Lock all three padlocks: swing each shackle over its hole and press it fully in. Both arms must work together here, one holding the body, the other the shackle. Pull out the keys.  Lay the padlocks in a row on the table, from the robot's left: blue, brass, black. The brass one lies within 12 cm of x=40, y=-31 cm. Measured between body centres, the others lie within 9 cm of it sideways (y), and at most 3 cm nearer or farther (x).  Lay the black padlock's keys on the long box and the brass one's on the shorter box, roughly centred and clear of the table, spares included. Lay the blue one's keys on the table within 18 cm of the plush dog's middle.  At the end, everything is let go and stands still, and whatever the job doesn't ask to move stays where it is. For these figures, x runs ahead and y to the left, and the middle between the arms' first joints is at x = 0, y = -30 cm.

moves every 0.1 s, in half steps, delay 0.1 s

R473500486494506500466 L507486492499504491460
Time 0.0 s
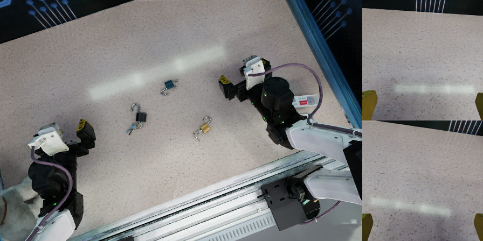C579 R542671329463541583589491545093 L416669286477539589596492528093

R447500475487512500466 L515472482496510482460
R427496466481518500483 L521456476496514475460
R447480483489520502500 L516454480499512478476
R457474491489528502500 L522464480496512475485
R456478487487532502500 L528470476494514470500
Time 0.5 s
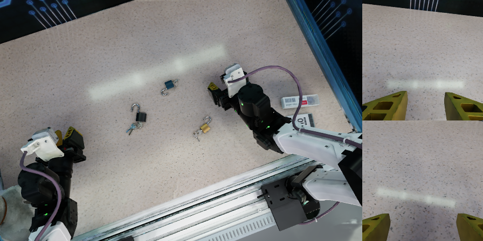C579 R530674322464550579589492546060 L418665281485543589596485524032

R440478477482534502500 L531458473494516468500
R455482482487530502500 L524454481499514474500
R464498481484532498500 L528460480499514474500
R466514475479534495500 L533472471495516471500
R448514467477532494500 L538470465494516468500
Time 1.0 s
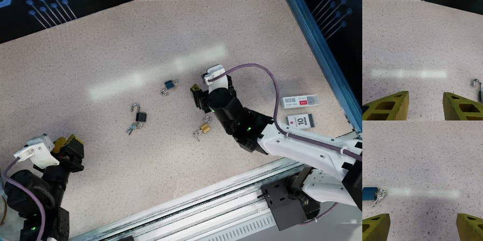C579 R516670317473558577594498535060 L423662275500550587593469518031

R460506475482528496500 L531468473499514474500
R464504475483530494500 L533470471499514472500
R465510473482532491500 L534474470499516472500
R449508465480532491500 L539474463498518470500
R463506468486526493500 L534476470500516475500
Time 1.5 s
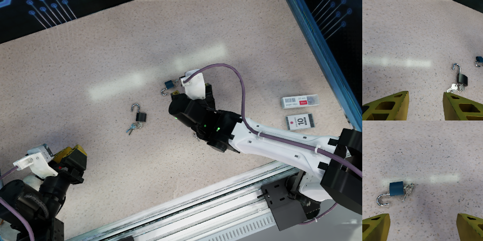C579 R500671311480567571597502525060 L428660267514552585588455513031

R471506468484528490500 L537480466499516472500
R471510468483528488500 L540482463497516471500
R451508464481530489500 L544484454497518467500
R467506467487524489500 L539486463497516473500
R475508464485524488500 L540490459495516471500
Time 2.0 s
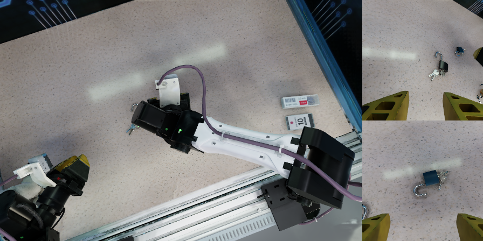C579 R487671305486574566599505515060 L433658262526550583582444508031

R475512464482526485500 L545492457494518468500
R458510462481526487500 L545492450494520468500
R469514462483520488500 L542492458497518473500
R486516457482518485500 L534492470498516482500
R494518462483518481500 L526490481501512490500
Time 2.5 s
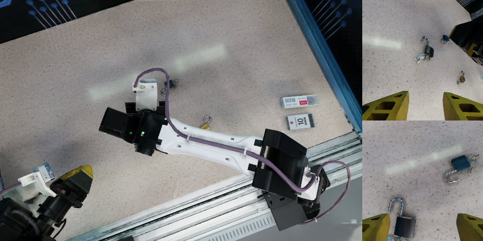C579 R474670300493580559600507503060 L438658255540548578572431506031

R490516469484516484500 L517490489503508492500
R496518469486514485500 L511488493504506495500
R507518468489512483500 L508488494503506497500
R509516474491510484500 L508490494503506497500
R511514476493508485500 L508490496504504499500
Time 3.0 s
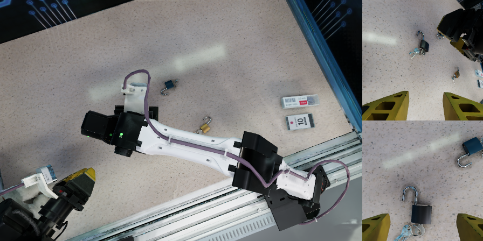C579 R468671296497584553600506496060 L440658253544547577570428505031

R510514478493508485500 L505490498
R509514480493506485500 L502492501
R507516479493506485500
R514516479495506483500
R519516481497504484500
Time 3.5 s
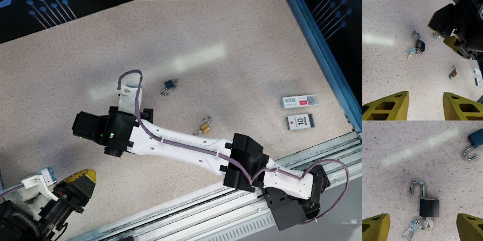C579 R464671295498586551600506493060 L441656253544546577570429502031

R524516485497504484500
R524514487499502485500
R521514488498502487500
R520514490498502487500
R518512491500502489500
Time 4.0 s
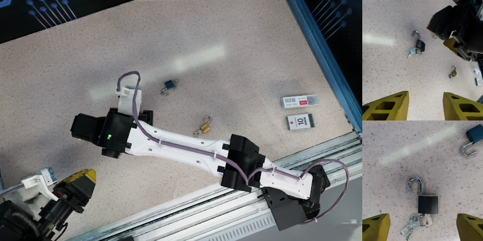C579 R466671294501587550600503493060 L441656253544546577570429502031

R513510494501502492500
R507502498
R504500501
R502498505
R501496504
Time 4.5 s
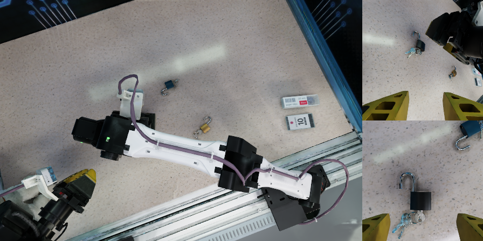C579 R467673292504587549600499492060 L441656253544546577570429502031

R501496504
R501496504
R501496504
R499498504
hold
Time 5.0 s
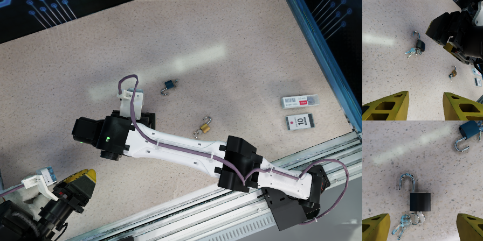C579 R467673293505587550600499492060 L441656253544546577570429502031

hold
R495522507
R492542510
R490544509500502500500
R493554508
R495556507
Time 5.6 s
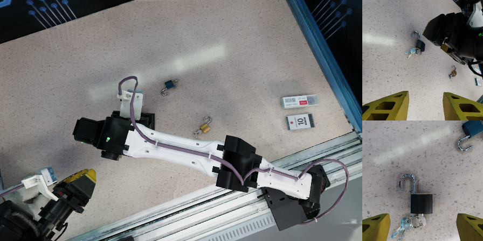C579 R467677293505587550600498492060 L441656253544546577570429502031

R495550507
R495546507
R494534506
R494532506
R498534506
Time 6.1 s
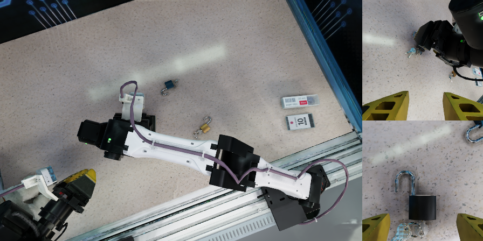C579 R466682293505587550600499492060 L440657253544546577570429502031

R500534506
R500534506
R500532506
R500530506
R501528504
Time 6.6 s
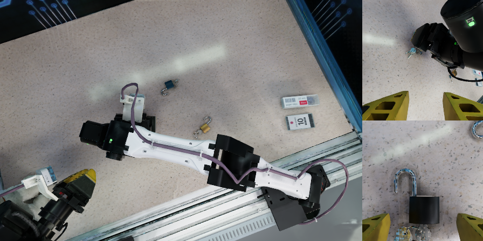C579 R466685293505586550600500492060 L440657253544546577570429502031

R502526505
R503524503
R505522504
R505522504
R504520506
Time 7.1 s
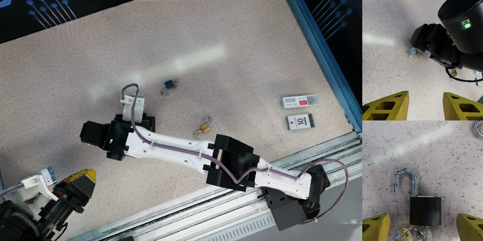C579 R466686293504586550600500492060 L440657253544546577570429502031

R501516503
R501510503
R501506503
hold
hold
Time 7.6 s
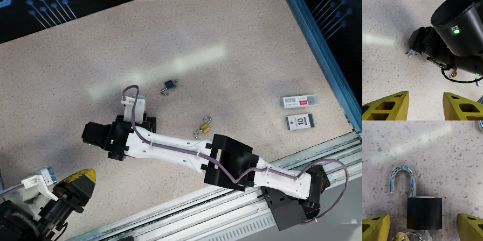C579 R466688293505586550600499492060 L440656253544546577570429502031

hold
hold
R501500504498500499489
R502502507498500499489
R501502504500500500495
hold
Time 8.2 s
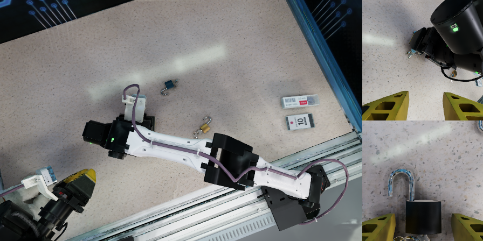C579 R467689294505587550600499491050 L440656253544546577570429502031

R496498499500498500460
R497500497500498500460
R497500497500498500469
R497498497500498500469
R497498497500498500469
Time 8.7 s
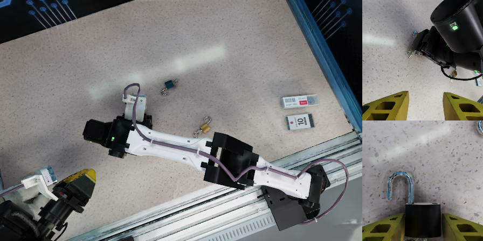C579 R467689294505586550600499491032 L440656253544546577570429502031

R496470499499490502490
R496442499499482502490
R496434499501466504490
R496428499501454509490
R494420498501446515490
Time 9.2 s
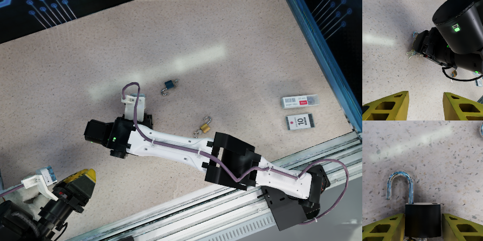C579 R469689294504587550600494502032 L440656253544546577570429502031

R477412505501442522490
R465406509501440528490
R461402509502438530490
R466406507502438530490
R467406503505436529490
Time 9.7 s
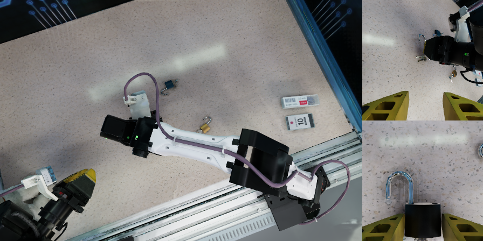C579 R472684294487588545594496534032 L440656253544546577570429502031

R469408504504436531490
R470408502504434531490
R471408503504434531490
R474408501505434534490
R475410500505432534490
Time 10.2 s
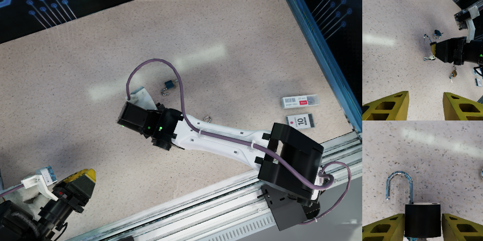C579 R475680295470589535578502563032 L440656253544546577570429502031

R478410496505432534490
R478410496504432535490
R480412495504430535490
R484412492506430536490
R484414490506430536490
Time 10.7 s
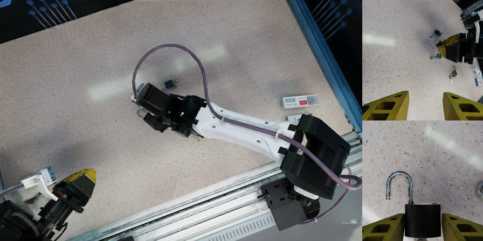C579 R479678297456588519553508585032 L440656253544546577570429502031

R486416486506428536490
R486416486506428536490
R488418485506432536490 L523500519498508493500
R493420483505436534490 L545502539498516487500
R493422478504442531490 L556502552500520483500
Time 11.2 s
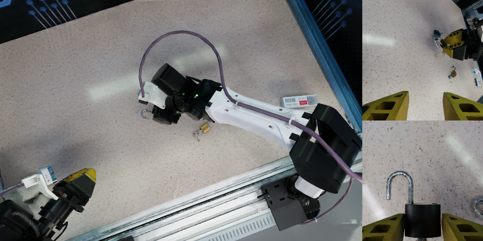C579 R481676298446584502521512597032 L443657255548545575568427500031

R495422479504444531490 L557498560500518481500
R492420480504446531490 L555492566504516482500
R490420486504448531490 L553484565508516484500
R489420488504448531490 L554484568509516482500
R491426488502448530490 L556484569507516481500
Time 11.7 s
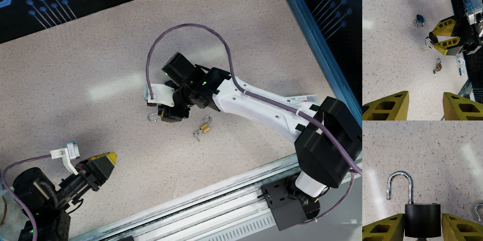C579 R484673297443581488495512599032 L455660266564541565558418495031

R495438485500450525490 L558482563507518481500
R498450482496450524490 L563482561507520479500
R501458479495450521490 L565484557508522477500
R504458478495452521490 L565488550508522477500
R499456478495462521490 L547486534508518484500
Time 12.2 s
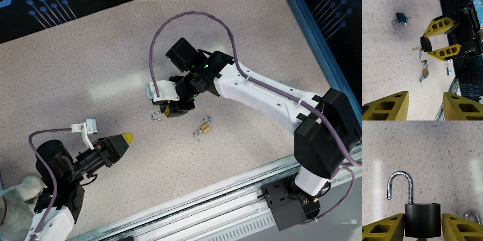C579 R486671298444579476473510596032 L466660277574534557548413490031

R497454478495466521490 L543484524508514488500
R495454479493470521490 L539486520508510490500
R493454483493474521490 L541496517503510491500
R495456483491476520490 L536504513501508492500
R495456483491480518490 L528502512502506494500
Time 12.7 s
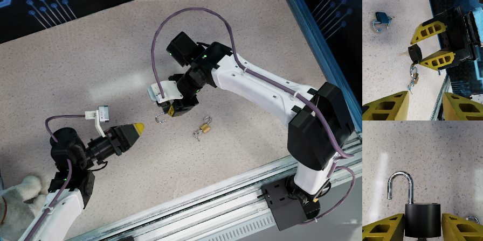C579 R488670298447578468457508590032 L474660283580528553541410485031

R493456485491482518490 L526500511504506495500
R491456484491484518490 L522500510503506497500
R491456484489484519490 L522502510501506496500
R490458486489486519490 L523504508
R490458486490488518490 L520506505
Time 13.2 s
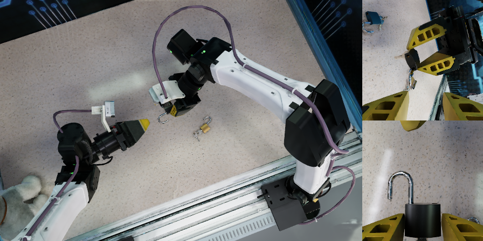C579 R489670298449578464451508587032 L477659286582526551539409484031

R488458485490490518490 L515506501
R486456485490492518490 L508506501
R486456485490494518490 L506506500
R486458486490494518490 L506506500
R488462487490496516490 L504506499
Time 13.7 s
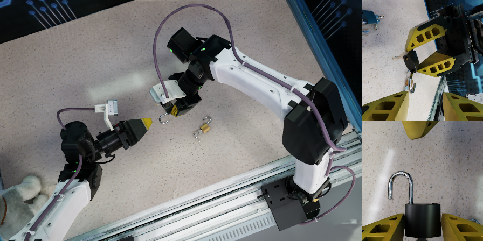C579 R489669297449577461448508585032 L478660286583525550538409483031

R489468490493498514490 L503504499
R493478491494498511490
R496484492495498507490
R498488495
R500492500
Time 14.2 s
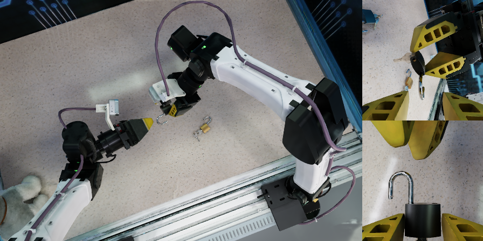C579 R488666296445572457446509584032 L479660286583525550538409482031

R499494502
R499494502
R499494502
R499494502
R499494502
R499496502
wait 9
L509508503500502500494
L516512508500502500494
L514510507
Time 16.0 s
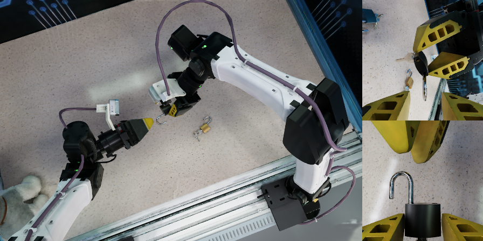C579 R488665296445571457446508584032 L480662286583526549538409484026

L515500512
L513490517507500498500
L515492518507502498500
L514492520507500498500
L515486524509500499500
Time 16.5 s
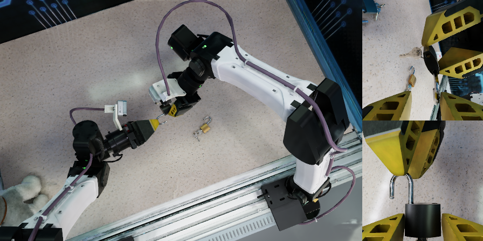C579 R488665296445572458446508584032 L483665286584526547537409485026

L514482526509500499500
L512480526509498499500
L507478522509498499500
L504480518507498498500
L500480517507498498500
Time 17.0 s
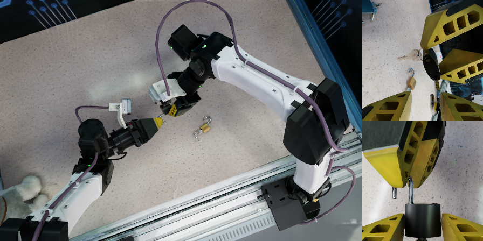C579 R488665296445572458446508584032 L485666287584526548537409484026

L500480517507500498500
L500480517507500498500
L500480517507500498500
L500484513506500500500
L500490506
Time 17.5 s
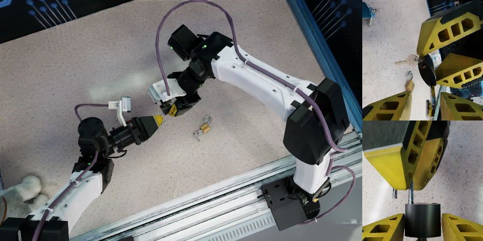C579 R488665296445572458446508584032 L485664289584525548537409482026

L499496502
hold
hold
L500498500500500500475
L500498500500500500475
L500498500500500500491
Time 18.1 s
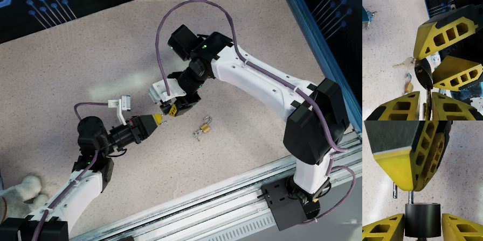C579 R488665296445572458446508584032 L486663290584524548537409480004

L498504499
hold
L498504499
L498504499533508520497
R498502499 L498504499566518540497
L498502499598526558497
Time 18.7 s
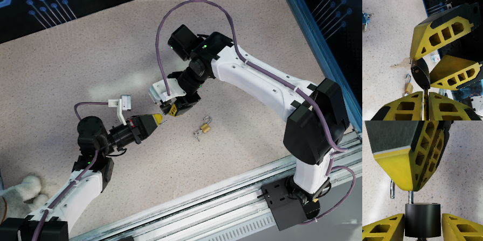C579 R488665296445572458446507584032 L485663290584524549541413472004

L499502497616532568497
R501502496 L499502497625536574497
R501502496 L501502496628538577497
R502502494 L501500496631538578497
R502502494 L502500494631540578497
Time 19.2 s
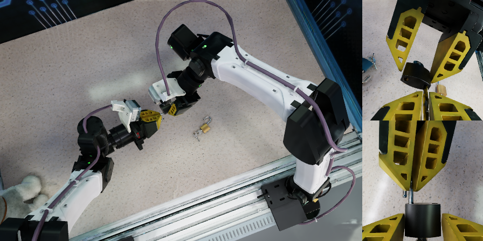C579 R487665296444572459446506584032 L485663290583525550555471422004

R502502494 L502500494633540579497
R502502494 L503500492633540579497
R502502494 L503500492631540578497
R502502494 L503500492631540578497
R502502494 L503500491631542578497
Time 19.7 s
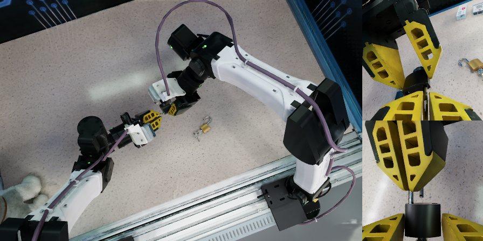C579 R487665297444572459446506584032 L484663291583525550535547419004

R502502494 L503500491631542578497
R504502495 L504500489617538571497
R504502495 L504500489603534562497
R501502496 L506502489572524542497
R502502494 L508502490544518526497
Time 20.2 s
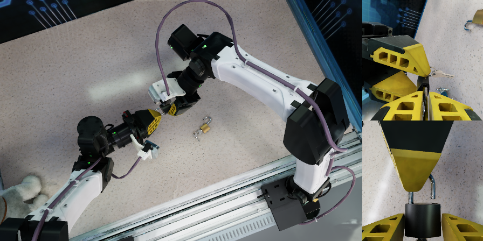C579 R487665296445572459446507584032 L484663292582525551489595471004

R498498493 L512504491524512515497
R494496492497498503490 L515504493514510509497
R496494494 L513504492507508505497
R496496494 L513504494504506501497
R493494495 L511504493
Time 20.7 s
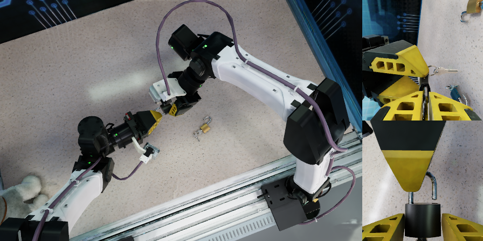C579 R488665296445572458447508584032 L485663291583525551483597481004

R493496495 L511506493
R493496495 L511504493
R493496495 L510504495
R493496495 L510504495
R492494497 L508504494
R492494497 L506502496
R492494499 L504502495
R492494499 L504502495
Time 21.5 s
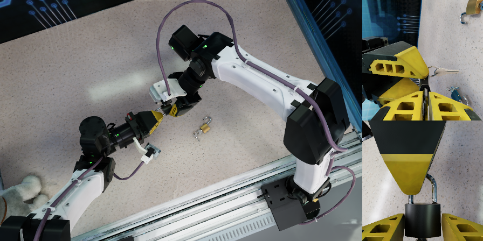C579 R488665296445572457447509584032 L486663291583525550482597482004

R492494499 L504502495
R492494499 L504502495
R492494499 L504502495
R492494499 L502502494
R494494500 L501502496
R494494500 L501502496
R494496500 L501502496
R496496501 L501502496
R496496501 L501502496
R496496501 L501502496
R496496501 L501502496
R487488493500498506490 L509504499
R481480487498496512490 L517506500496504499497
R468468476495494520490 L525506500498504499497
R457454466493490527490 L532508499497506501497
R445440457490488535490 L535508497496506501497
R435426445487484542490 L542508496492506497497
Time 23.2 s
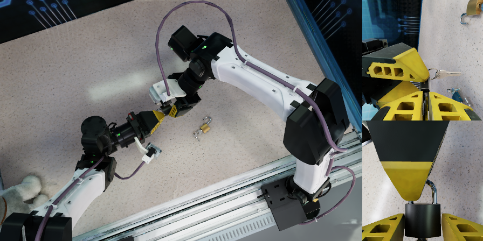C579 R488665295445572457447509584032 L486663292583524550482597483004

R436426448487484542490 L541508498494508500497
R436428448485484541490 L541508498496508501497
R453442460491488533490 L531506496496506501497
R466456471493490525490 L523504495494504500497
R474466478495492521490 L518504496494502500497
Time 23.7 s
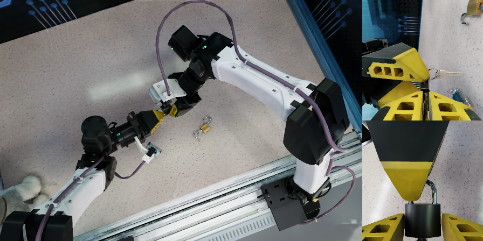C579 R488665295445572457447509584032 L487663292584524549482597484004

R474466478495492520490 L518504496494502500497
R482474485497494516490 L514502496
R487480489498496512490 L510502497
R492484493499498510490 L508502496494500500497
R497488497499498508490 L506502496
R500492500500498506490 L503502497
R503496503501500504490 L501502496
R506500506501500503490 L501500498
R510502508502500501490 L499500497494498500497
R511504510503502499490 L497500497494498500497
R511504510 L497500497494498500497
R511504510 L497500497494498500497
R509504510 L497500497494498500497
R512504508 L497500497494498500497
R510504508
R509504510
R507500509
R506500508 L496498499
R506500508
R506500508
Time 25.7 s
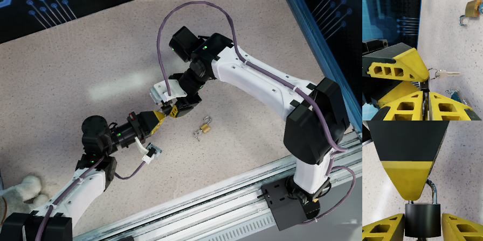C579 R488666295445571456447510584032 L487664291584525549482597482004

R506502508
R506502508
R506502508
R506502508
R506504508
R506504506
R506504506
R504504506
R504506506
R504506506 L497504501
R504506506 L497504501
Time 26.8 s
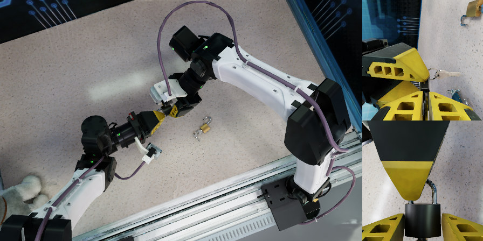C579 R488665295444571456446510584032 L487663291584525549482597482004

R504504506503500497514 L497504501
R504504506503500497513 L497504501
R504506506503500497511
R499508496496502494500 L499496504
R495514485492502493500 L501492504508500501497
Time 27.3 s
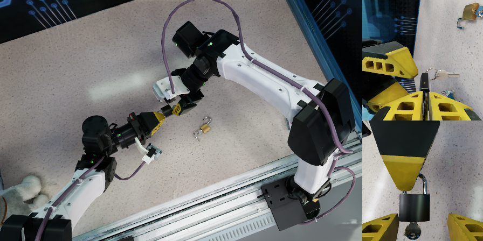C579 R489664298443572461446503584043 L487664291583526549483596478004

R495514485491502495500 L501492504508500501497
R503516491491502495500 L501492504508500501497
R509518493491502495500 L498492506508500501497
R514518496491502495500 L500492506508500501497
R517518495491502495500 L501492504508500501497
R519522494491500495500 L501494503506500500497
R523524495491502495500 L499498504
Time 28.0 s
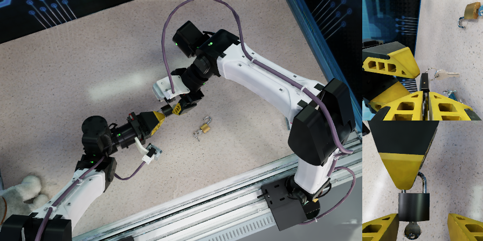C579 R490664298443572461446504584043 L487664291583525549483596480004

R526526499491502495500
R522524497491500495500
R517518495492500497500
R511516493492498497500
R512516491492498497500 L500504500
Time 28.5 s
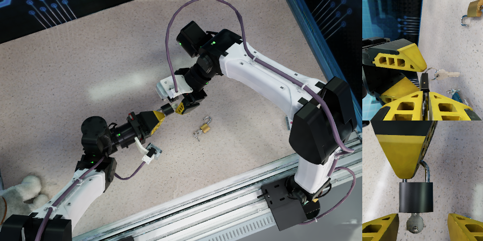C579 R492665299443572461447505585043 L487663291583524550483597482004

R511514493492500497500 L500506500
R511514493492500497500 L500506500
R509514493492500497500 L500504500
R507512492492500497500
R503508492494500498500
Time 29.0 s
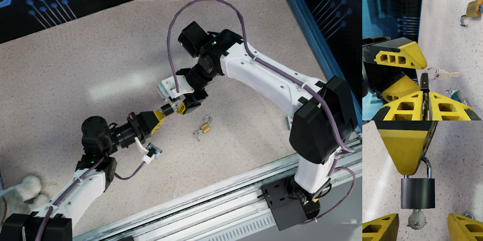C579 R493666299444573460447505585043 L487663291583524549483597482004

R503506492494500498500
R500506494
R499506496
R499506497
R499506497
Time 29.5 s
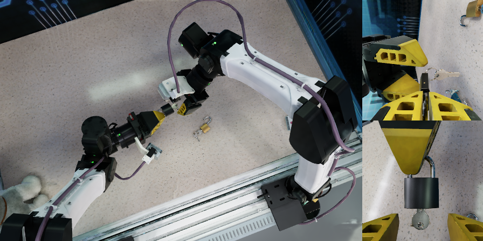C579 R493666298444572459447507584043 L487663291583524549483597482004

R501504498
hold
hold
hold
R500500500500500500460
R500500500500500500460
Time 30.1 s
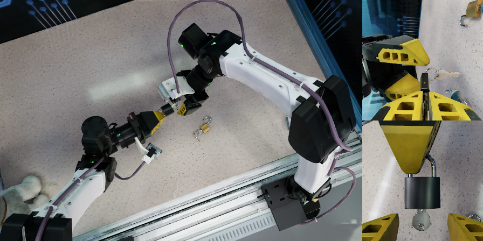C579 R493667298444572458447508584021 L487663291583524549483597482004

R500500500500500500479
R497500501500500500483
R499500502500500500483
R499500502500500500483
R508502507
R518504515
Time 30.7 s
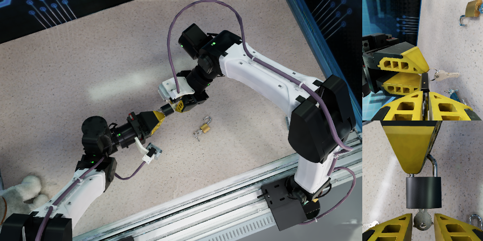C579 R493667298445572458447509584017 L487664291583525550482597481004

R531508521
R539512527
R536510523
R530510517
R525508509
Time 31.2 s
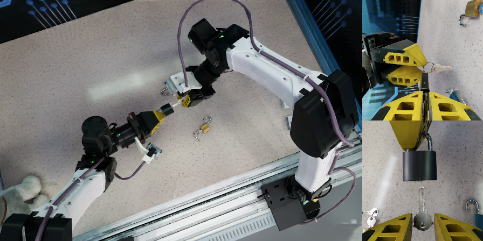C579 R499668302444572459448508585017 L487664291583525550482597481004

R521508505
R521510505
R521508505
R521508505
R520508505
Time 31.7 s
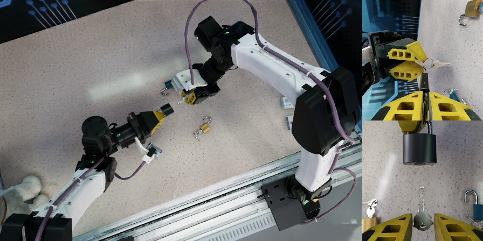C579 R502669304444572459448508585017 L487664291583525550482597481004

R515506501
R511506500
R508504496
R508504496
R507504498
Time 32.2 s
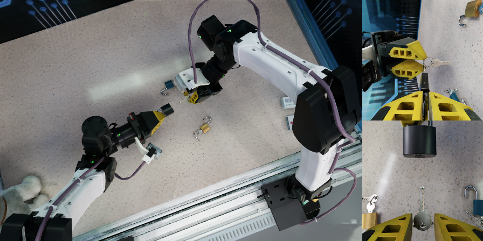C579 R503670305444571459447507585017 L487664291583525550482597481004

R507504498
R507504498
R504502499
hold
hold
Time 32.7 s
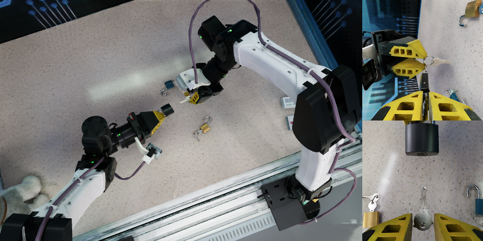C579 R504670304444571458447508584017 L487664291583525549482597481004

R511500506495512490490
R522498510490522480490
R532496511487534470490 L510502508496486505497
R537494511485540465490 L522506516490472511497
R538490507485544463490 L530510523484460516497
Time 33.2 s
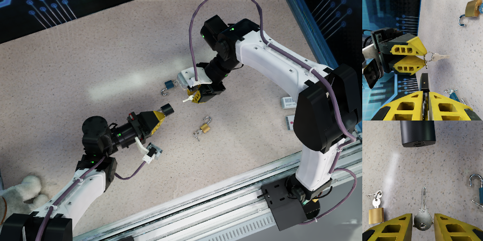C579 R507672305447574459457519588017 L488664292581527551482596479004

R538482507485546463490 L530508530481452517497
R540474508489548466490 L519510536481444519497
R540464508492548468490 L510512544480438521497
R540460508494548468490 L506514544482436521497
R537462509494548468490 L502514543482436521497
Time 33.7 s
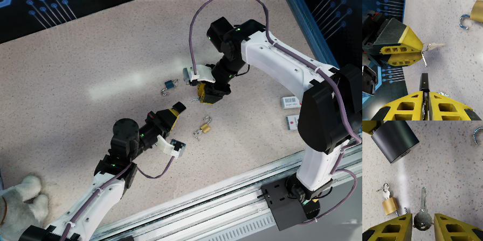C579 R515674305454580462487536592017 L498667295564543564478590462004

R538466507494550468490 L497520539484436522497
R540470506495550466490 L494526536484436522497
R540470506495552466490 L489542530482436521497
R540468508497552467490 L485560524479436522497
R542468506498554470490 L477586517477440524497
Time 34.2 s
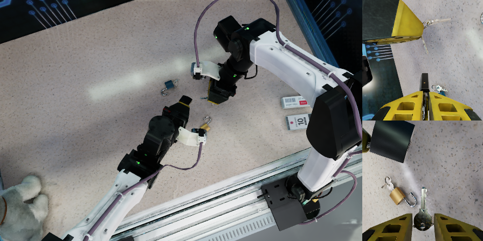C579 R521673305461586466519544588017 L503668300538554575483584448004

R542468506500554470490 L471600511479446522497
R542468506500554470490 L470578506487458519497
R539468510502554469490 L471550505493470513497
R540470508502554469490 L478520507501480509497
R542472506502554469490 L488506511504486506497
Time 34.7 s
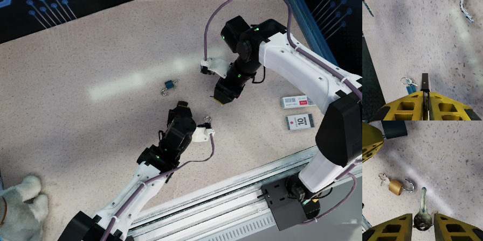C579 R528672305469590471551542575017 L500680300519565574487576437004

R544472507504556472490 L490506509504490506497
R545472510506556472490 L493508508504492506497
R543472509508556471490 L494510506502494505497
R543470511508556471490 L497510503501496504497
R543470509508556471490 L499502504
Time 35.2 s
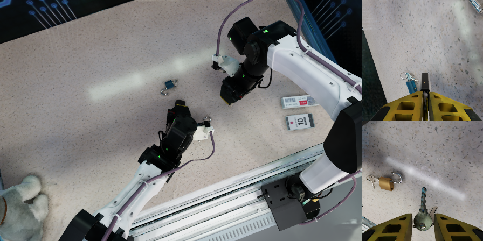C579 R535672304477594475577533554017 L499681300514564575487576437004

R545472510510558472490 L501496503
R546474508510558472490 L501496503
R546472508512558472490
R545472510512558472490
R547474510514558473490
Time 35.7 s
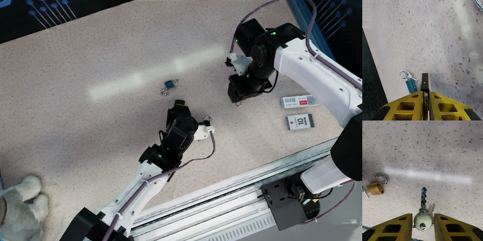C579 R542671304485597479594521527017 L499681301513564576487577437004

R547474510514558473490
R547474510516558474490
R547474512516558474490
R549474511518558472490
R549474511518560472490
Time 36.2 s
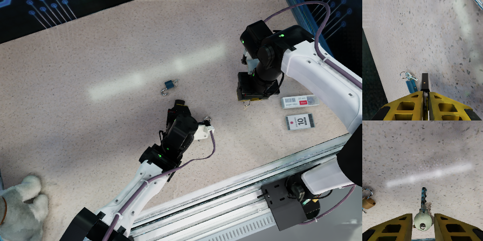C579 R549671303493598483600507496017 L499681301513564576487577437004

R550474509520560473490
R551474512520560473490
R551474512522560474490
R551474512522560474490
R552474510525558473490
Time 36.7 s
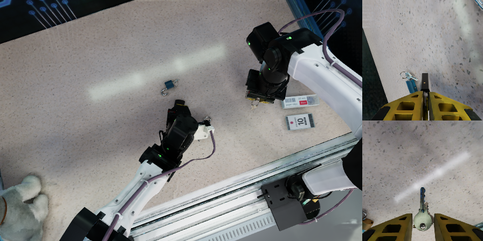C579 R556670303502599487593494465017 L499681301513564576487577437004

R551474512525558473490
R553474512526558473490
R553476512526560473490
R555476511528560474490
R555476513528560474490
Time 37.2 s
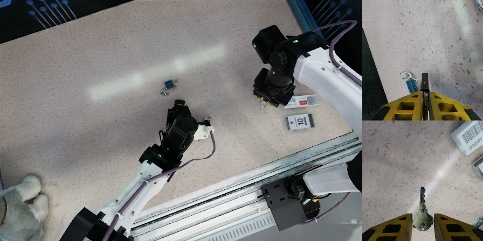C579 R563670302511599489576485437017 L499681301513564576487577437004

R554474515531558473490
R552474516533558473490
R552474516535558474490
R553474517535558474490
R555476519536558475490
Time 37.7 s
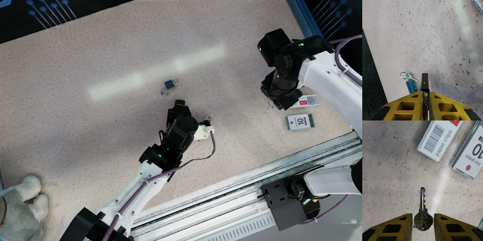C579 R570670301520598491551482416017 L499681301514564576487577437004

R542476519533542478490
R539476520533538480490
R536474523534536480490
R538474526536536481490
R532474524533528484490
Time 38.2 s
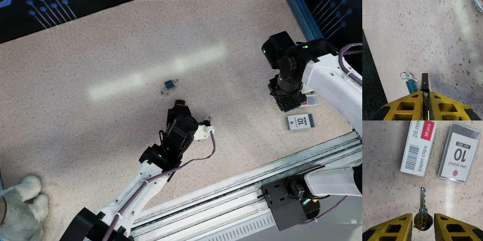C579 R575670300528596492529484406017 L499681301514564576487577437004

R529474525533526484490
R529476525533528484490
R534476525533530484490
R534476525533530484490
R527474525531522485490
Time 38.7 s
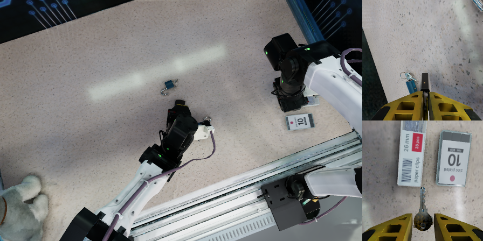C579 R578671300532595494515489402017 L499681301514564576487577437004

R521474524527514488490
R517474523525510490490
R515474522522508491490
R515474522522506491490
R515474522522506491490
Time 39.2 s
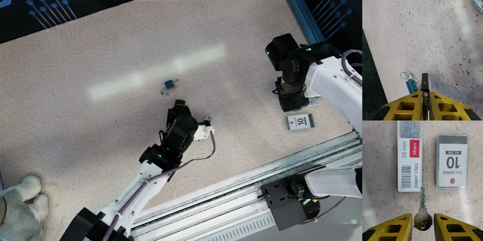C579 R579670301533594495510491401017 L499681301514564576487577437004

R514476520520504492490
R512484515513502492490
R507494509506502494490
R503500503
hold
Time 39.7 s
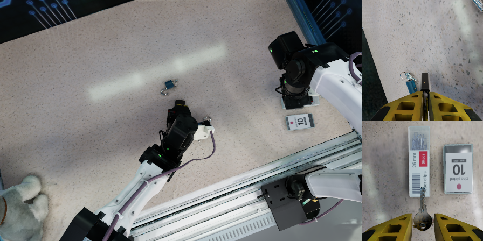C579 R581667303537593503507500400017 L499681301514564576487577437004

hold
hold
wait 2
R496516505 L500504500
R493530508 L500508500
R496542511 L500512500
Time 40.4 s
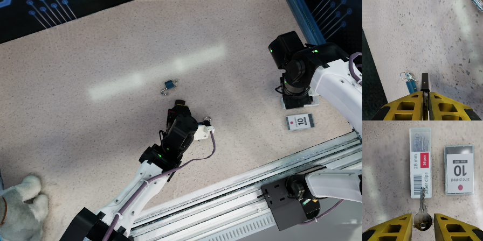C579 R581668304537593504507501400017 L499681301514564576487577437004

R499552510 L500516500
R509550510 L500520500
R518544510 L500524500
R531536509 L501522498
R537532509 L499518497
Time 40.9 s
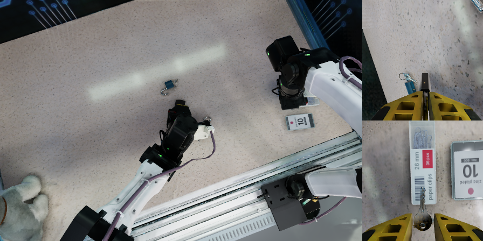C579 R583675305537593503505501400017 L499682301514564576487577437004

R540530508496494501490 L499514497
R540526508496492501490 L499514497
R539526510497490501490 L499516497
R535524508498490499490 L499516497
R525520507498490499490 L498516495
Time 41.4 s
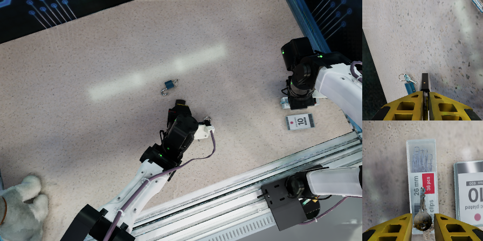C579 R591680305536593502504501400017 L499682301514563576488577438004

R521516507498492499490 L498512495
R518514509498492499490 L496510494
R520514505498494499490 L496510494
R520516503496494499490 L496510492
R516514502496494499490 L498506495
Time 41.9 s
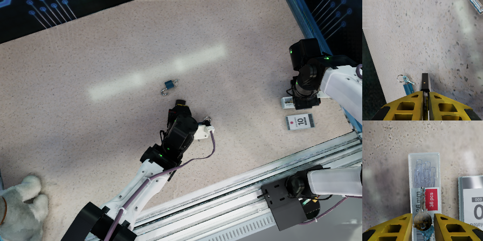C579 R595681306536593503505502400017 L499683301514563576488577438004

R512516502496494499490 L499504497
R507520498496494501490
R503518497496494501490
R503518497496494501490
R501518496496494501490
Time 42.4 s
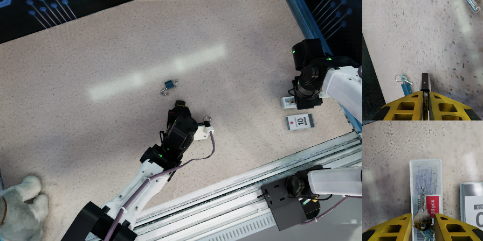C579 R596681307537593504506502400017 L499684301514564576488577438004

R502518494495496502490
R502518494495496502490
R500518494495496502490
R500518494495496502490
R500518494495496502490
R500518494495496502490
R500518494495496502514 L499502497500500500514
R500518494495496502505 L499500497500500500511
R500518494495496502500 L499500497500500500508
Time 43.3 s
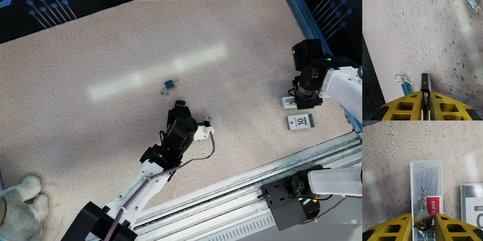C579 R596682306538593504506502400026 L499684301514564576488577438015

R499512497495496502500
R497510501495496502500
R497508501
R497504501
R497500503
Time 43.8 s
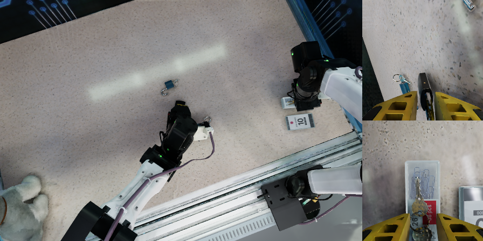C579 R597684305538593502508499400022 L499684301514564576487577437015

R497498503 L501496503
R497490503 L498496487
R499484504 L495494471
R499474504502500501518 L492468457
R499464504502500501518 L494428456
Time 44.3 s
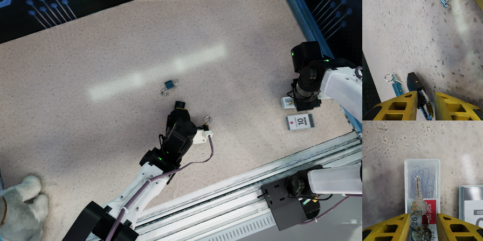C579 R596684306537593502508499400030 L498687296513566574485575436014

R499460502502500501510 L494414464506496496500
R496428501 L488410474498490482516
R492398497 L477428475485486469516
R492406497 L468444470475484462509
R495434490 L467446467470484453500
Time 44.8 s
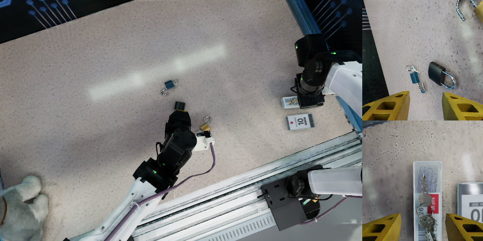C579 R596674309536593505508502400039 L498672292519562576496578437029

R468470470496492499520 L465454467471486456500
R439482462495482496520 L468464465472488460500
R416482462499476496510 L473472463473490463500
R439484464501484496500 L482482468476494472500
R448486461501488496500 L480482467478494471500
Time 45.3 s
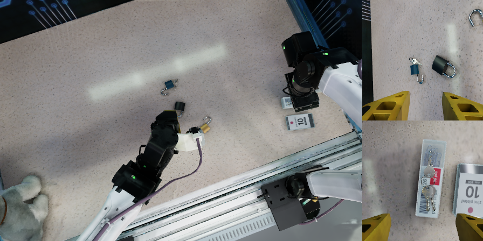C579 R586671306535593508521500402059 L494664289527565571516570430029

R444488459502486494500 L476478466479494469500
R427488455502480494500 L470470464478492467500
R448488462502486494500 L476470470482492472500
R456486463502488494500 L480474467483494471500
R452486462503488492500 L477482462479494469500
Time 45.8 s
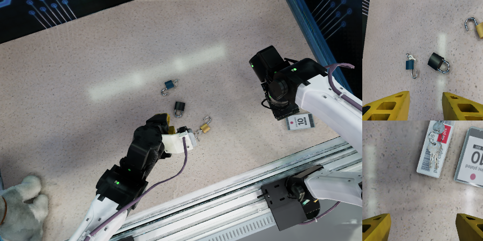C579 R571672302534593514536501407059 L491661286535565567530560426029

R434486458503480492500 L468484457476492466500
R453486466503486492500 L476482466482494472500
R457486472503488492500 L478482465483494471500
R450486474503488491500 L480486461482494468500
R430486471505480491500 L470488458478492465500
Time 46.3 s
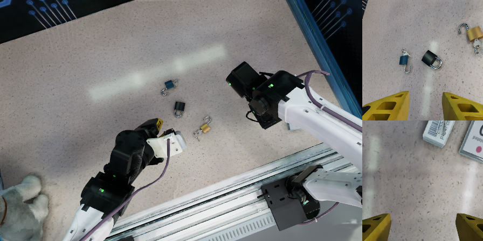C579 R559672297532593518549501413059 L486659281542565564541549423029

R447486481505486491500 L478486465483494471500
R451486483507488492500 L480486466483496471500
R447486481507486492500 L482488462482496468500
R431486478508478490500 L475490457481494464500
R449486482505484491500 L483488464485496469500
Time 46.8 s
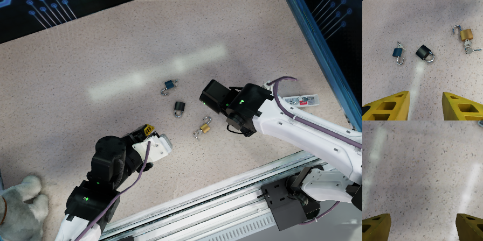C579 R542672291529593525564501423059 L480660276549563561554533422029

R452488485507486492500 L485484465485498469500
R449490482508484490500 L484482467484498467500
R431492478508478490500 L477482462484496462500
R447492481507484492500 L486482467487498470500
R454494486507486492500 L489482464487498470500
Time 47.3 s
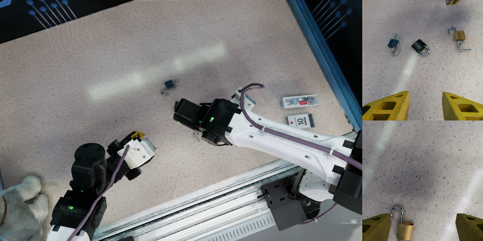C579 R530673288526592529574500432059 L476660272555560559561520423029

R460494488507486492500 L490482467487498470500
R453496488509484493500 L486484467487498470500
R457496485509484493500 L489482471488498473500
R465494490509486493500 L494482475490500475500
R475490498508490494500 L498482476493502478500
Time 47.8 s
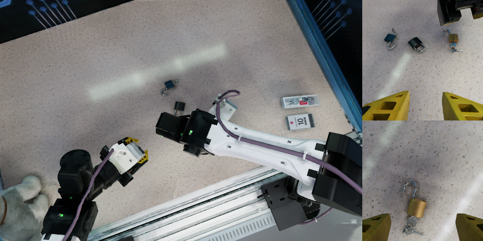C579 R519675284524592532581500441059 L472659268561555557566506425029

R489488502508494494500 L494484475493500478500
R497488503506496494500 L492484474491500478500
R501488504506496494500 L490482475492498476500
R501488503506496494500 L492480476493500476500
R501488503506496494500 L493484472491500478500
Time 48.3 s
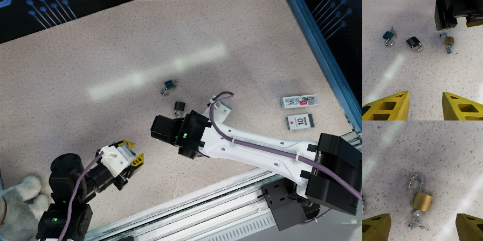C579 R518675284523591533581500442059 L470659266564552557568497427029

R501488503506498494500 L494482475493500478500
R502490501506498494500 L495482477494500481500
R504494499504498495500 L499486478495502483500
R507496498 L504486482496504488500
R506498500 L505486487498504489500
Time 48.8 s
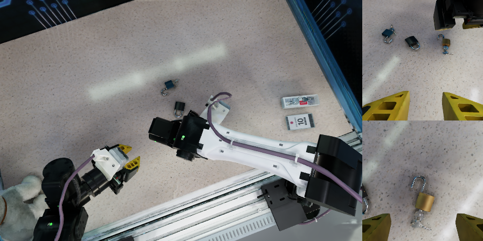C579 R517674284525590536582500443059 L468659264566549556568490428029

R504500499 L502486488497502490500
L502486488497502490500
L501488490498502493500
L503494491
L503502492
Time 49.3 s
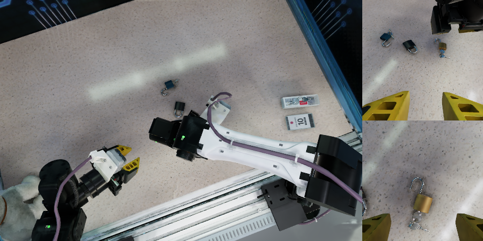C579 R518674284525590536583500444059 L469656263569546556567489427029

L500506494
L499504497
hold
hold
hold
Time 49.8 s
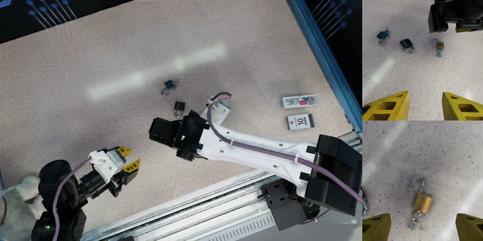C579 R518674284525590536583500444059 L469657262569546555567486427029

hold
R500520500500508500494
R499538502500516500494
R499552502500516500500
R497560501499512502500
R497554501499508504500
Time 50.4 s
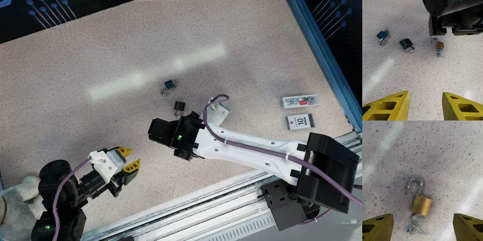C579 R518679284529589535580498440053 L469657262569546555567486427029

R495546502501506504500
R490536503500504506500
R493534502
R495532502
R496534501
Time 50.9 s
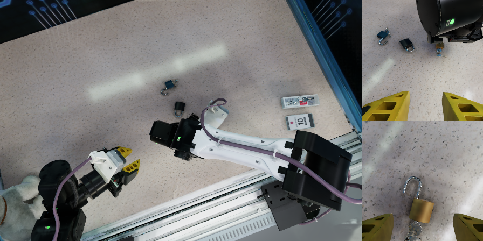C579 R518683284528589535580499439053 L469657262569546555567486427029

R496532501
R497530501
R498528499
R498524499
R498522499
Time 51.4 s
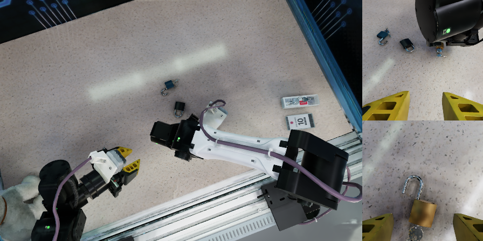C579 R518686284527589536579500439053 L469657262569546555567486427029

R498518499
R500518500
R500518500
R500518500
R501514498
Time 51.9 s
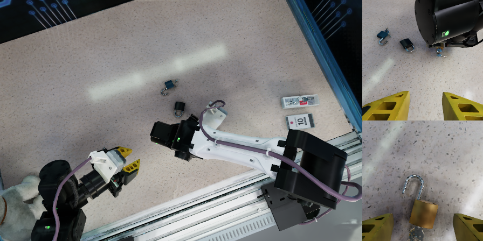C579 R518687284527589536579500439053 L469657262569546555567486427029

R500508500
hold
hold
hold
hold
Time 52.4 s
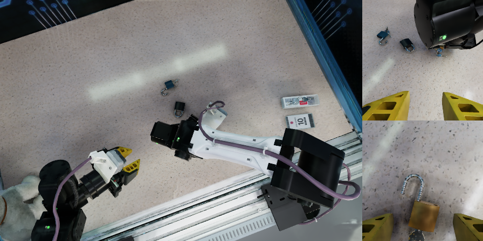C579 R517688284527590535579500438053 L469657262569547555567486427029

hold
hold
R501502498501500498493
R501506498501500498493
R500506500
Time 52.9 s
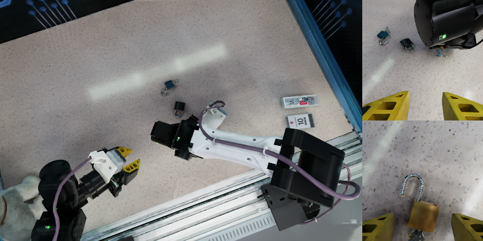C579 R518688284527590534579500438049 L469657262569547555567486427029

hold
R500500500500500500460
R498500499500500500460
R500500500500500500473
R500500500500500500474
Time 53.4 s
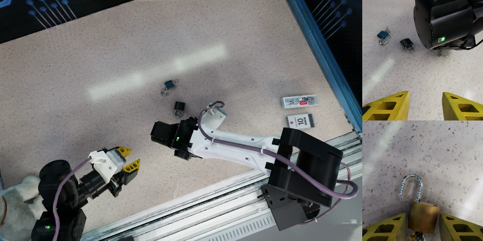C579 R518689284528590534578500438027 L469657262569547555567486427030

R500500500500498500474
R500470500502492501490
R500440500502486501490
R500438500502486501490
R497434501503472503490
R494434504504458506490
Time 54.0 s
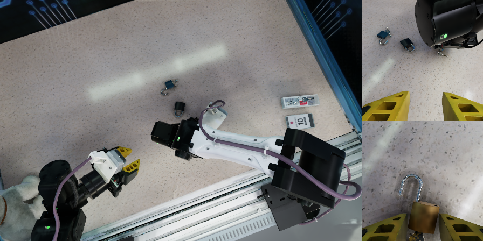C579 R518687284527590535580499441026 L469657262569547555567486427030

R494438506506448506490
R491444507508440507490
R481448510511438510490
R474448512512436513490
R469446517514436514490
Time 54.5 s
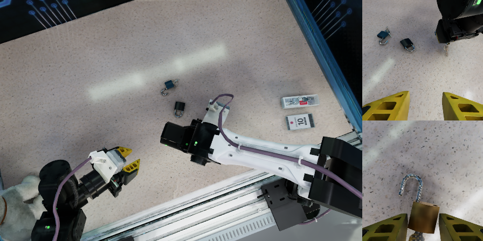C579 R520681284514591539594500466026 L469657262569547555567486427030

R464444517514434514490
R462446518514436515490
R461448516514436515490
R458450517511436517490
R458450517511436517490
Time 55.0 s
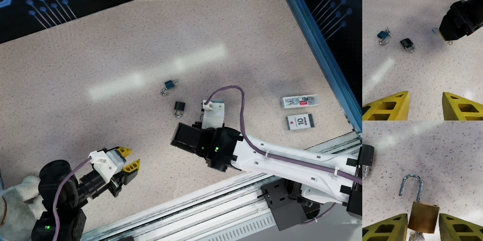C579 R518677284498590543600502501026 L469657262569547555567486427030

R454450518510436519490
R450450516512434521490
R448450516512434521490
R446450515513434524490
R442448515513434524490
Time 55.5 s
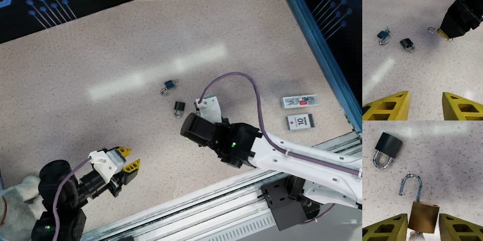C579 R516675286481590539594505534026 L469657262569547555567486427030

R442448515512434526490
R440446515514432526490
R440446515514432526490
R438444512515432529490
R438444514515432529490
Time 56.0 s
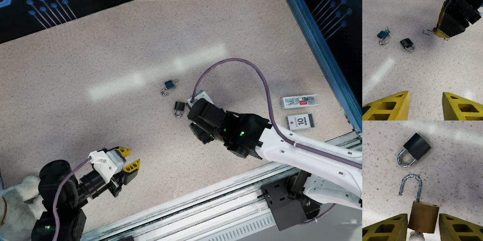C579 R512675288466590528577509563026 L469657262569547555567486427030

R436444513517430529490
R435444515517430529490
R431444516517430529490 L502500511489496490500
R428444517515430529490 L503502522478492477500
R425440520517430531490 L505500534469488468500
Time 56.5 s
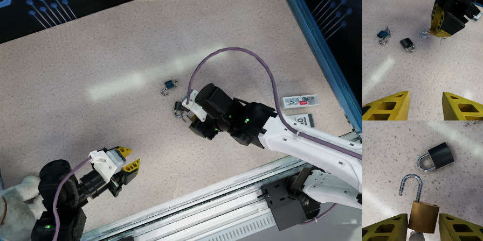C579 R508674289455588513551513585026 L469658263569547554568482429030

R429438520517430531490 L507492541466486463500
R438442514515430529490 L511482542468488459500
R442446509514430526490 L511480540468488457500
R447450507512430526490 L512484538467488456500
R449450505512430526490 L515484537465488456500
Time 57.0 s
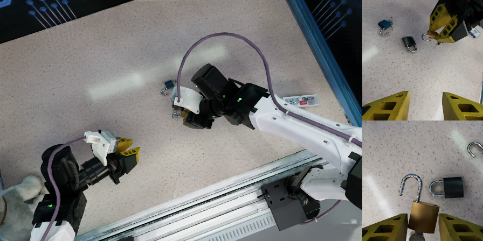C579 R502672293446584499521514597026 L469660270573545552569456442030

R452452504510432525490 L516484539465488456500
R454452503510432525490 L516484539465488456500
R456454499508432524490 L518486538465488456500
R460456499508432524490 L521486537465488456500
R463458497507432524490 L523486536465490454500
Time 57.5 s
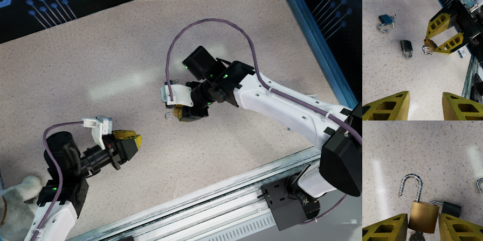C579 R495670295446582480482512598026 L470660277577538551559427466030

R465458496507432524490 L527486537467490455500
R468460495505432523490 L532488537467490456500
R473460493503436522490 L535486533468492457500
R481464487500450519490 L532484524478496467500
R486466485498460518490 L531484520485498476500
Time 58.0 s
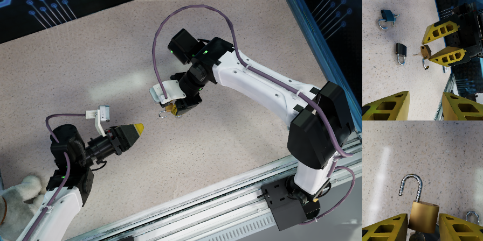C579 R490669298451580466452507587026 L472661283579532552544411488030

R489466483497468516490 L531486515490502481500
R485464488498472516490 L533490514493502485500
R484466490498474516490 L531496515492502487500
R484468490497476516490 L529500514492502487500
R482468491497476516490 L528500516493500489500
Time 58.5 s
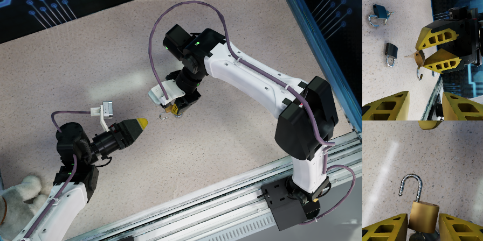C579 R489668298456580459437506578026 L476660285581527551534406496030

R482470490495480515490 L524500515494500492500
R485470488495486515490 L521496512498500495500
R488470485495490513490 L515496512
R488468487495492513490 L511498510
R487470489495494513490 L512500508
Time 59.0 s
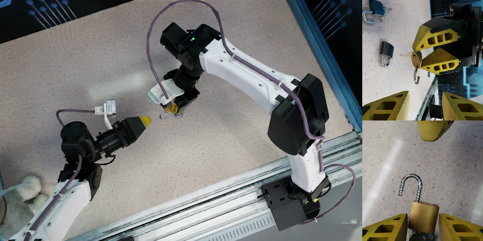C579 R489668298458580456433506574026 L478660286582526551530405499030

R484470490495494513490 L512500508
R486472493495496513490 L511502506
R489480494497496509490 L505502504
R494490494498498506490
R497496497
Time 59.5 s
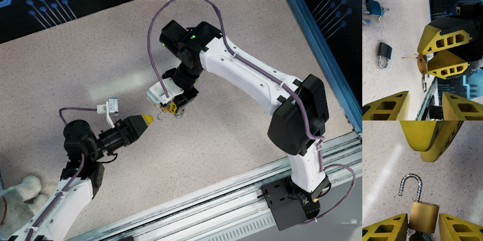C579 R487665297455576453431503572026 L479660287582525551530405498030

hold
hold
hold
L507504505501502498495
L514508509503502497495
L514506507
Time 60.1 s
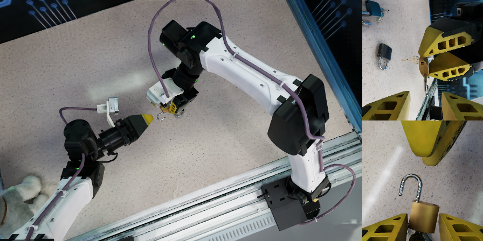C579 R487664296455576453431503572026 L480661288583525551530405498026

L514502507
L512496508505500498500
L513498511505498498500
L513502511
L513502511
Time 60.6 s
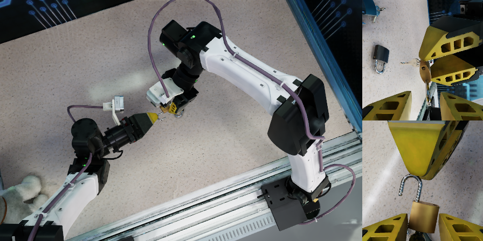C579 R487664296455576453431503572026 L483662289583523550529404497026

L512500513
L509498510
L504498506
hold
hold
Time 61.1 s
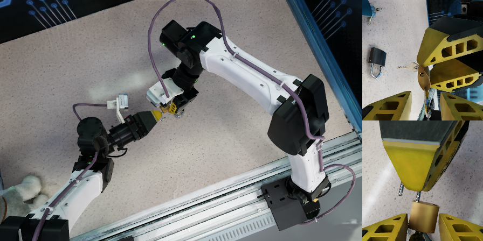C579 R487664296455576453431503572026 L485662291583522551528404496026

hold
hold
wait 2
L500500500501502498475
L500500500501502498475
L500500500500502500491
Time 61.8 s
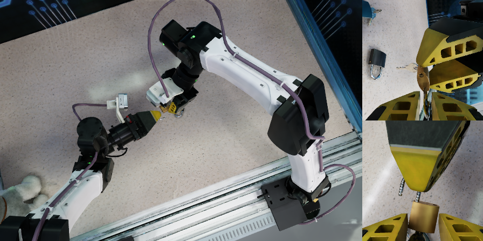C579 R487664297454576454431502572026 L485662291583522552528404496004

hold
hold
hold
R503500497 L499498497537510522498
R503498497 L499498497573520545498
L499498497605528564498
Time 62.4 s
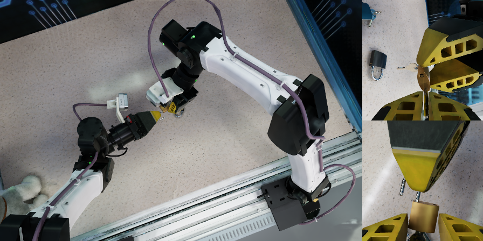C579 R487665297454576454431502572026 L485663291583522551534407486003

L499498497622532575498
L501498498633534581498
L501496498638536585498
R503498499 L501496498640538585498
L501494498641538586498
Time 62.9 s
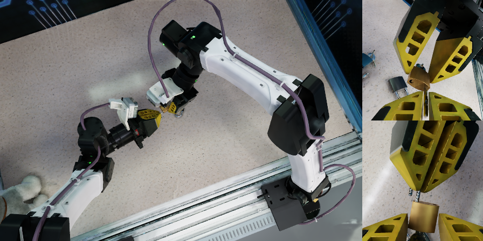C579 R487665297454576453431503572026 L485663291583523551556461427004

L501494498641538586498
L501494498641538586498
L501494498641538586498
L501494498641538586498
L501494496640538585498
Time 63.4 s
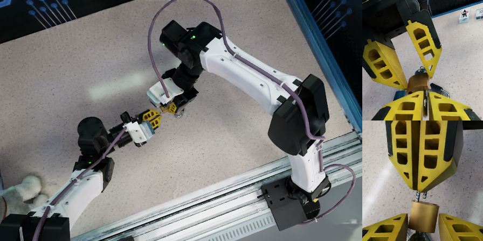C579 R487665297454576453431503572026 L484663292582524552535551421004

L501494496640538585498
L501494496624534576498
L501494496608530566498
L503496497575520546498
L503496497548514527498
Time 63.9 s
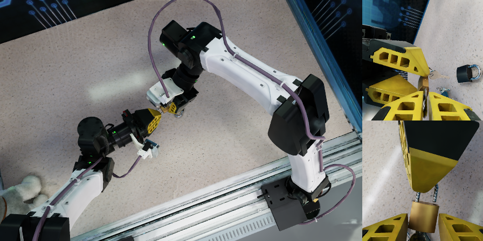C579 R487665297454576453431503572026 L484663292582523552491595471003

R497494497499498502490 L507498498526508516498
R492490493499498504490 L511498498514506507498
R493490495 L511498500509504503498
R493492495 L511498500508504503498
R493490495 L511498500506504502498
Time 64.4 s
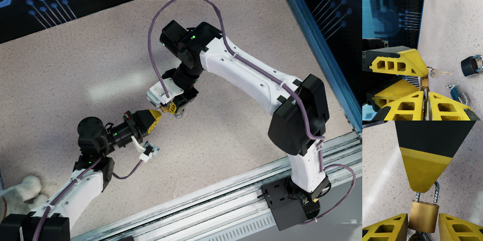C579 R487665297454576453431503572026 L484663292582523552485597480003

R493492495 L510498497506504502498
R493490495 L510498497
R493490495 L510498497
R493492495 L509498499
R491492497 L509498499
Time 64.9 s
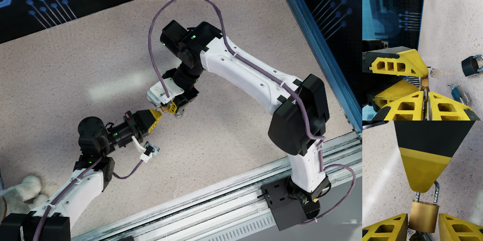C579 R488665297455576453431503572026 L485663292582523552484597481003

R491492497 L507498498
R490492499 L505498498
R490492499
R490492499
R489492500
R489492500
R489494500
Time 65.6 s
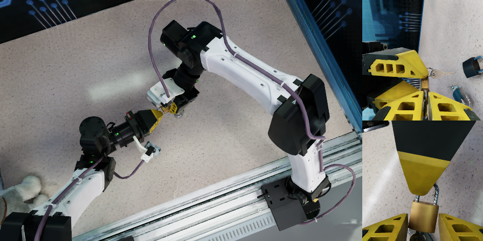C579 R488664296455576453431504572026 L485663292583523552484597483003

R492496499
R492496499
R492496499
R492498499
R492498499
R492498499
R492496499
R492498499
R494498498
R494498498
R486490491497498508490 L507502498
R477484486495496513490 L513504500496502499498
R465472473491494520490 L521504501498504499498
R453460464488492528490 L528504499
R442446454484490535490 L534506499496506499498
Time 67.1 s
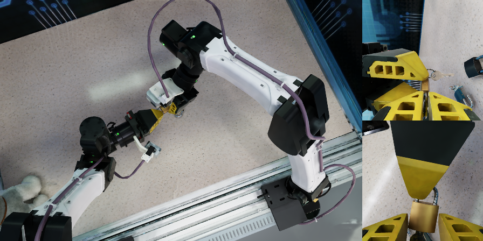C579 R487664296455576453431504572026 L486662293583522552484597484003

R431434442481488542490 L542506500494508498498
R431434442482488540490 L540506499494508498498
R433434444482488540490 L540506499496508499498
R450450457485492531490 L530506498496506499498
R462462470488494523490 L523504500496504499498
R474470478491494520490 L517504500
R472472477491494518490 L518504498
R481478483493496514490 L513504498496502499498
R487484489494496511490 L511504500
R494488494495498509490 L509504499
R497492497497498508490 L504502499
R500496500498498506490 L504502499496500499498
R504498501499500502490 L503502499
R509502505 L501502498
R512506508501500498490 L498502499
R513508511
R514506509
R514506509
R511506510
R511506510
R511506510
R511506510
R511506510
R509506510
R510508508 L499504497
R509508505 L497504497
R507508505 L497504497
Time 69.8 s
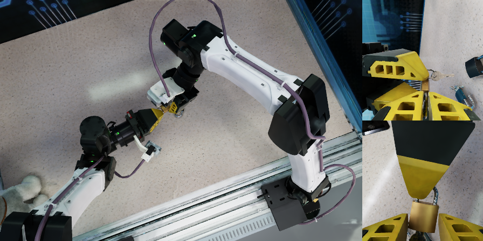C579 R488664296454575453430502572026 L486662293583522552484597484003

R507508505 L497504497
R507508505 L497504497
R507508505 L497504497
R508508503 L497504497
R507508505 L497504497
R508508503 L497504497
R506508502 L499504497
R505506504 L499504497
R505506504 L499504497
R505506504 L498504499
R505506504 L496504499
R505506504 L498504499
R505506504 L501504498
R505506504 L501504498
R505506504501502496514 L499504497
R503506503501502496511 L498504499
R503506503501502496509
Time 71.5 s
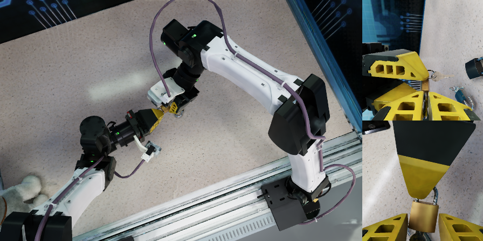C579 R488664297454575453430501571037 L486663292584523549485597480003

R501506498 L498496506506496502498
R499506497 L497494508508496503498
R498504495 L495494509509494503498
R504504495494510494500 L494492511509494503498
R510504497492516493500 L494492511509494503498
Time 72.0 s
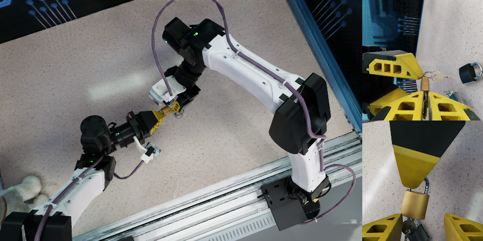C579 R488664298454576454430501571036 L486663291584524549485596478003

R513504498492520493500 L495492509509494503498
R512500502492524493500 L497488509512496502498
R513494505494526494500 L498484512513498500498
R508486507495524496500 L499488508510498501498
R502476505498518499500 L498494506
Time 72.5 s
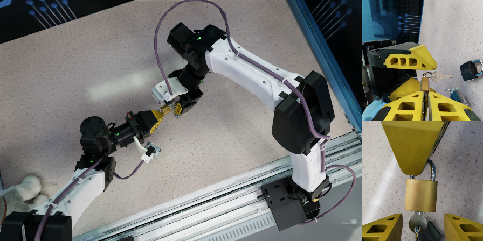C579 R492670298454576455440510579036 L486663292583523551485597481003

R497470503501510503500
R498472499501506503500
R499474496
R499474496
R499476496
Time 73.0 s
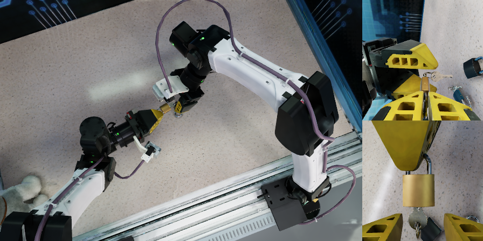C579 R491668299452576457443510582036 L486663292583523552485597482003

R499484496
R499496496
R501502496
R501504496
R501504496
R501504496
R501504496
R501504496
R501504496
R501504496
R501502496
R501502496
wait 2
R499502496500500500493
R496504494500500500493
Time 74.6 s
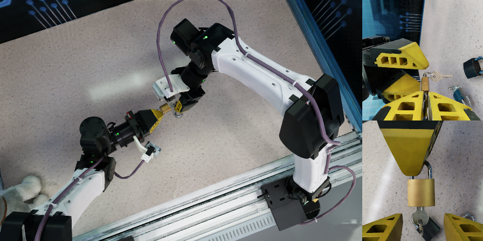C579 R492666299451576458444509582033 L486663292583523552485597482003

R497502497499500502467
R493498502501500503470
R493496502501500503486
R493496502501500503487
R493496502501500503486
R503498510
R514502515
R527506525
R538510530
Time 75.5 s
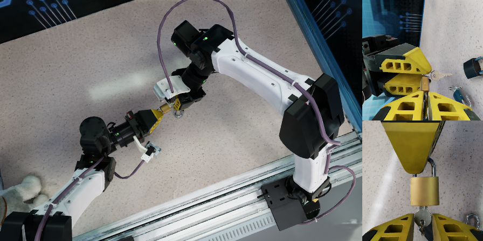C579 R492667299451576457444510582014 L486662293583522551485597483003

R554516538
R562520541 L501504496
R575516528502504494490 L501506496
R586512514502506488490 L501504496
R597506502504510482490 L499504496
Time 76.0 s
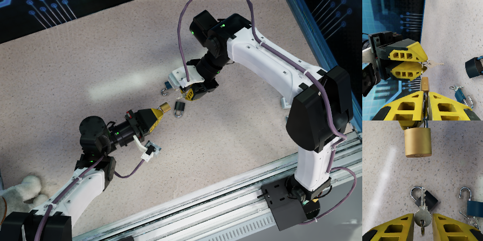C579 R504670306450576458448512584014 L486662293583522552485597483003

R568486507510506489490 L499504496
R569476503515508488490 L500508500495490502498
R577482498515508486490 L501512503490482503498
R596494492513512481490 L502514505488474504498
R575496503514510484490 L502510501490478503498
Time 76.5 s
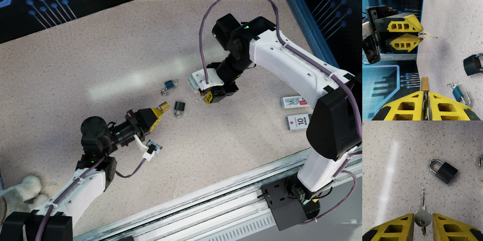C579 R519668303453580463456515588014 L486664294579525556484596479003

R575496505516510484490 L499504504490474503498
R578498502515510482490 L495504507490470503498
R593500495516514480490 L497506508490468505498
R575498505514512484490 L496504505492474504498
R575498503515510482490 L494506506490472503498
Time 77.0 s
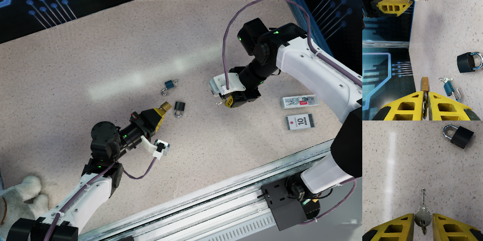C579 R534668301457585470466515593014 L487666295570531565484595472003

R578500502515510482490 L492506506490470503498
R596502493514514479490 L494508504490466503498
R577500499515510482490 L495504502493474502498
R577498499515508482490 L492504506493472502498
R582502497514508479490 L489504507493468502498
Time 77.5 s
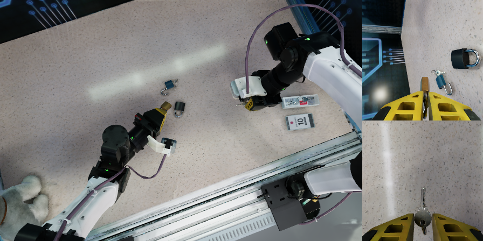C579 R546667299461590478476513596014 L486669296558538572485592464003

R597504490512510477490 L492502506492466504498
R580500494509508480490 L492498504495472502498
R579500492509506480490 L490496505495470502498
R585502488507508479490 L488498509495468502498
R603504479507510475490 L491496507495466502498
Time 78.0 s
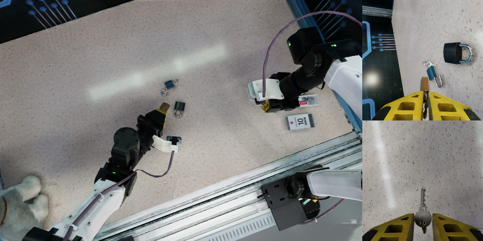C579 R560667298467593486486510598014 L486672295545545577487589455003

R583500482505506479490 L492490510497472501498
R581498482505504479490 L491484514500470500498
R586502479504506478490 L493480519502468501498
R602504475503510473490 L497478520502464501498
R582502478502506477490 L499474521503472499498
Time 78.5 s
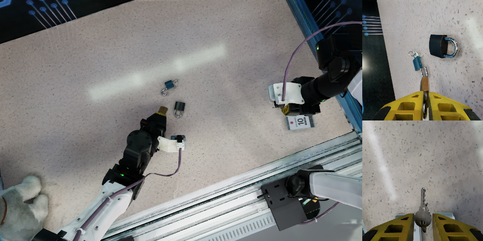C579 R576667296474596493498507600014 L486676294530552580491585448003

R580502477502504477490 L495480520502470501498
R586502477502506477490 L491486518499466502498
R602504475502510475490 L494490517497464501498
R581502480502506477490 L497490516500472500498
R577502480502502477490 L491500514497470501498
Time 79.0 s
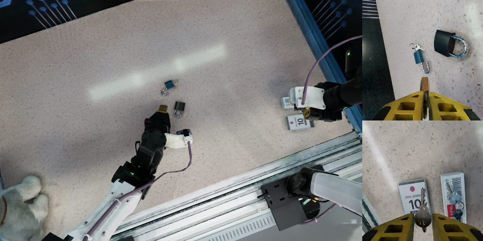C579 R589668294481598497508504600014 L486675296518555582496584445003

R576504482502502477490 L490506511497470503498
R580504484504504478490 L494508511495470502498
R577502487504504478490 L497510509497474503498
R564502493504502478490 L493514508497476503498
R547500498504498482490 L493518508492468506498
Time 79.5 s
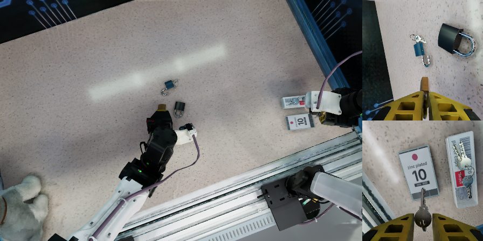C579 R601668290487599499514503599014 L485675296506557582502582443003

R532500499503496484490 L493522508489458507498
R525500500502496488490 L495522509491460507498
R522500499502496488490 L489528502494466506498
R522500499500496487490 L482534498493472508498
R522500499500498487490 L482534498495474509498
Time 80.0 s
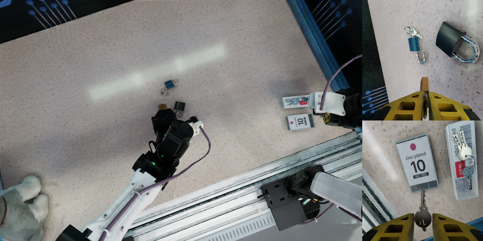C579 R603668290490599500514502599014 L485678297490562577510578438003

R519498500501498490490 L490526503495478507498
R513498500500500494490 L496518505499482504498
R506500500 L496512505501486503498
L497508503503488503498
L497508503503492503498
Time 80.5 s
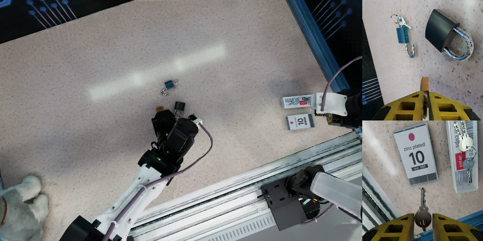C579 R606668290494600500513501599014 L484681297483564575514577437003

L499508504502494505498
L498508506502494505498
L501506504503494503498
L501500504
L501496503
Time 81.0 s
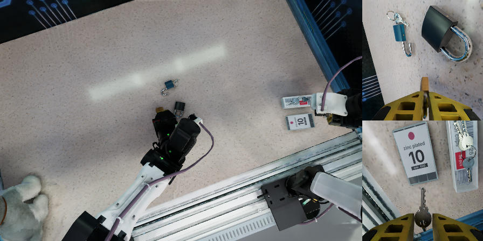C579 R606668290494600500513501599014 L484682297480564575514577438003

L499496502
hold
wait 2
R504514501 L502504501
R505528504 L502508501
R506542506500498500490 L502512501
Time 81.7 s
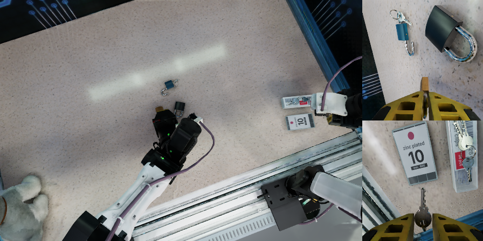C579 R606669290495600500513500599014 L484682297479563575515578439003

R507550509 L502514501
R501550509 L502514501
R493548508 L503512503
R483542507 L503508503
R473536505501498498490 L503504503
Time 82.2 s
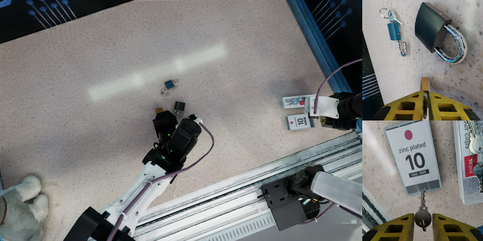C579 R605678290494600500512501599014 L483684297478564574514577438003

R466530507 L503502503
R466524505 L503502503
R475518504 L503502503
R480512503 L502502501
R480508503502504501490
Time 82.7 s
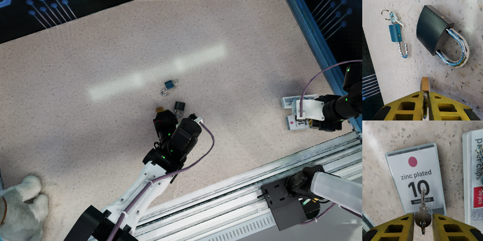C579 R599682290494600499510502599014 L484684297479563575515578439003

R480508503 L499506497
R480506502 L498508495
R482506502 L496508492
R487506500 L496508494
R492508499 L499504496
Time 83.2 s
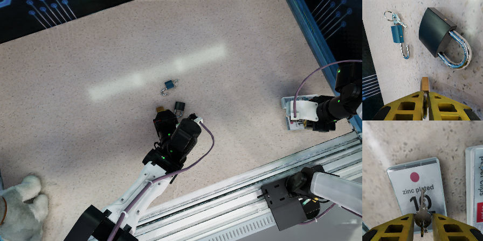C579 R596684290494600498509502600014 L484685297479562575515578439003

R496506501
R497502503
R496498505
R497498503
R497498503
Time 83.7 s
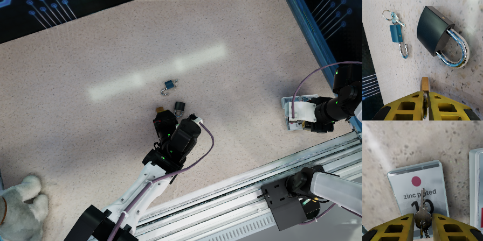C579 R596685289494600499510502599014 L484685297479562575515578439003

R497498503
hold
hold
hold
hold
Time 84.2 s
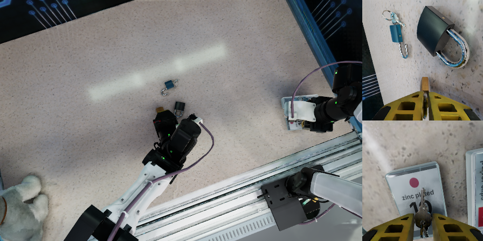C579 R595685290495600500511501599014 L484685297479562575515578439003

R500504500
R500506500
R500506500500500500514 L498502499497502501514
R500504500500500500505 L498502499497502501512
L498502499497502501509
hold
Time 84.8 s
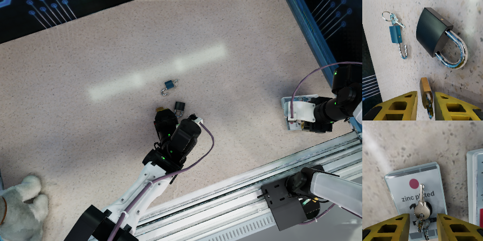C579 R595685290495600500512501599019 L484685297480563575515578439014

hold
hold
hold
hold
hold
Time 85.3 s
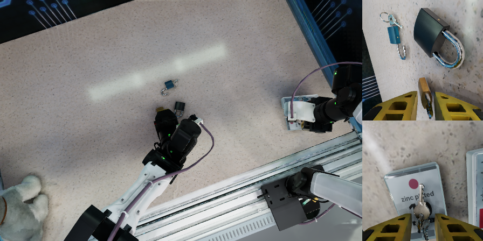C579 R595685290495600500512501599019 L484685297480563575514577438014

R500494500 L501498485
R500488500 L506496470
R500478500500500500520 L511470457
R500468500500500500520 L517434451505498498500
R500464500500500500511 L515422459506496496500
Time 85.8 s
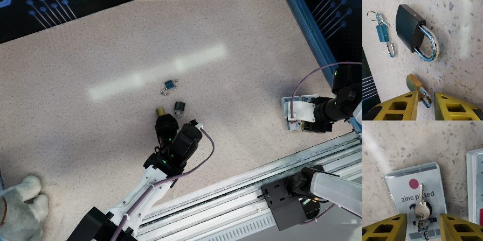C579 R595685289495600500512501599038 L486686291480566573510575435014

R501438503 L502428475506486483516
R501416503 L489450488501478473516
R500412500 L486468493497478471509
R470436502496496505521 L492468497497480467500
R438468501490492509521 L496462505498480463500
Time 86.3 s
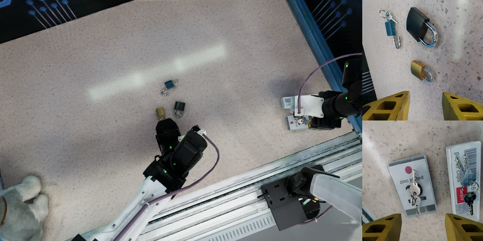C579 R595673292496600504511497599048 L486681286482569570521572434029

R414484508489488513511 L497456508499480460500
R431488510492494512500 L502454511502482465500
R430488518493498514500 L506452513504482463500
R424488522495498515500 L508450513503482463500
R412488528494496517500 L505448515501480460500
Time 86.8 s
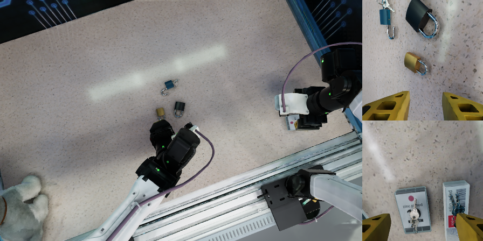C579 R581673294492600499501501600059 L484680284487576564537564432029

R426490523497498516500 L507448517504482465500
R427490527497500516500 L507448515504482463500
R421490532498498516500 L508450513503484463500
R407488541500494519500 L506448513501482460500
R421488538500496517500 L505448515504484465500
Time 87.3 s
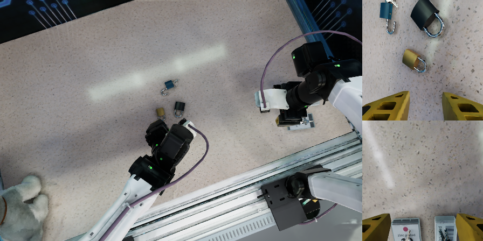C579 R568673297487599495495504600059 L483679284493580560551555434029

R421488538500498517500 L508448513504484463500
R416490538500496517500 L510448514503482463500
R402490542500494519500 L507448515501480460500
R419492537500496519500 L507450515504484465500
R416490538500496519500 L507446515504484465500
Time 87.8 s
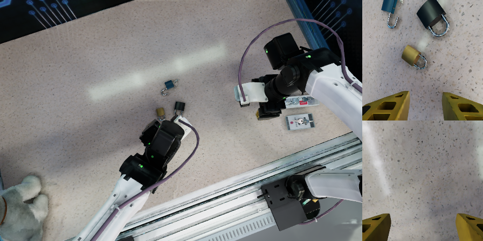C579 R551673302480598493488505599059 L482678283500583556566542437029

R415490538500494519500 L510444514504484463500
R399490541500490519500 L506444513501482460500
R415492536500494519500 L506448513504484465500
R416492534498494518500 L506450513502484465500
R413492535498494518500 L509452512502484465500
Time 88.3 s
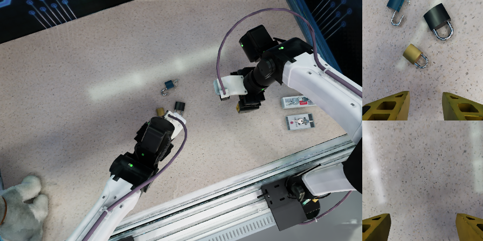C579 R539673306475596491482504598059 L482675283508584554575530441029

R399492539497490520500 L505452510501482462500
R415492531498492518500 L505452510501484466500
R415494530496492518500 L506452508502484465500
R413494531496492518500 L506454506500484464500
R399494534495490520500 L504454506499482461500
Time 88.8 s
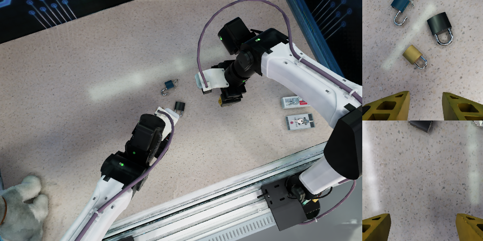C579 R524673312469595490476503597059 L482673284516584552584516447029

R417498524494492517500 L502458505501486466500
R419498520492492516500 L503460503499486466500
R416498521492492516500 L504464499497486465500
R403498527492490516500 L503464499496484463500
R421500514491490514500 L503466499499486468500
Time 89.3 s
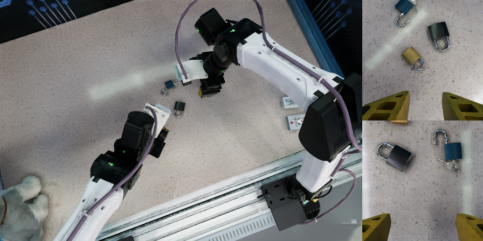C579 R506672319462592488469499595059 L481671283526583550590498455029

R424504511489490513500 L504462501499486468500
R426504510487490512500 L506460502501486466500
R421504514489490513500 L503460503502486465500
R427506508487490512500 L502460505501486466500
R455506497487492508500 L507460511506490472500
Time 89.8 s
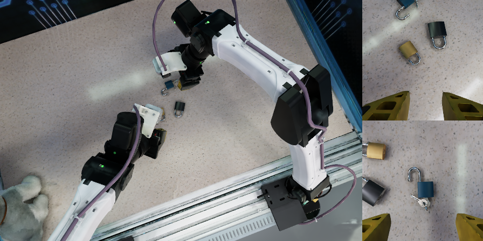C579 R493673323457589486463497593059 L480670282533582547592485463029

R477506492488494504500 L508454513506486466500
R493506491489496502500 L507450511503482456500
R492506493490498503500 L502444511502476448500
R491506495492498504500 L502440513501474443500
R491506495492498504500 L506438513502476441500
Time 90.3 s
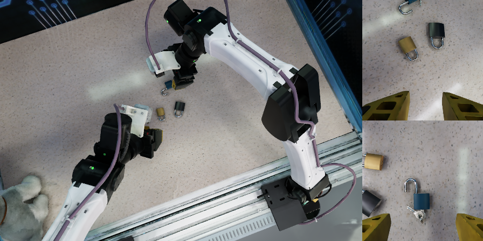C579 R489673323456588483462499592059 L479669281543578546590464477029

R492506497494498504500 L508438513502476439500
R494504498 L511436512502476439500
L511434512502476439500
L508432513502476439500
L505430515502476439500
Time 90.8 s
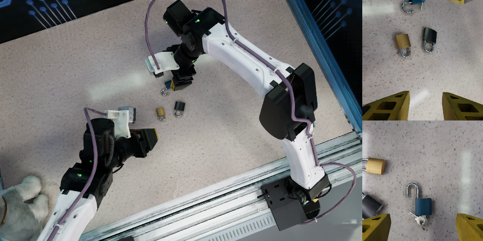C579 R488674322455587480461501592059 L478667279556567549578437497029

L505430517502476439500
L505428515504478440500
L507432515508484454500
L507436515513492469500
L509438518517498481500
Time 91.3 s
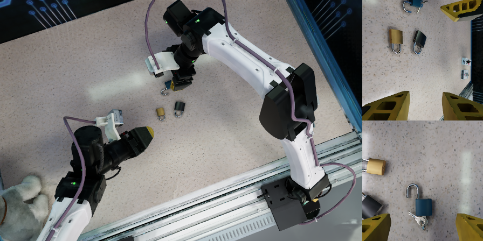C579 R488674322455587480461501592059 L478664279564555553558420513029

L505446515518500485500
L502452513517500489500
L502454511516500491500
L500460511515500493500
L502474507510502495500
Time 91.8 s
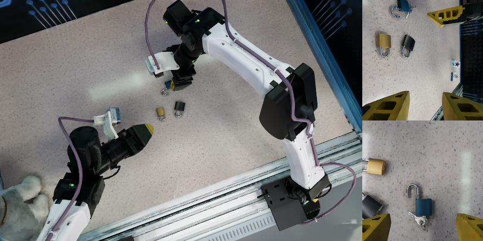C579 R488674322455587480461501592059 L478658281567548557553416509029

L501490504
hold
hold
L500504500
L500504500
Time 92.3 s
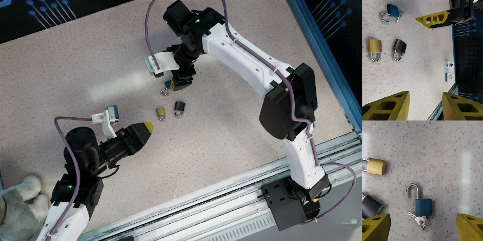C579 R488674322455587480461501592059 L478656281568546557552415506029

L500504500
L500504500
L500504500
L500504500
L500504500
L500504500
L500504500
L500504500
L500504500
L500504500
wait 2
R502520501500500500491
R503540503500500500491
R506554502498500499495
R504558499
R502556501
R501552503
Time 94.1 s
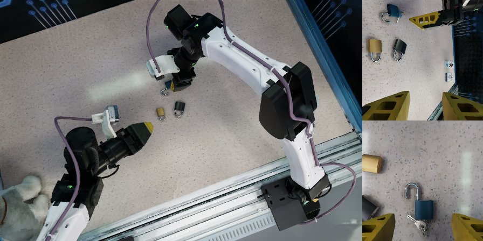C579 R488679322455587480460501592051 L478657281568546557552415506029

R502542501
R504536501
R504536499
R505538498
R508538496
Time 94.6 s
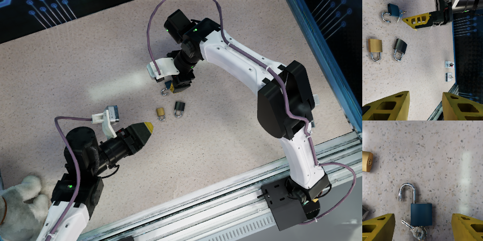C579 R488683323454587480460500592051 L478657281568546557552415506029

R508538496
R508536496
R508530496
R508526496
R508522496
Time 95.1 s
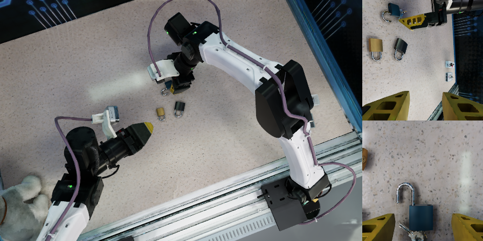C579 R488686323454587480460500592051 L478657281568546557552415507029

R508522496
R508522496
R508520496
R505514498
R503504499
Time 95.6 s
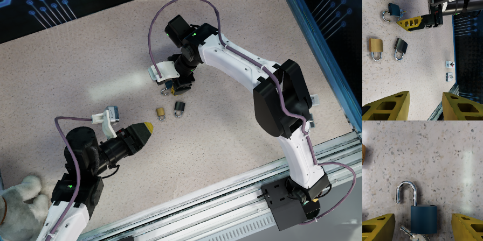C579 R489689322456587479460502592051 L478657281568546557552415507029

hold
hold
hold
R501496498
hold
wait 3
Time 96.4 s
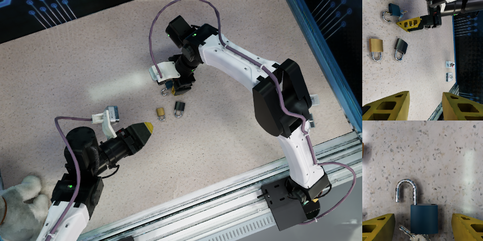C579 R489689322455587479461502592051 L478657281568546557552415507029

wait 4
R500496500501500498491
R500494500503500499491
R500494500
R500494500
R500494500501500498460
R501494503501500498460
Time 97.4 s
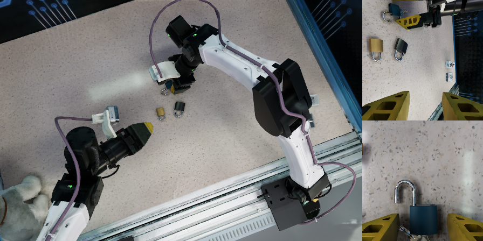C579 R489689322455587479460501592024 L478657281568546557552415507029

R502494501501502498477
R502494501501500498477
R500494500501500498477
R502464501499498502490
R502434501497496503490
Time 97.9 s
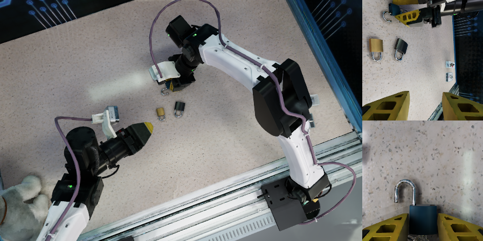C579 R489689322455587479461502592024 L478657281568546557552415507029

R498414499496494505490
R489396490497488516490
R489396471491484520490
R492404457486482523490
R486408438486482527490 L489504507503502491500
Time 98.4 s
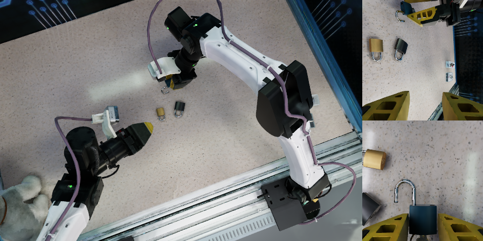C579 R490679319457586472455506589024 L478657281568546557552415507029

R481412428487482531490 L479506512506504483500
R480422419487482531490 L474506514508506477500
R478440435488484528490 L483500507510506478500
R473456439489484526490 L508496501510510478500
R475466445489486524490 L522496499509510480500
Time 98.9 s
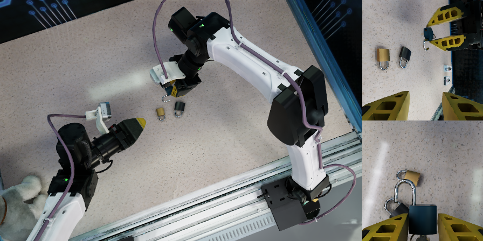C579 R490669309451580464449507585024 L474659285571540558546411505029

R479468446490488522490 L525500502507508481500
R475462455494488523490 L523500500504508482500
R470456466498490525490 L522500497503506484500
R470458470500490525490 L522498493503508484500
R474462472498492525490 L522500491505508487500
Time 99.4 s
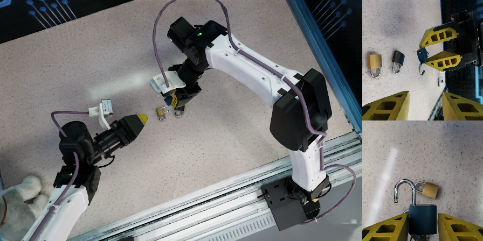C579 R489669302451576458445510583024 L475660288574534559540408503029

R476464472498492523490 L522502491503508486500
R475464474498492523490 L525504490502508488500
R474464476498492523490 L524504487502508488500
R475464481499494521490 L520502486501508490500
R476466485500494519490 L516500484501506492500
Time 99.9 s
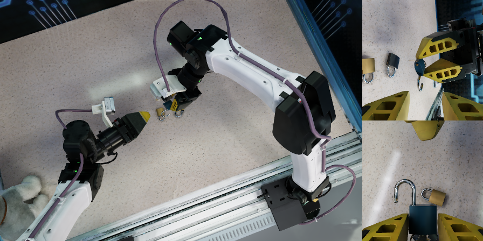C579 R489668299450574455443510581024 L477660290575530559537407500029

R476466489500496519490 L513502481500506494500
R478468490500496519490 L513502481500506494500
R478468490500496519490 L513504481498506495500
R478468490500496519490 L512502485499506496500
R482472491501496515490 L508500490
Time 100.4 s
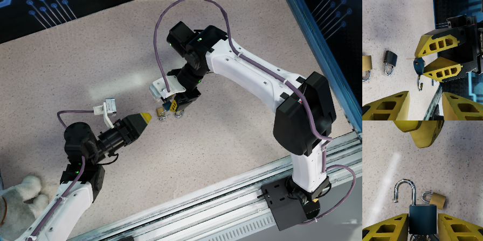C579 R488667298448573455442509581024 L478660288577528557535406500029

R486480493500496511490 L502500494
R492492497500498506490
hold
hold
R502504501
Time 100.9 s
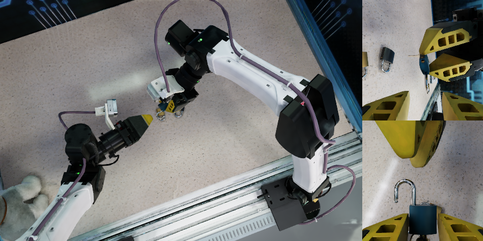C579 R486664297445570454440505580024 L479660288578527556534406499030

R504504501
R504504501
R502504501
R502504501
R502504501
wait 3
L506504506498500499495
L515508512496500499495
L515504512
L517496517501500496500
L513486524
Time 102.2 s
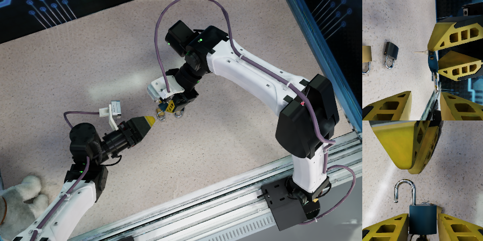C579 R486664297445570454440505580024 L481663287579529554533406502026

L513486528505498498500
L515482531505498498500
L516476533507496498500
L517476536509496499500
L516474533511496500500
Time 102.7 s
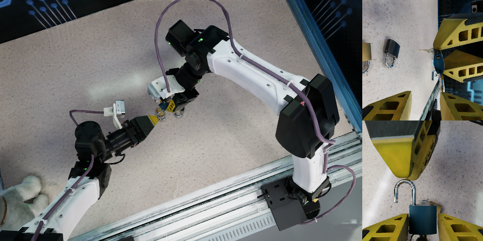C579 R486664298445571455440505580024 L482665288580530553532405505025

R497496497 L513472530511496500500
R496496494 L509470529513496500500
R496496494 L508470526513496500500
R495496496 L508470526513498500500
R495496496 L508470526513498500500
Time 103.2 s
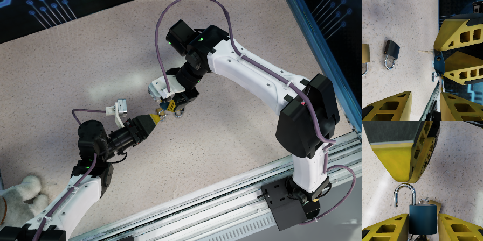C579 R487665298446571455441505580024 L484666289580530553532405505025

R497496497 L504472525511498500500
R497496497 L502480518509498499500
L496498505
R503502503 L494508498
R502502505 L496512494
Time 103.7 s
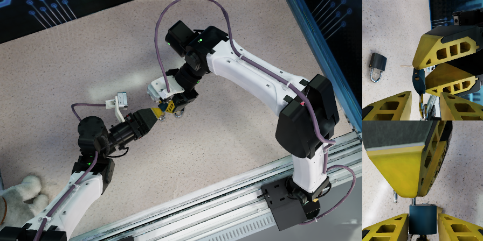C579 R486664297445569454440505580024 L485661292579526555532405499025

R502502505 L496510494
R502502505 L496510494
R503502503 L496510494
R503502503 L498510495
R503502503 L498510493
R503502503 L500510494
R503502503 L500508494
R503502503 L499506496
L499506497
L499504496
L501504496
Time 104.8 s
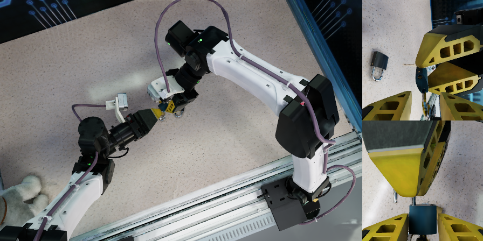C579 R486664297445569454440505580024 L485662292579526555532405500025

hold
hold
hold
L500500500498500499475
L500500500498500499475
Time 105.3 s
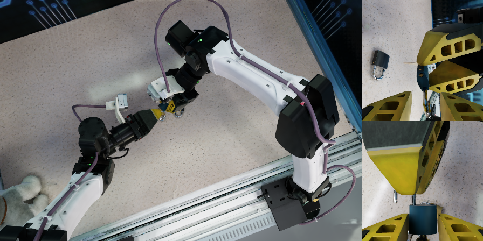C579 R486664297445570454440505580024 L485662292579526555532405500009

L500500500500500500491
hold
hold
hold
R498498499 L500498500536512525498
R500496500 L500498500571524551498
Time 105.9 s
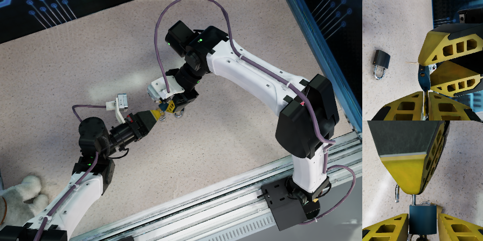C579 R486664297445570454440505580024 L485662292579527555533406499004

L500498500602534572498
L500498500619540584498
L500498500627542590498
L500496500632544593498
L500496500634544594497
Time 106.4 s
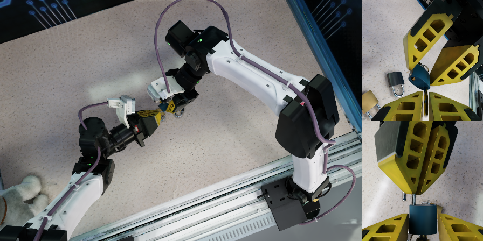C579 R486664297445570454440505580024 L484663292579528555560447440004

L500496500636546595497
L501496498636546597497
L503496499636546597497
L503496499636546597498
L501494498637546597497
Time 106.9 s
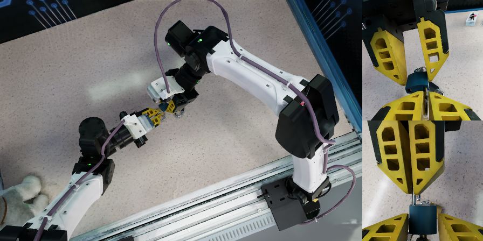C579 R486664297445570454440505580024 L484663292578528556545536418004

L501496498636546595498
L501496498636546595498
L501496496621542585497
L501498496604536573497
L503498497571526551498
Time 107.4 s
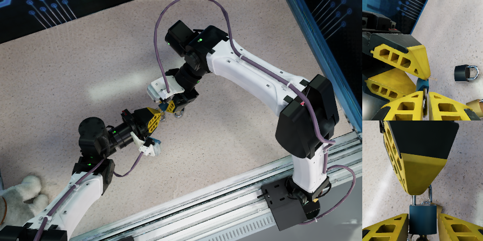C579 R486664297446570454440505580024 L484662293578528556494593463004

L505500498544516530497
R496496494 L509502499526510518498
R493492491498498506490 L511502500514508509498
R492492493 L511502500508506507498
R493492495 L511502500507504505498
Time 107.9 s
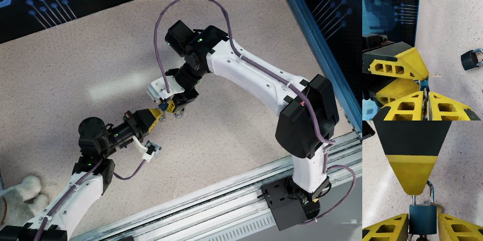C579 R486664297446570454440505580024 L484662293578527556481596480004

R493492495 L511502500505504504498
R493492495 L511502500503504503498
R493492495 L510502501503504503498
R493492495 L511502500503504503498
R495494496 L508502501
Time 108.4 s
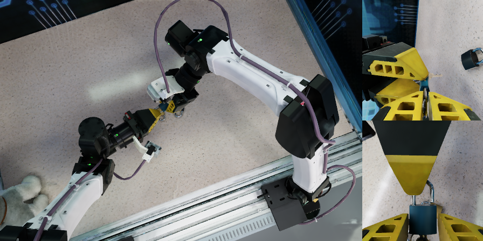C579 R486664297446570454440505580024 L484662293578527556480596481004

R495494496 L508502501
R493494495 L508502501
R495494496 L506502500
R495494496 L504502499
R495494496 L503500499
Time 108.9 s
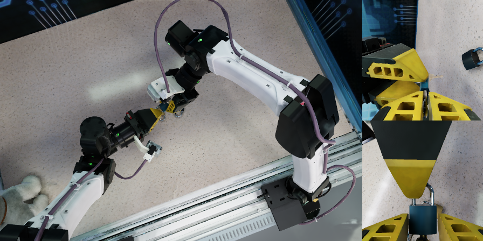C579 R486664297445570454440505580024 L485662294578528556479596482004

R495494496 L503500497
R487486489497498508490 L509502499
R479478482493496513490 L515504501497502497498
R469466468489494519490 L523506500498504499498
R457452455486490527490 L530506500500506500498
R445438440482486532490 L535508497496506499498
R435422426478484539490 L540508495495506496498
R435424426478484539490 L538508494494506498498
R435424426478484539490 L538508494496506499498
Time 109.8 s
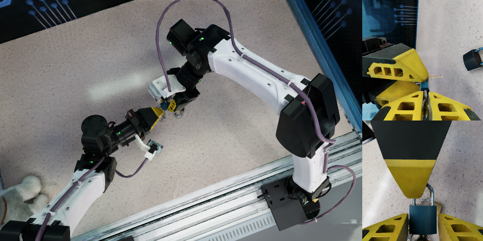C579 R487664298445570455440505580024 L485662294578527556479596483004

R450440442483486530490 L527506495
R461452454485490524490 L521504495496504499498
R470462464489492519490 L515502493
R470462464489492519490 L515502493
R476470470491494514490 L513502494496502499498
R483478477493494513490 L509502493
R487482483495496509490 L506500494
R490486486495496507490 L505500493496500499498
R493490489496498505490 L503500492
R496492494 L500500494
R499496497499498502490 L498500493
R502500501 L498500493
R504502501500500500490 L496498492
L496498492
L496500492
L496500492
L496498492
L496498492
L496500492
L496500492
L498498493
L498498495
L498498495
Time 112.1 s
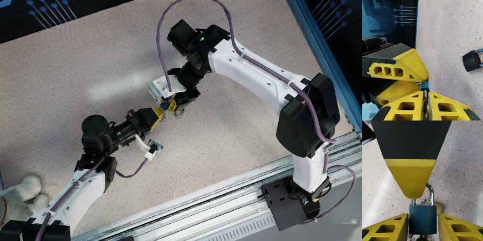C579 R487664298445570454440506580024 L485662294579528555479596482003

L498500495
L497500497
hold
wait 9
R496498501 L495498496497498497498
R492498497 L490498492493496495498
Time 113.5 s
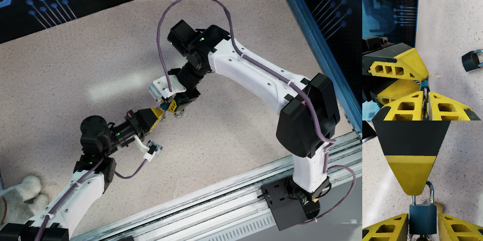C579 R487664297445569454440506580024 L485662293579528555480596481003

R492498499 L492498493495496496498
R494498500 L499498497
R494494500502502501490 L504500501
R490492499499500502490 L507500505
R490492499 L504500506
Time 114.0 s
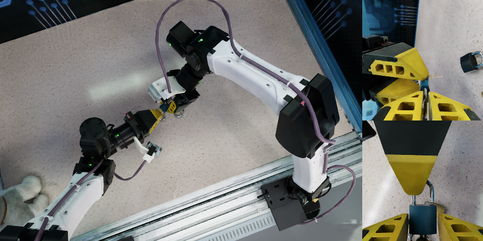C579 R487664297446569453440506579024 L484662292578528556481596479003

R492492499 L504500506
R482484491497500508490 L511502506500500500498
R474476484496498511490 L516504508
R463462472493494519490 L525504509502504501498
R453448458489492526490 L531506509503506503498
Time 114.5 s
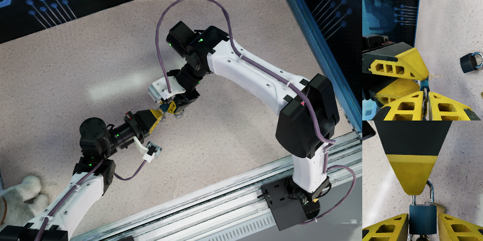C579 R487664296445569453440506579024 L485662292578528556482596478003

R443434446484488533490 L537508509502506501498
R435422437480486538490 L543508509498506499498
R437422439480486538490 L542508508500506500498
R437424439482486538490 L542508508502506501498
R452440456486490529490 L533506509
R464452468490492522490 L526506509502504501498
R474464478491496518490 L520504509
R474464478491496518490 L520504509
R480472484495496513490 L518504509502502501498
R486478491497498509490 L514502509
R489482494497498508490 L512502508
R494486498498500506490 L510502508
R497490503499500504490 L507502509502500501498
R498494506501502503490 L506502508
R501496509 L504500508
R502500511503502499490 L503500510
R505502510 L501500509
R505502510 L501500509
R502502511 L501500509
R503502510 L502500507
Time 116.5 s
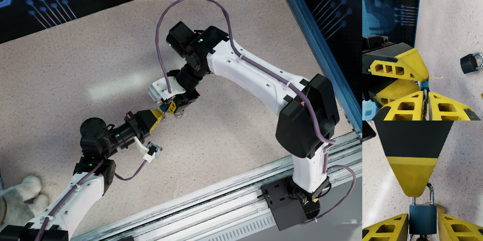C579 R487664296445569453439506579024 L485662292579527555482596478004

R501502509 L502502507
R501502509 L502500507
R501502509 L502502507
R499502508 L502500507
R500502506 L502500507
R500500506 L502500505
R499500504 L501500504
R499500504
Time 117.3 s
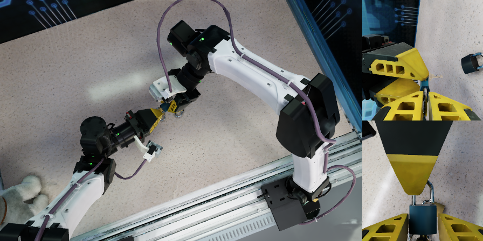C579 R487664297445569453440506579024 L485662293579527555482596478004

hold
hold
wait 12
R495502496 L493502495503500503498
R491500495 L488500492506500506498
R493500495 L492500493506500506498
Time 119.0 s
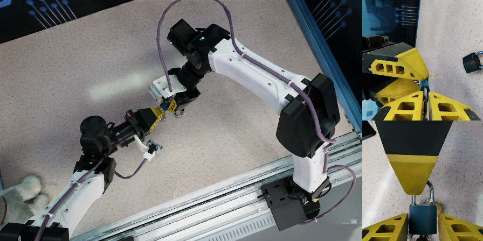C579 R487664298445570454440505580024 L485662293579527555481596480004

R495500496 L494502494505500504498
R492498493 L498502495
R487494489497500503490 L501504496
R487494489 L501504496
R489494490 L501504496
R481488481494498506490 L508506496499500502498
R473480474492496510490 L513506498
R463466461488494517490 L520508498501504503498
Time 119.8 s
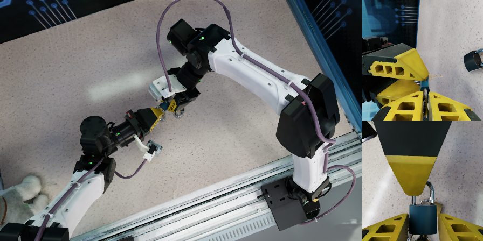C579 R487664298445570454439505579024 L485662294578527556480596482004

R452452451485492524490 L526510499501506503498
R443440440480488531490 L533510497497508501498
R436426429476486538490 L537510496496508499498
R436426429476486538490 L537510496496508499498
R437426431476486538490 L535510496497508501498
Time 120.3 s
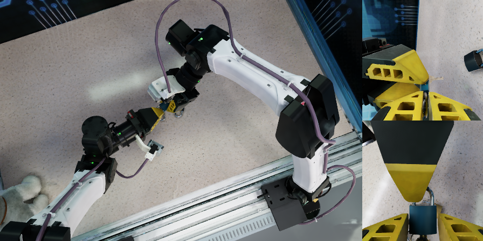C579 R487664297446570454439504579024 L485662294578527556479596483004

R452442445479490529490 L527508495497506501498
R464456458483492524490 L521506495497506501498
R473466467485496518490 L515504495
R473466467485496518490 L515504495497504501498
R480474474488496515490 L510504495
R486480480490498511490 L508504494
R489484483491500507490 L506502494
R494488487492500506490 L504502495497502501498
R497492490492500504490 L502502494
R500496494495502502490 L500502494
R503500499 L498502495
R506502502496502499490 L496502494
R506504500 L496500494497500501498
R504504499 L496500494
R504504501 L496502494
R504504501 L496500494
R504504501 L496502494
R504504501 L496500494
R504504501 L498500495
R504504501 L498500495
R504504501 L498500495
R504504501 L498500495
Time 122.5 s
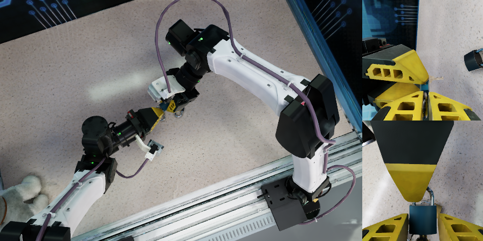C579 R486664297445570454439504579024 L485662294578527557479596483003

R504506501 L498500495
R504506501 L499502497
R504506501 L499502497
R504506501
R504506501499502497514 L499502497
R504506501499502497512
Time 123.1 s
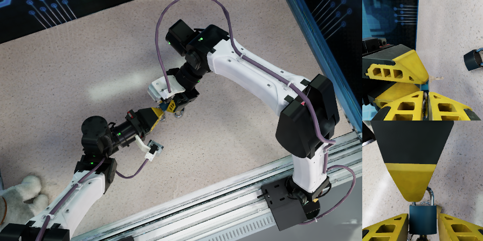C579 R486663297445570454439504579025 L485662294578527557479596483003

R504506501499502497511 L501502496
R500506494 L503480510508500496498
R496506486 L502468518514500496498
R496506486 L502468518514500496498
R503508491 L502470518514500496498
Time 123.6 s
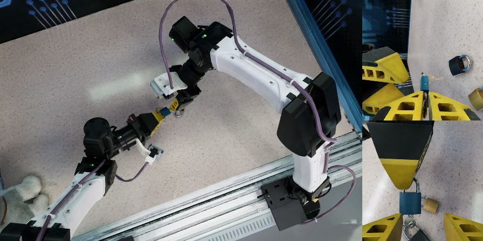C579 R487663300444570455441504580036 L485666291578532553477595477003

R508508494 L502470518512500496498
R513510498499500497500 L501474515510498497498
R519514500 L500482513507498498498
R521518501 L499490508
R521518501 L500494506
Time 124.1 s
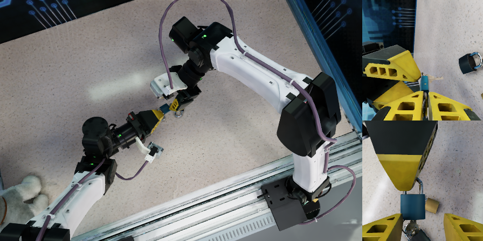C579 R488664300444570455441505581036 L486663292579529555478596481003

R519516500 L501494504
R515512499 L499496504
R511512498 L499498504
R510510497 L499498504
R510510497 L499498504
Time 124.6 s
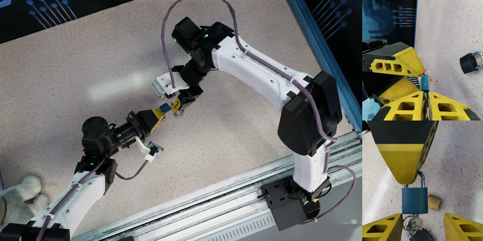C579 R489665300444570455441505581036 L486663293579528555479596481003

R510508497 L499498504
R506504500
R504498501 L499508497
R503496503 L498510495
R501496503 L497510497
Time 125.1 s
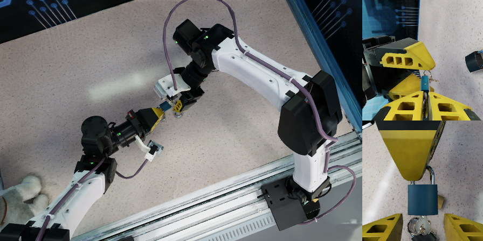C579 R490666299445570454440505580036 L486661294579527556479596484003

L498510495
L499510496
L499510496
L499510496
L498510495
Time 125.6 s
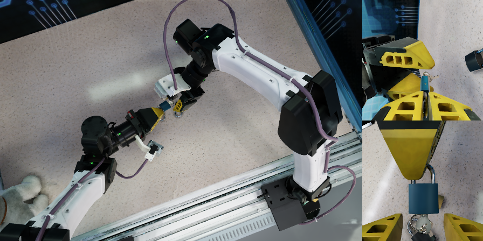C579 R490666299445570454440505580036 L486661294578527556479596484003

L499508496
L499508496
L499508496
L499508496
L500508494
L499508496
L499506496
hold
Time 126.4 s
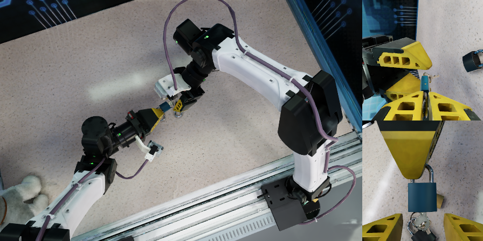C579 R490666299445570454440505580036 L485662293578528556479596482003

hold
hold
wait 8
R500498500500502500464
R500498500498502499464
R500500500498502499484
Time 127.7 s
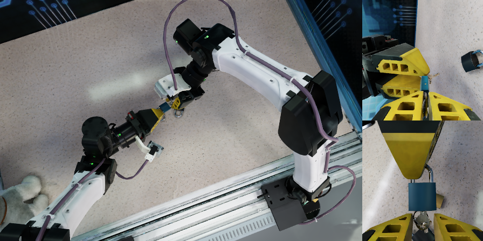C579 R490666299445570454440505580016 L485662293578528556479596482003

R500500500500500500484
R500500500500500500484
R510502508
R518506515
R532510524
R546516533
R559522544
R562528545
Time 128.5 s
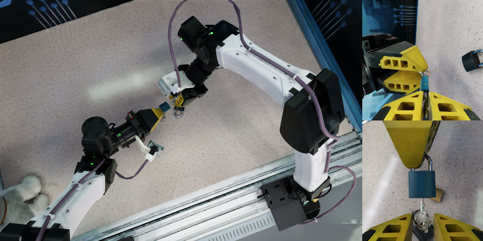C579 R494666303444570456442505581016 L485662293578528556479596482003

R541526521497508501490
R517524500497518503490
R504522489496528505490 L492502499496486501498
R492504497499536510490 L483506500490472503498
R483492513504542514490 L473506503488456504498
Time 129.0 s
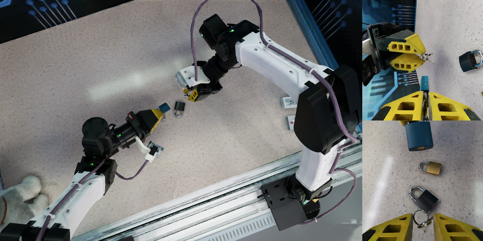C579 R503670306440570462452507588016 L485664292577530557479595479003

R477492517505544517490 L473494510490450505498
R478496515503546516490 L470492513490446505498
R477498517503546516490 L465496515488442504498
R477498522504534512490 L461502514487440506498
R476498521505520510490 L459506513487440506498
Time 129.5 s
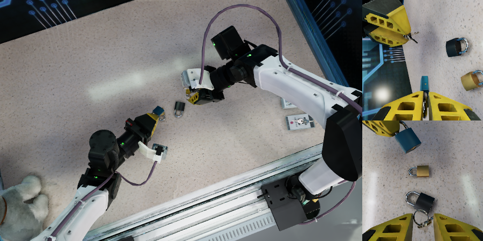C579 R503668306427566482481505598016 L480667291555540573482591463003

R477502517506508506490 L457506513487438506498
R483508507505502504490 L457506513487438506498
R487512502 L458506511490438505498
R490512499 L458504511490438505498
R492512497 L460502511492436506498
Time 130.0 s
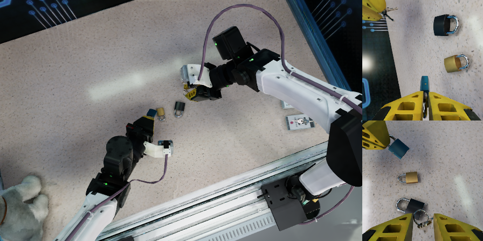C579 R501666308424564487485502599016 L476673290529552580491585448003

R496512499 L461498514494436506498
R498510499 L466492520496436505498
R500508500 L468490525496436505498
R500508500 L471500522494434506498
R501508498 L471516515491436507498
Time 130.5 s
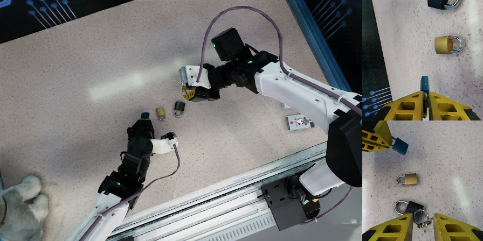C579 R500667308424564488484500599016 L472675290503559581504581441003

R501508498 L473528510491444507498
R501508498 L473530505495454509498
R501508498 L476526507497462508498
R501508498 L484516509502470507498
R501508498 L493504514505478504498
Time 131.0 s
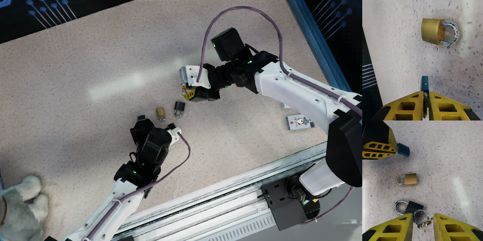C579 R500667308424564488484500599016 L469682290479566572517575436003

R501506498 L497498516508484503498
L498498516508488503498
L500498517508490503498
L502500518507492505498
L502500518509494503498
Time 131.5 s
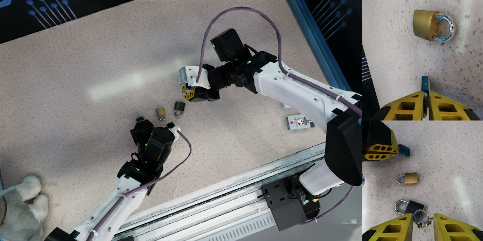C579 R500668308424564487484501599016 L468684289476566571519575437003

L502504518509494503498
L503504516508494503498
L504504514506494502498
L502502511505496504498
L502504511505496504498
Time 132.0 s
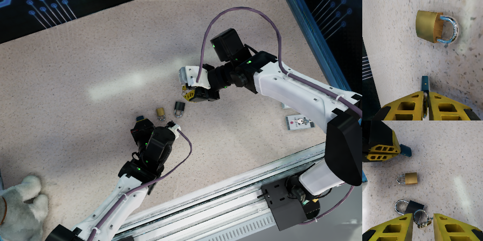C579 R500668308424564487484501599016 L468684290476565572520576438003

L502504511505496504498
L502502511505496504498
L503502510
L502502505
hold
hold
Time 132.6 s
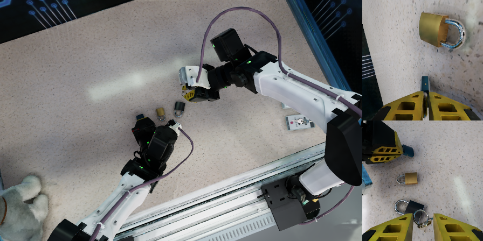C579 R500668308424564487484501599016 L468684291473563573519578440003

hold
hold
L502502501499500497514
L502502501498500499512
L502500501498500499509
L502494501
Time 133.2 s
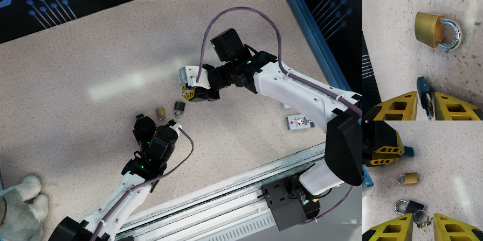C579 R500668308424564487484501599016 L468686291473563572519577440014

L501490503
L501490503
L501490503
L501490503
L507492487
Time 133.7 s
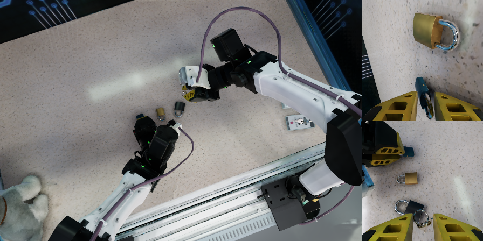C579 R500668308424564487484501599016 L468686291473564572519577439014

L511490470
L515466457
L510440446
L496436450
L482432462501488503540
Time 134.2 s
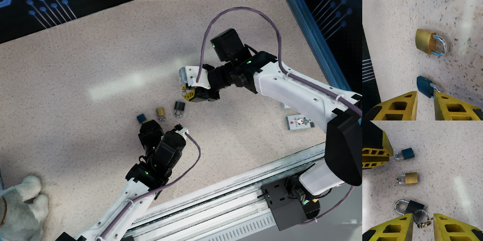C579 R501668308425564487484501599016 L475678287478563574521578440014

L469434472495484502540
L469424480494480500527
L476428489498482499507
L467424491498482499500
L456428487496480501500
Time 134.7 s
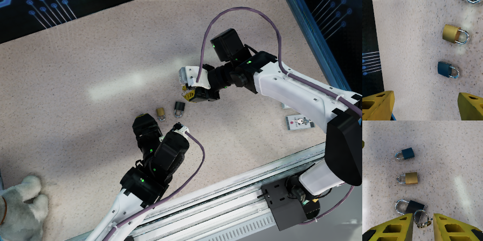C579 R501668308425564487484501599016 L474665285475565572528576441059

L450418486496480501500
L455430490498482499500
R478500484 L445432489498482499500
R455500465 L439434487494480498500
R436498452 L432424489495480496500
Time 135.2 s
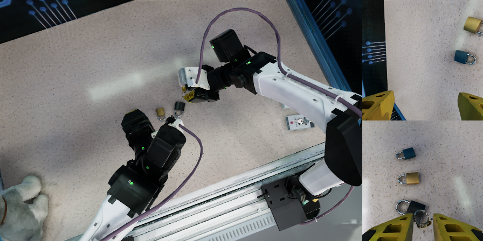C579 R500669306425565486483502599016 L470653284471567569534574442059

R445488470503504503490 L446434491498484495500
R445480483506508506490 L445438487496486494500
R440476485506512508490 L443442486493486495500
R430474477507512509490 L434432487492482493500
R439472481507508509490 L445442487496486494500
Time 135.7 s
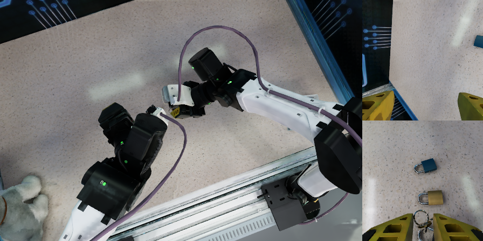C579 R488671294428567482480505598016 L460638285467569564543571445059

R438470484507510509490 L447442483496486494500
R436470488507512509490 L443442480494486494500
R426472482507512509490 L435430486494484492500
R433472485507510511490 L447444488496488494500
R430470488507510511490 L448452486493488495500
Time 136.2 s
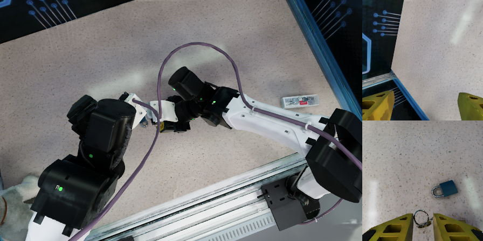C579 R479671285429568482480505598016 L451626285465571562551569450059

R424468492507512511490 L448456484489488494500
R412464486508510513490 L439442487490484492500
R418458492507510515490 L452462492489488494500
R418456492507510515490 L455474490486488497500
R415456493507512515490 L453478490482488496500
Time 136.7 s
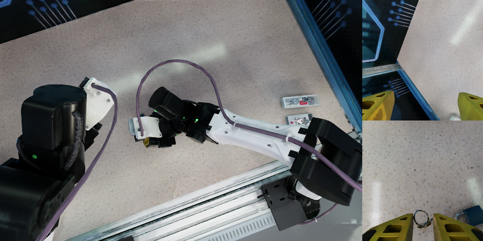C579 R469673275430569482480506598016 L442610284464572560559567455059

R404456483509510516490 L443462495483486494500
R417456488507510517490 L452472492487488495500
R415456487507510517490 L470498487486494497500
R413456488507512517490 L488524485484500498500
R399456479507512517490 L492526493485500499500
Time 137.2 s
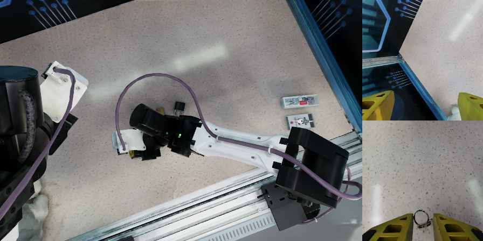C579 R458673268430570483480505598016 L435602283463575555564564458059

R418456486507510517490 L492522499489500500500
R419458484505510517490 L490518503491498501500
R415462487505512517490 L490516503493498502500
R402464478505512517490 L492512504
R421466483503510516490 L495506502
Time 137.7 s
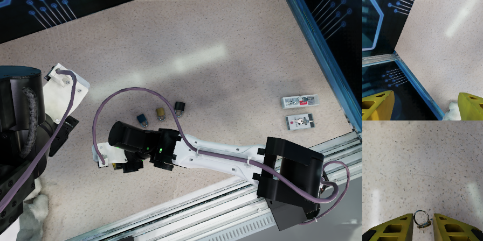C579 R446673259429569484480503598016 L434605283463577552565562456059

R423470477502510513490
R421474478502510513490
R407476474502512513490
R429476479502510511490
R432484476501510509490
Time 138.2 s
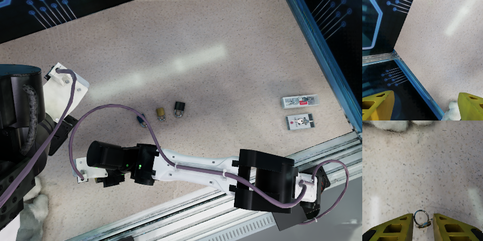C579 R434675250428568483479502598016 L434605283463577552565562455059

R428486477501510509490
R412490473502510511490
R433488480500510511490
R437492475501510509490
R434494477501510509490
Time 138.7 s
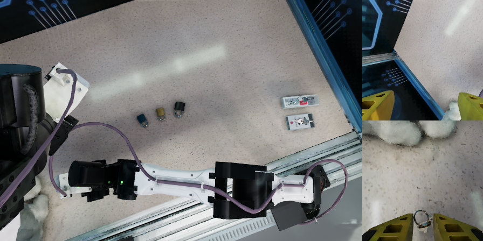C579 R424679242429568484479502598016 L434605283463577552565562455059

R422492475500510511490
R435492479500510511490
R452500487499510508490
R460502499499510508490
R463496508501510509490
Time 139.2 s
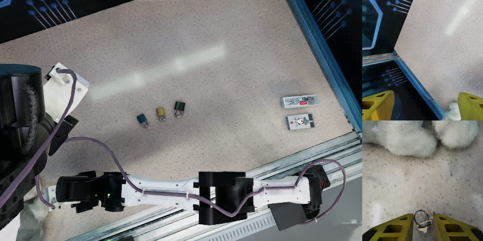C579 R416684235429568484479502598015 L434605283463577552565562455059

R464494511500510511490
R469502508499510508490
R471506505500508506490
R473510503500508506490
R478514503501508504490
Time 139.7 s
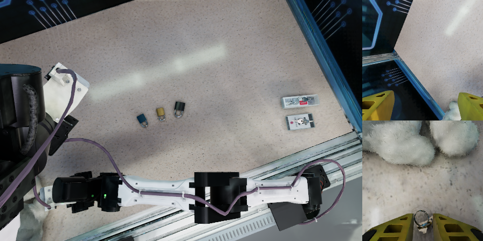C579 R412684235426566484480501598015 L434605283463577552565562455059

R483522505501508503490
R485526505501508503490
R487528506499508502490
R489526507499508502490
R491526507500508500490
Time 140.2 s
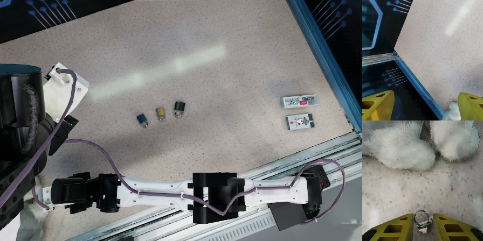C579 R411684235425565485480501598015 L434605283463577552565562455059

R491526507500508500490
R491526507500508500490
R491526507500508500490
R495526507501506498490
R502526507501506496490
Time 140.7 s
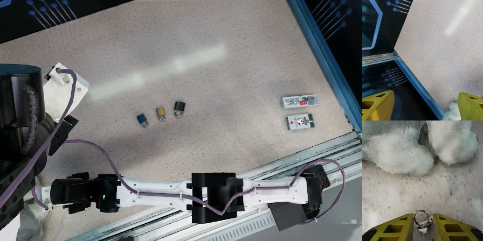C579 R409684235423563486482500598015 L434605283463577552565562455059

R506526506502504494490
R507526505500502494490
R509526505500502494490
R509526505500502494490
R509526505501502492514
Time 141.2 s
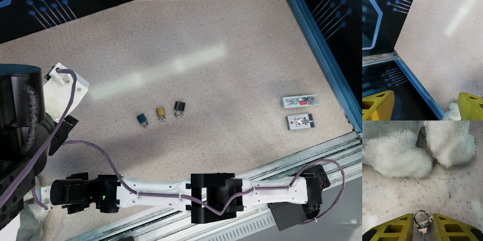C579 R408684235423562487483500599015 L434605283463577552565562455059

R509526505501502492505
R509524505501502492500
R501492503
R504490501
R504490501
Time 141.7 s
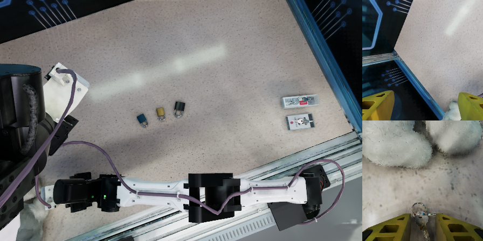C579 R409688236425564487484500599020 L434605283463577552565562455059

R504490501
R504490501
R504490501
R504484501
R504478501
R504466501500500500517
R502452501500500500517
R509420503500500500509
R518388502
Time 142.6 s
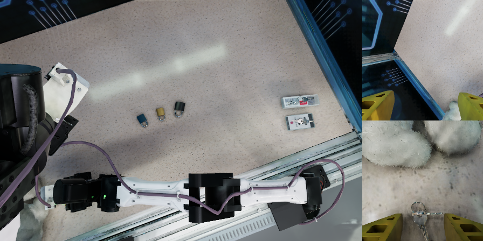C579 R410688236425565488485500599036 L434605283463577552565562455059

R544376503
R560368504499498508500
R560358504500498517500
R520356505499498527523
R511354504500498536523
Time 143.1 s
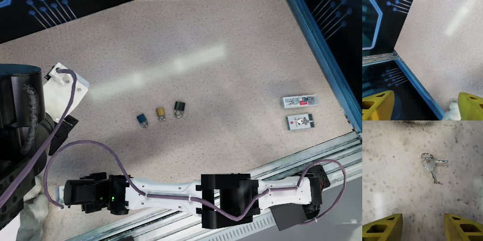C579 R427687236437577488485503599047 L434605283463577552565562455059

R518352504499498538512
R511358504499498538500
R478350503500498542500
R450350504499498546500
R453364502500498542500
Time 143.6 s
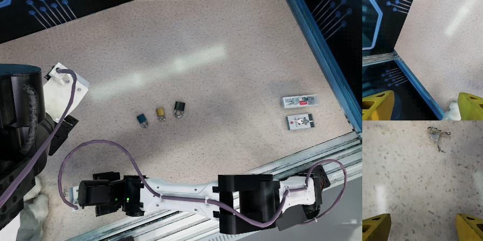C579 R434684236437577488485503599058 L434605283463577552565562455059

R480364503499498540500
R509358503499498540500
R535360504499498538500
R534366506500498536500
R509380505500498536500
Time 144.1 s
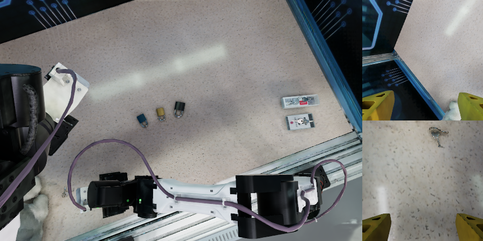C579 R442679235436576488484503599058 L434605283463577552565562455059

R502394505499498534500
R502404507499498532500
R508410507499498527500
R502404507500498530500
R495400507499498532500
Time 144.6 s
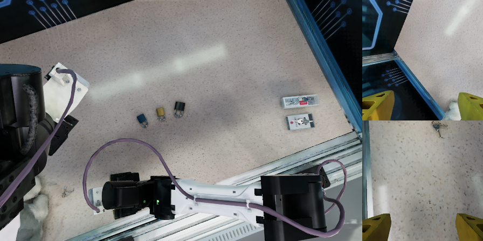C579 R450675236434575488484502599058 L434605283463577552565562455059

R492404506499498532500
R489408507500498530500
R489410507500498530500
R491412507500498530500
R489412507500498530500
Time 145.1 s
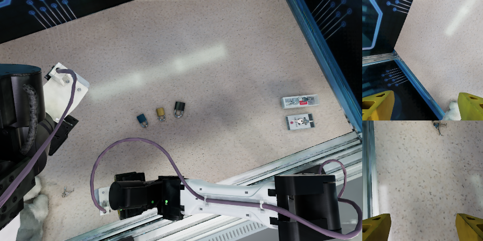C579 R454673236434574488484502599058 L434605283463577552565562455059

R483412507500498530500
R476412507500498530500
R475416506498498529500
R475418506498498529500
R475418506498498529500
R475418506501498528500
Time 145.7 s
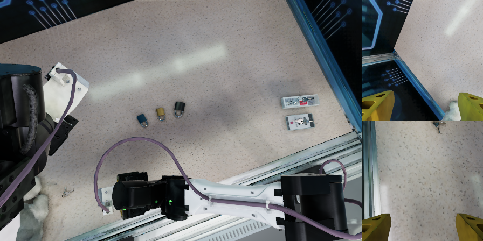C579 R455672236433573488485502599058 L434605283463577552565562455059

R475424504500498525500
R480442502499496521500
R486470497500496513500
R492492497
R498502495
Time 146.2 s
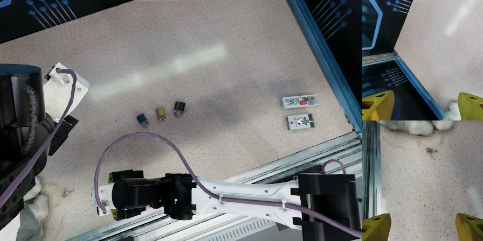C579 R452662237424564488485500599058 L434605283463577552565562455059

R499504496
R499506497
R501506498
R501506498
R501506498
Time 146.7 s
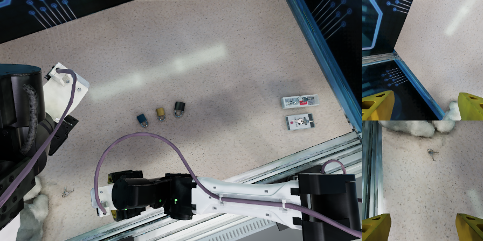C579 R452662237424564487484500599058 L434605283463577552565562455059

R500504500
R500504500
R501504498
R500504500
R500504500
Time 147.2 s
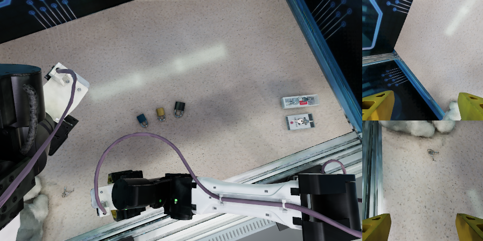C579 R452662237424564487484500599058 L434605283463577552565562455059

R500504500
R500504500
R500504500
R500504500
R500504500
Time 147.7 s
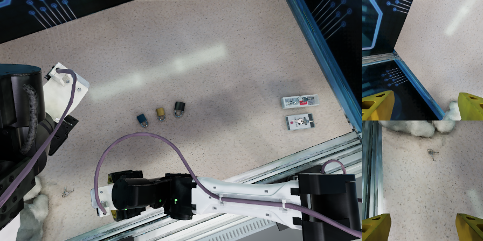C579 R452662237424564487484500599058 L434605283463577552565562455059

R500504500
R500504500
hold
R500504500
done
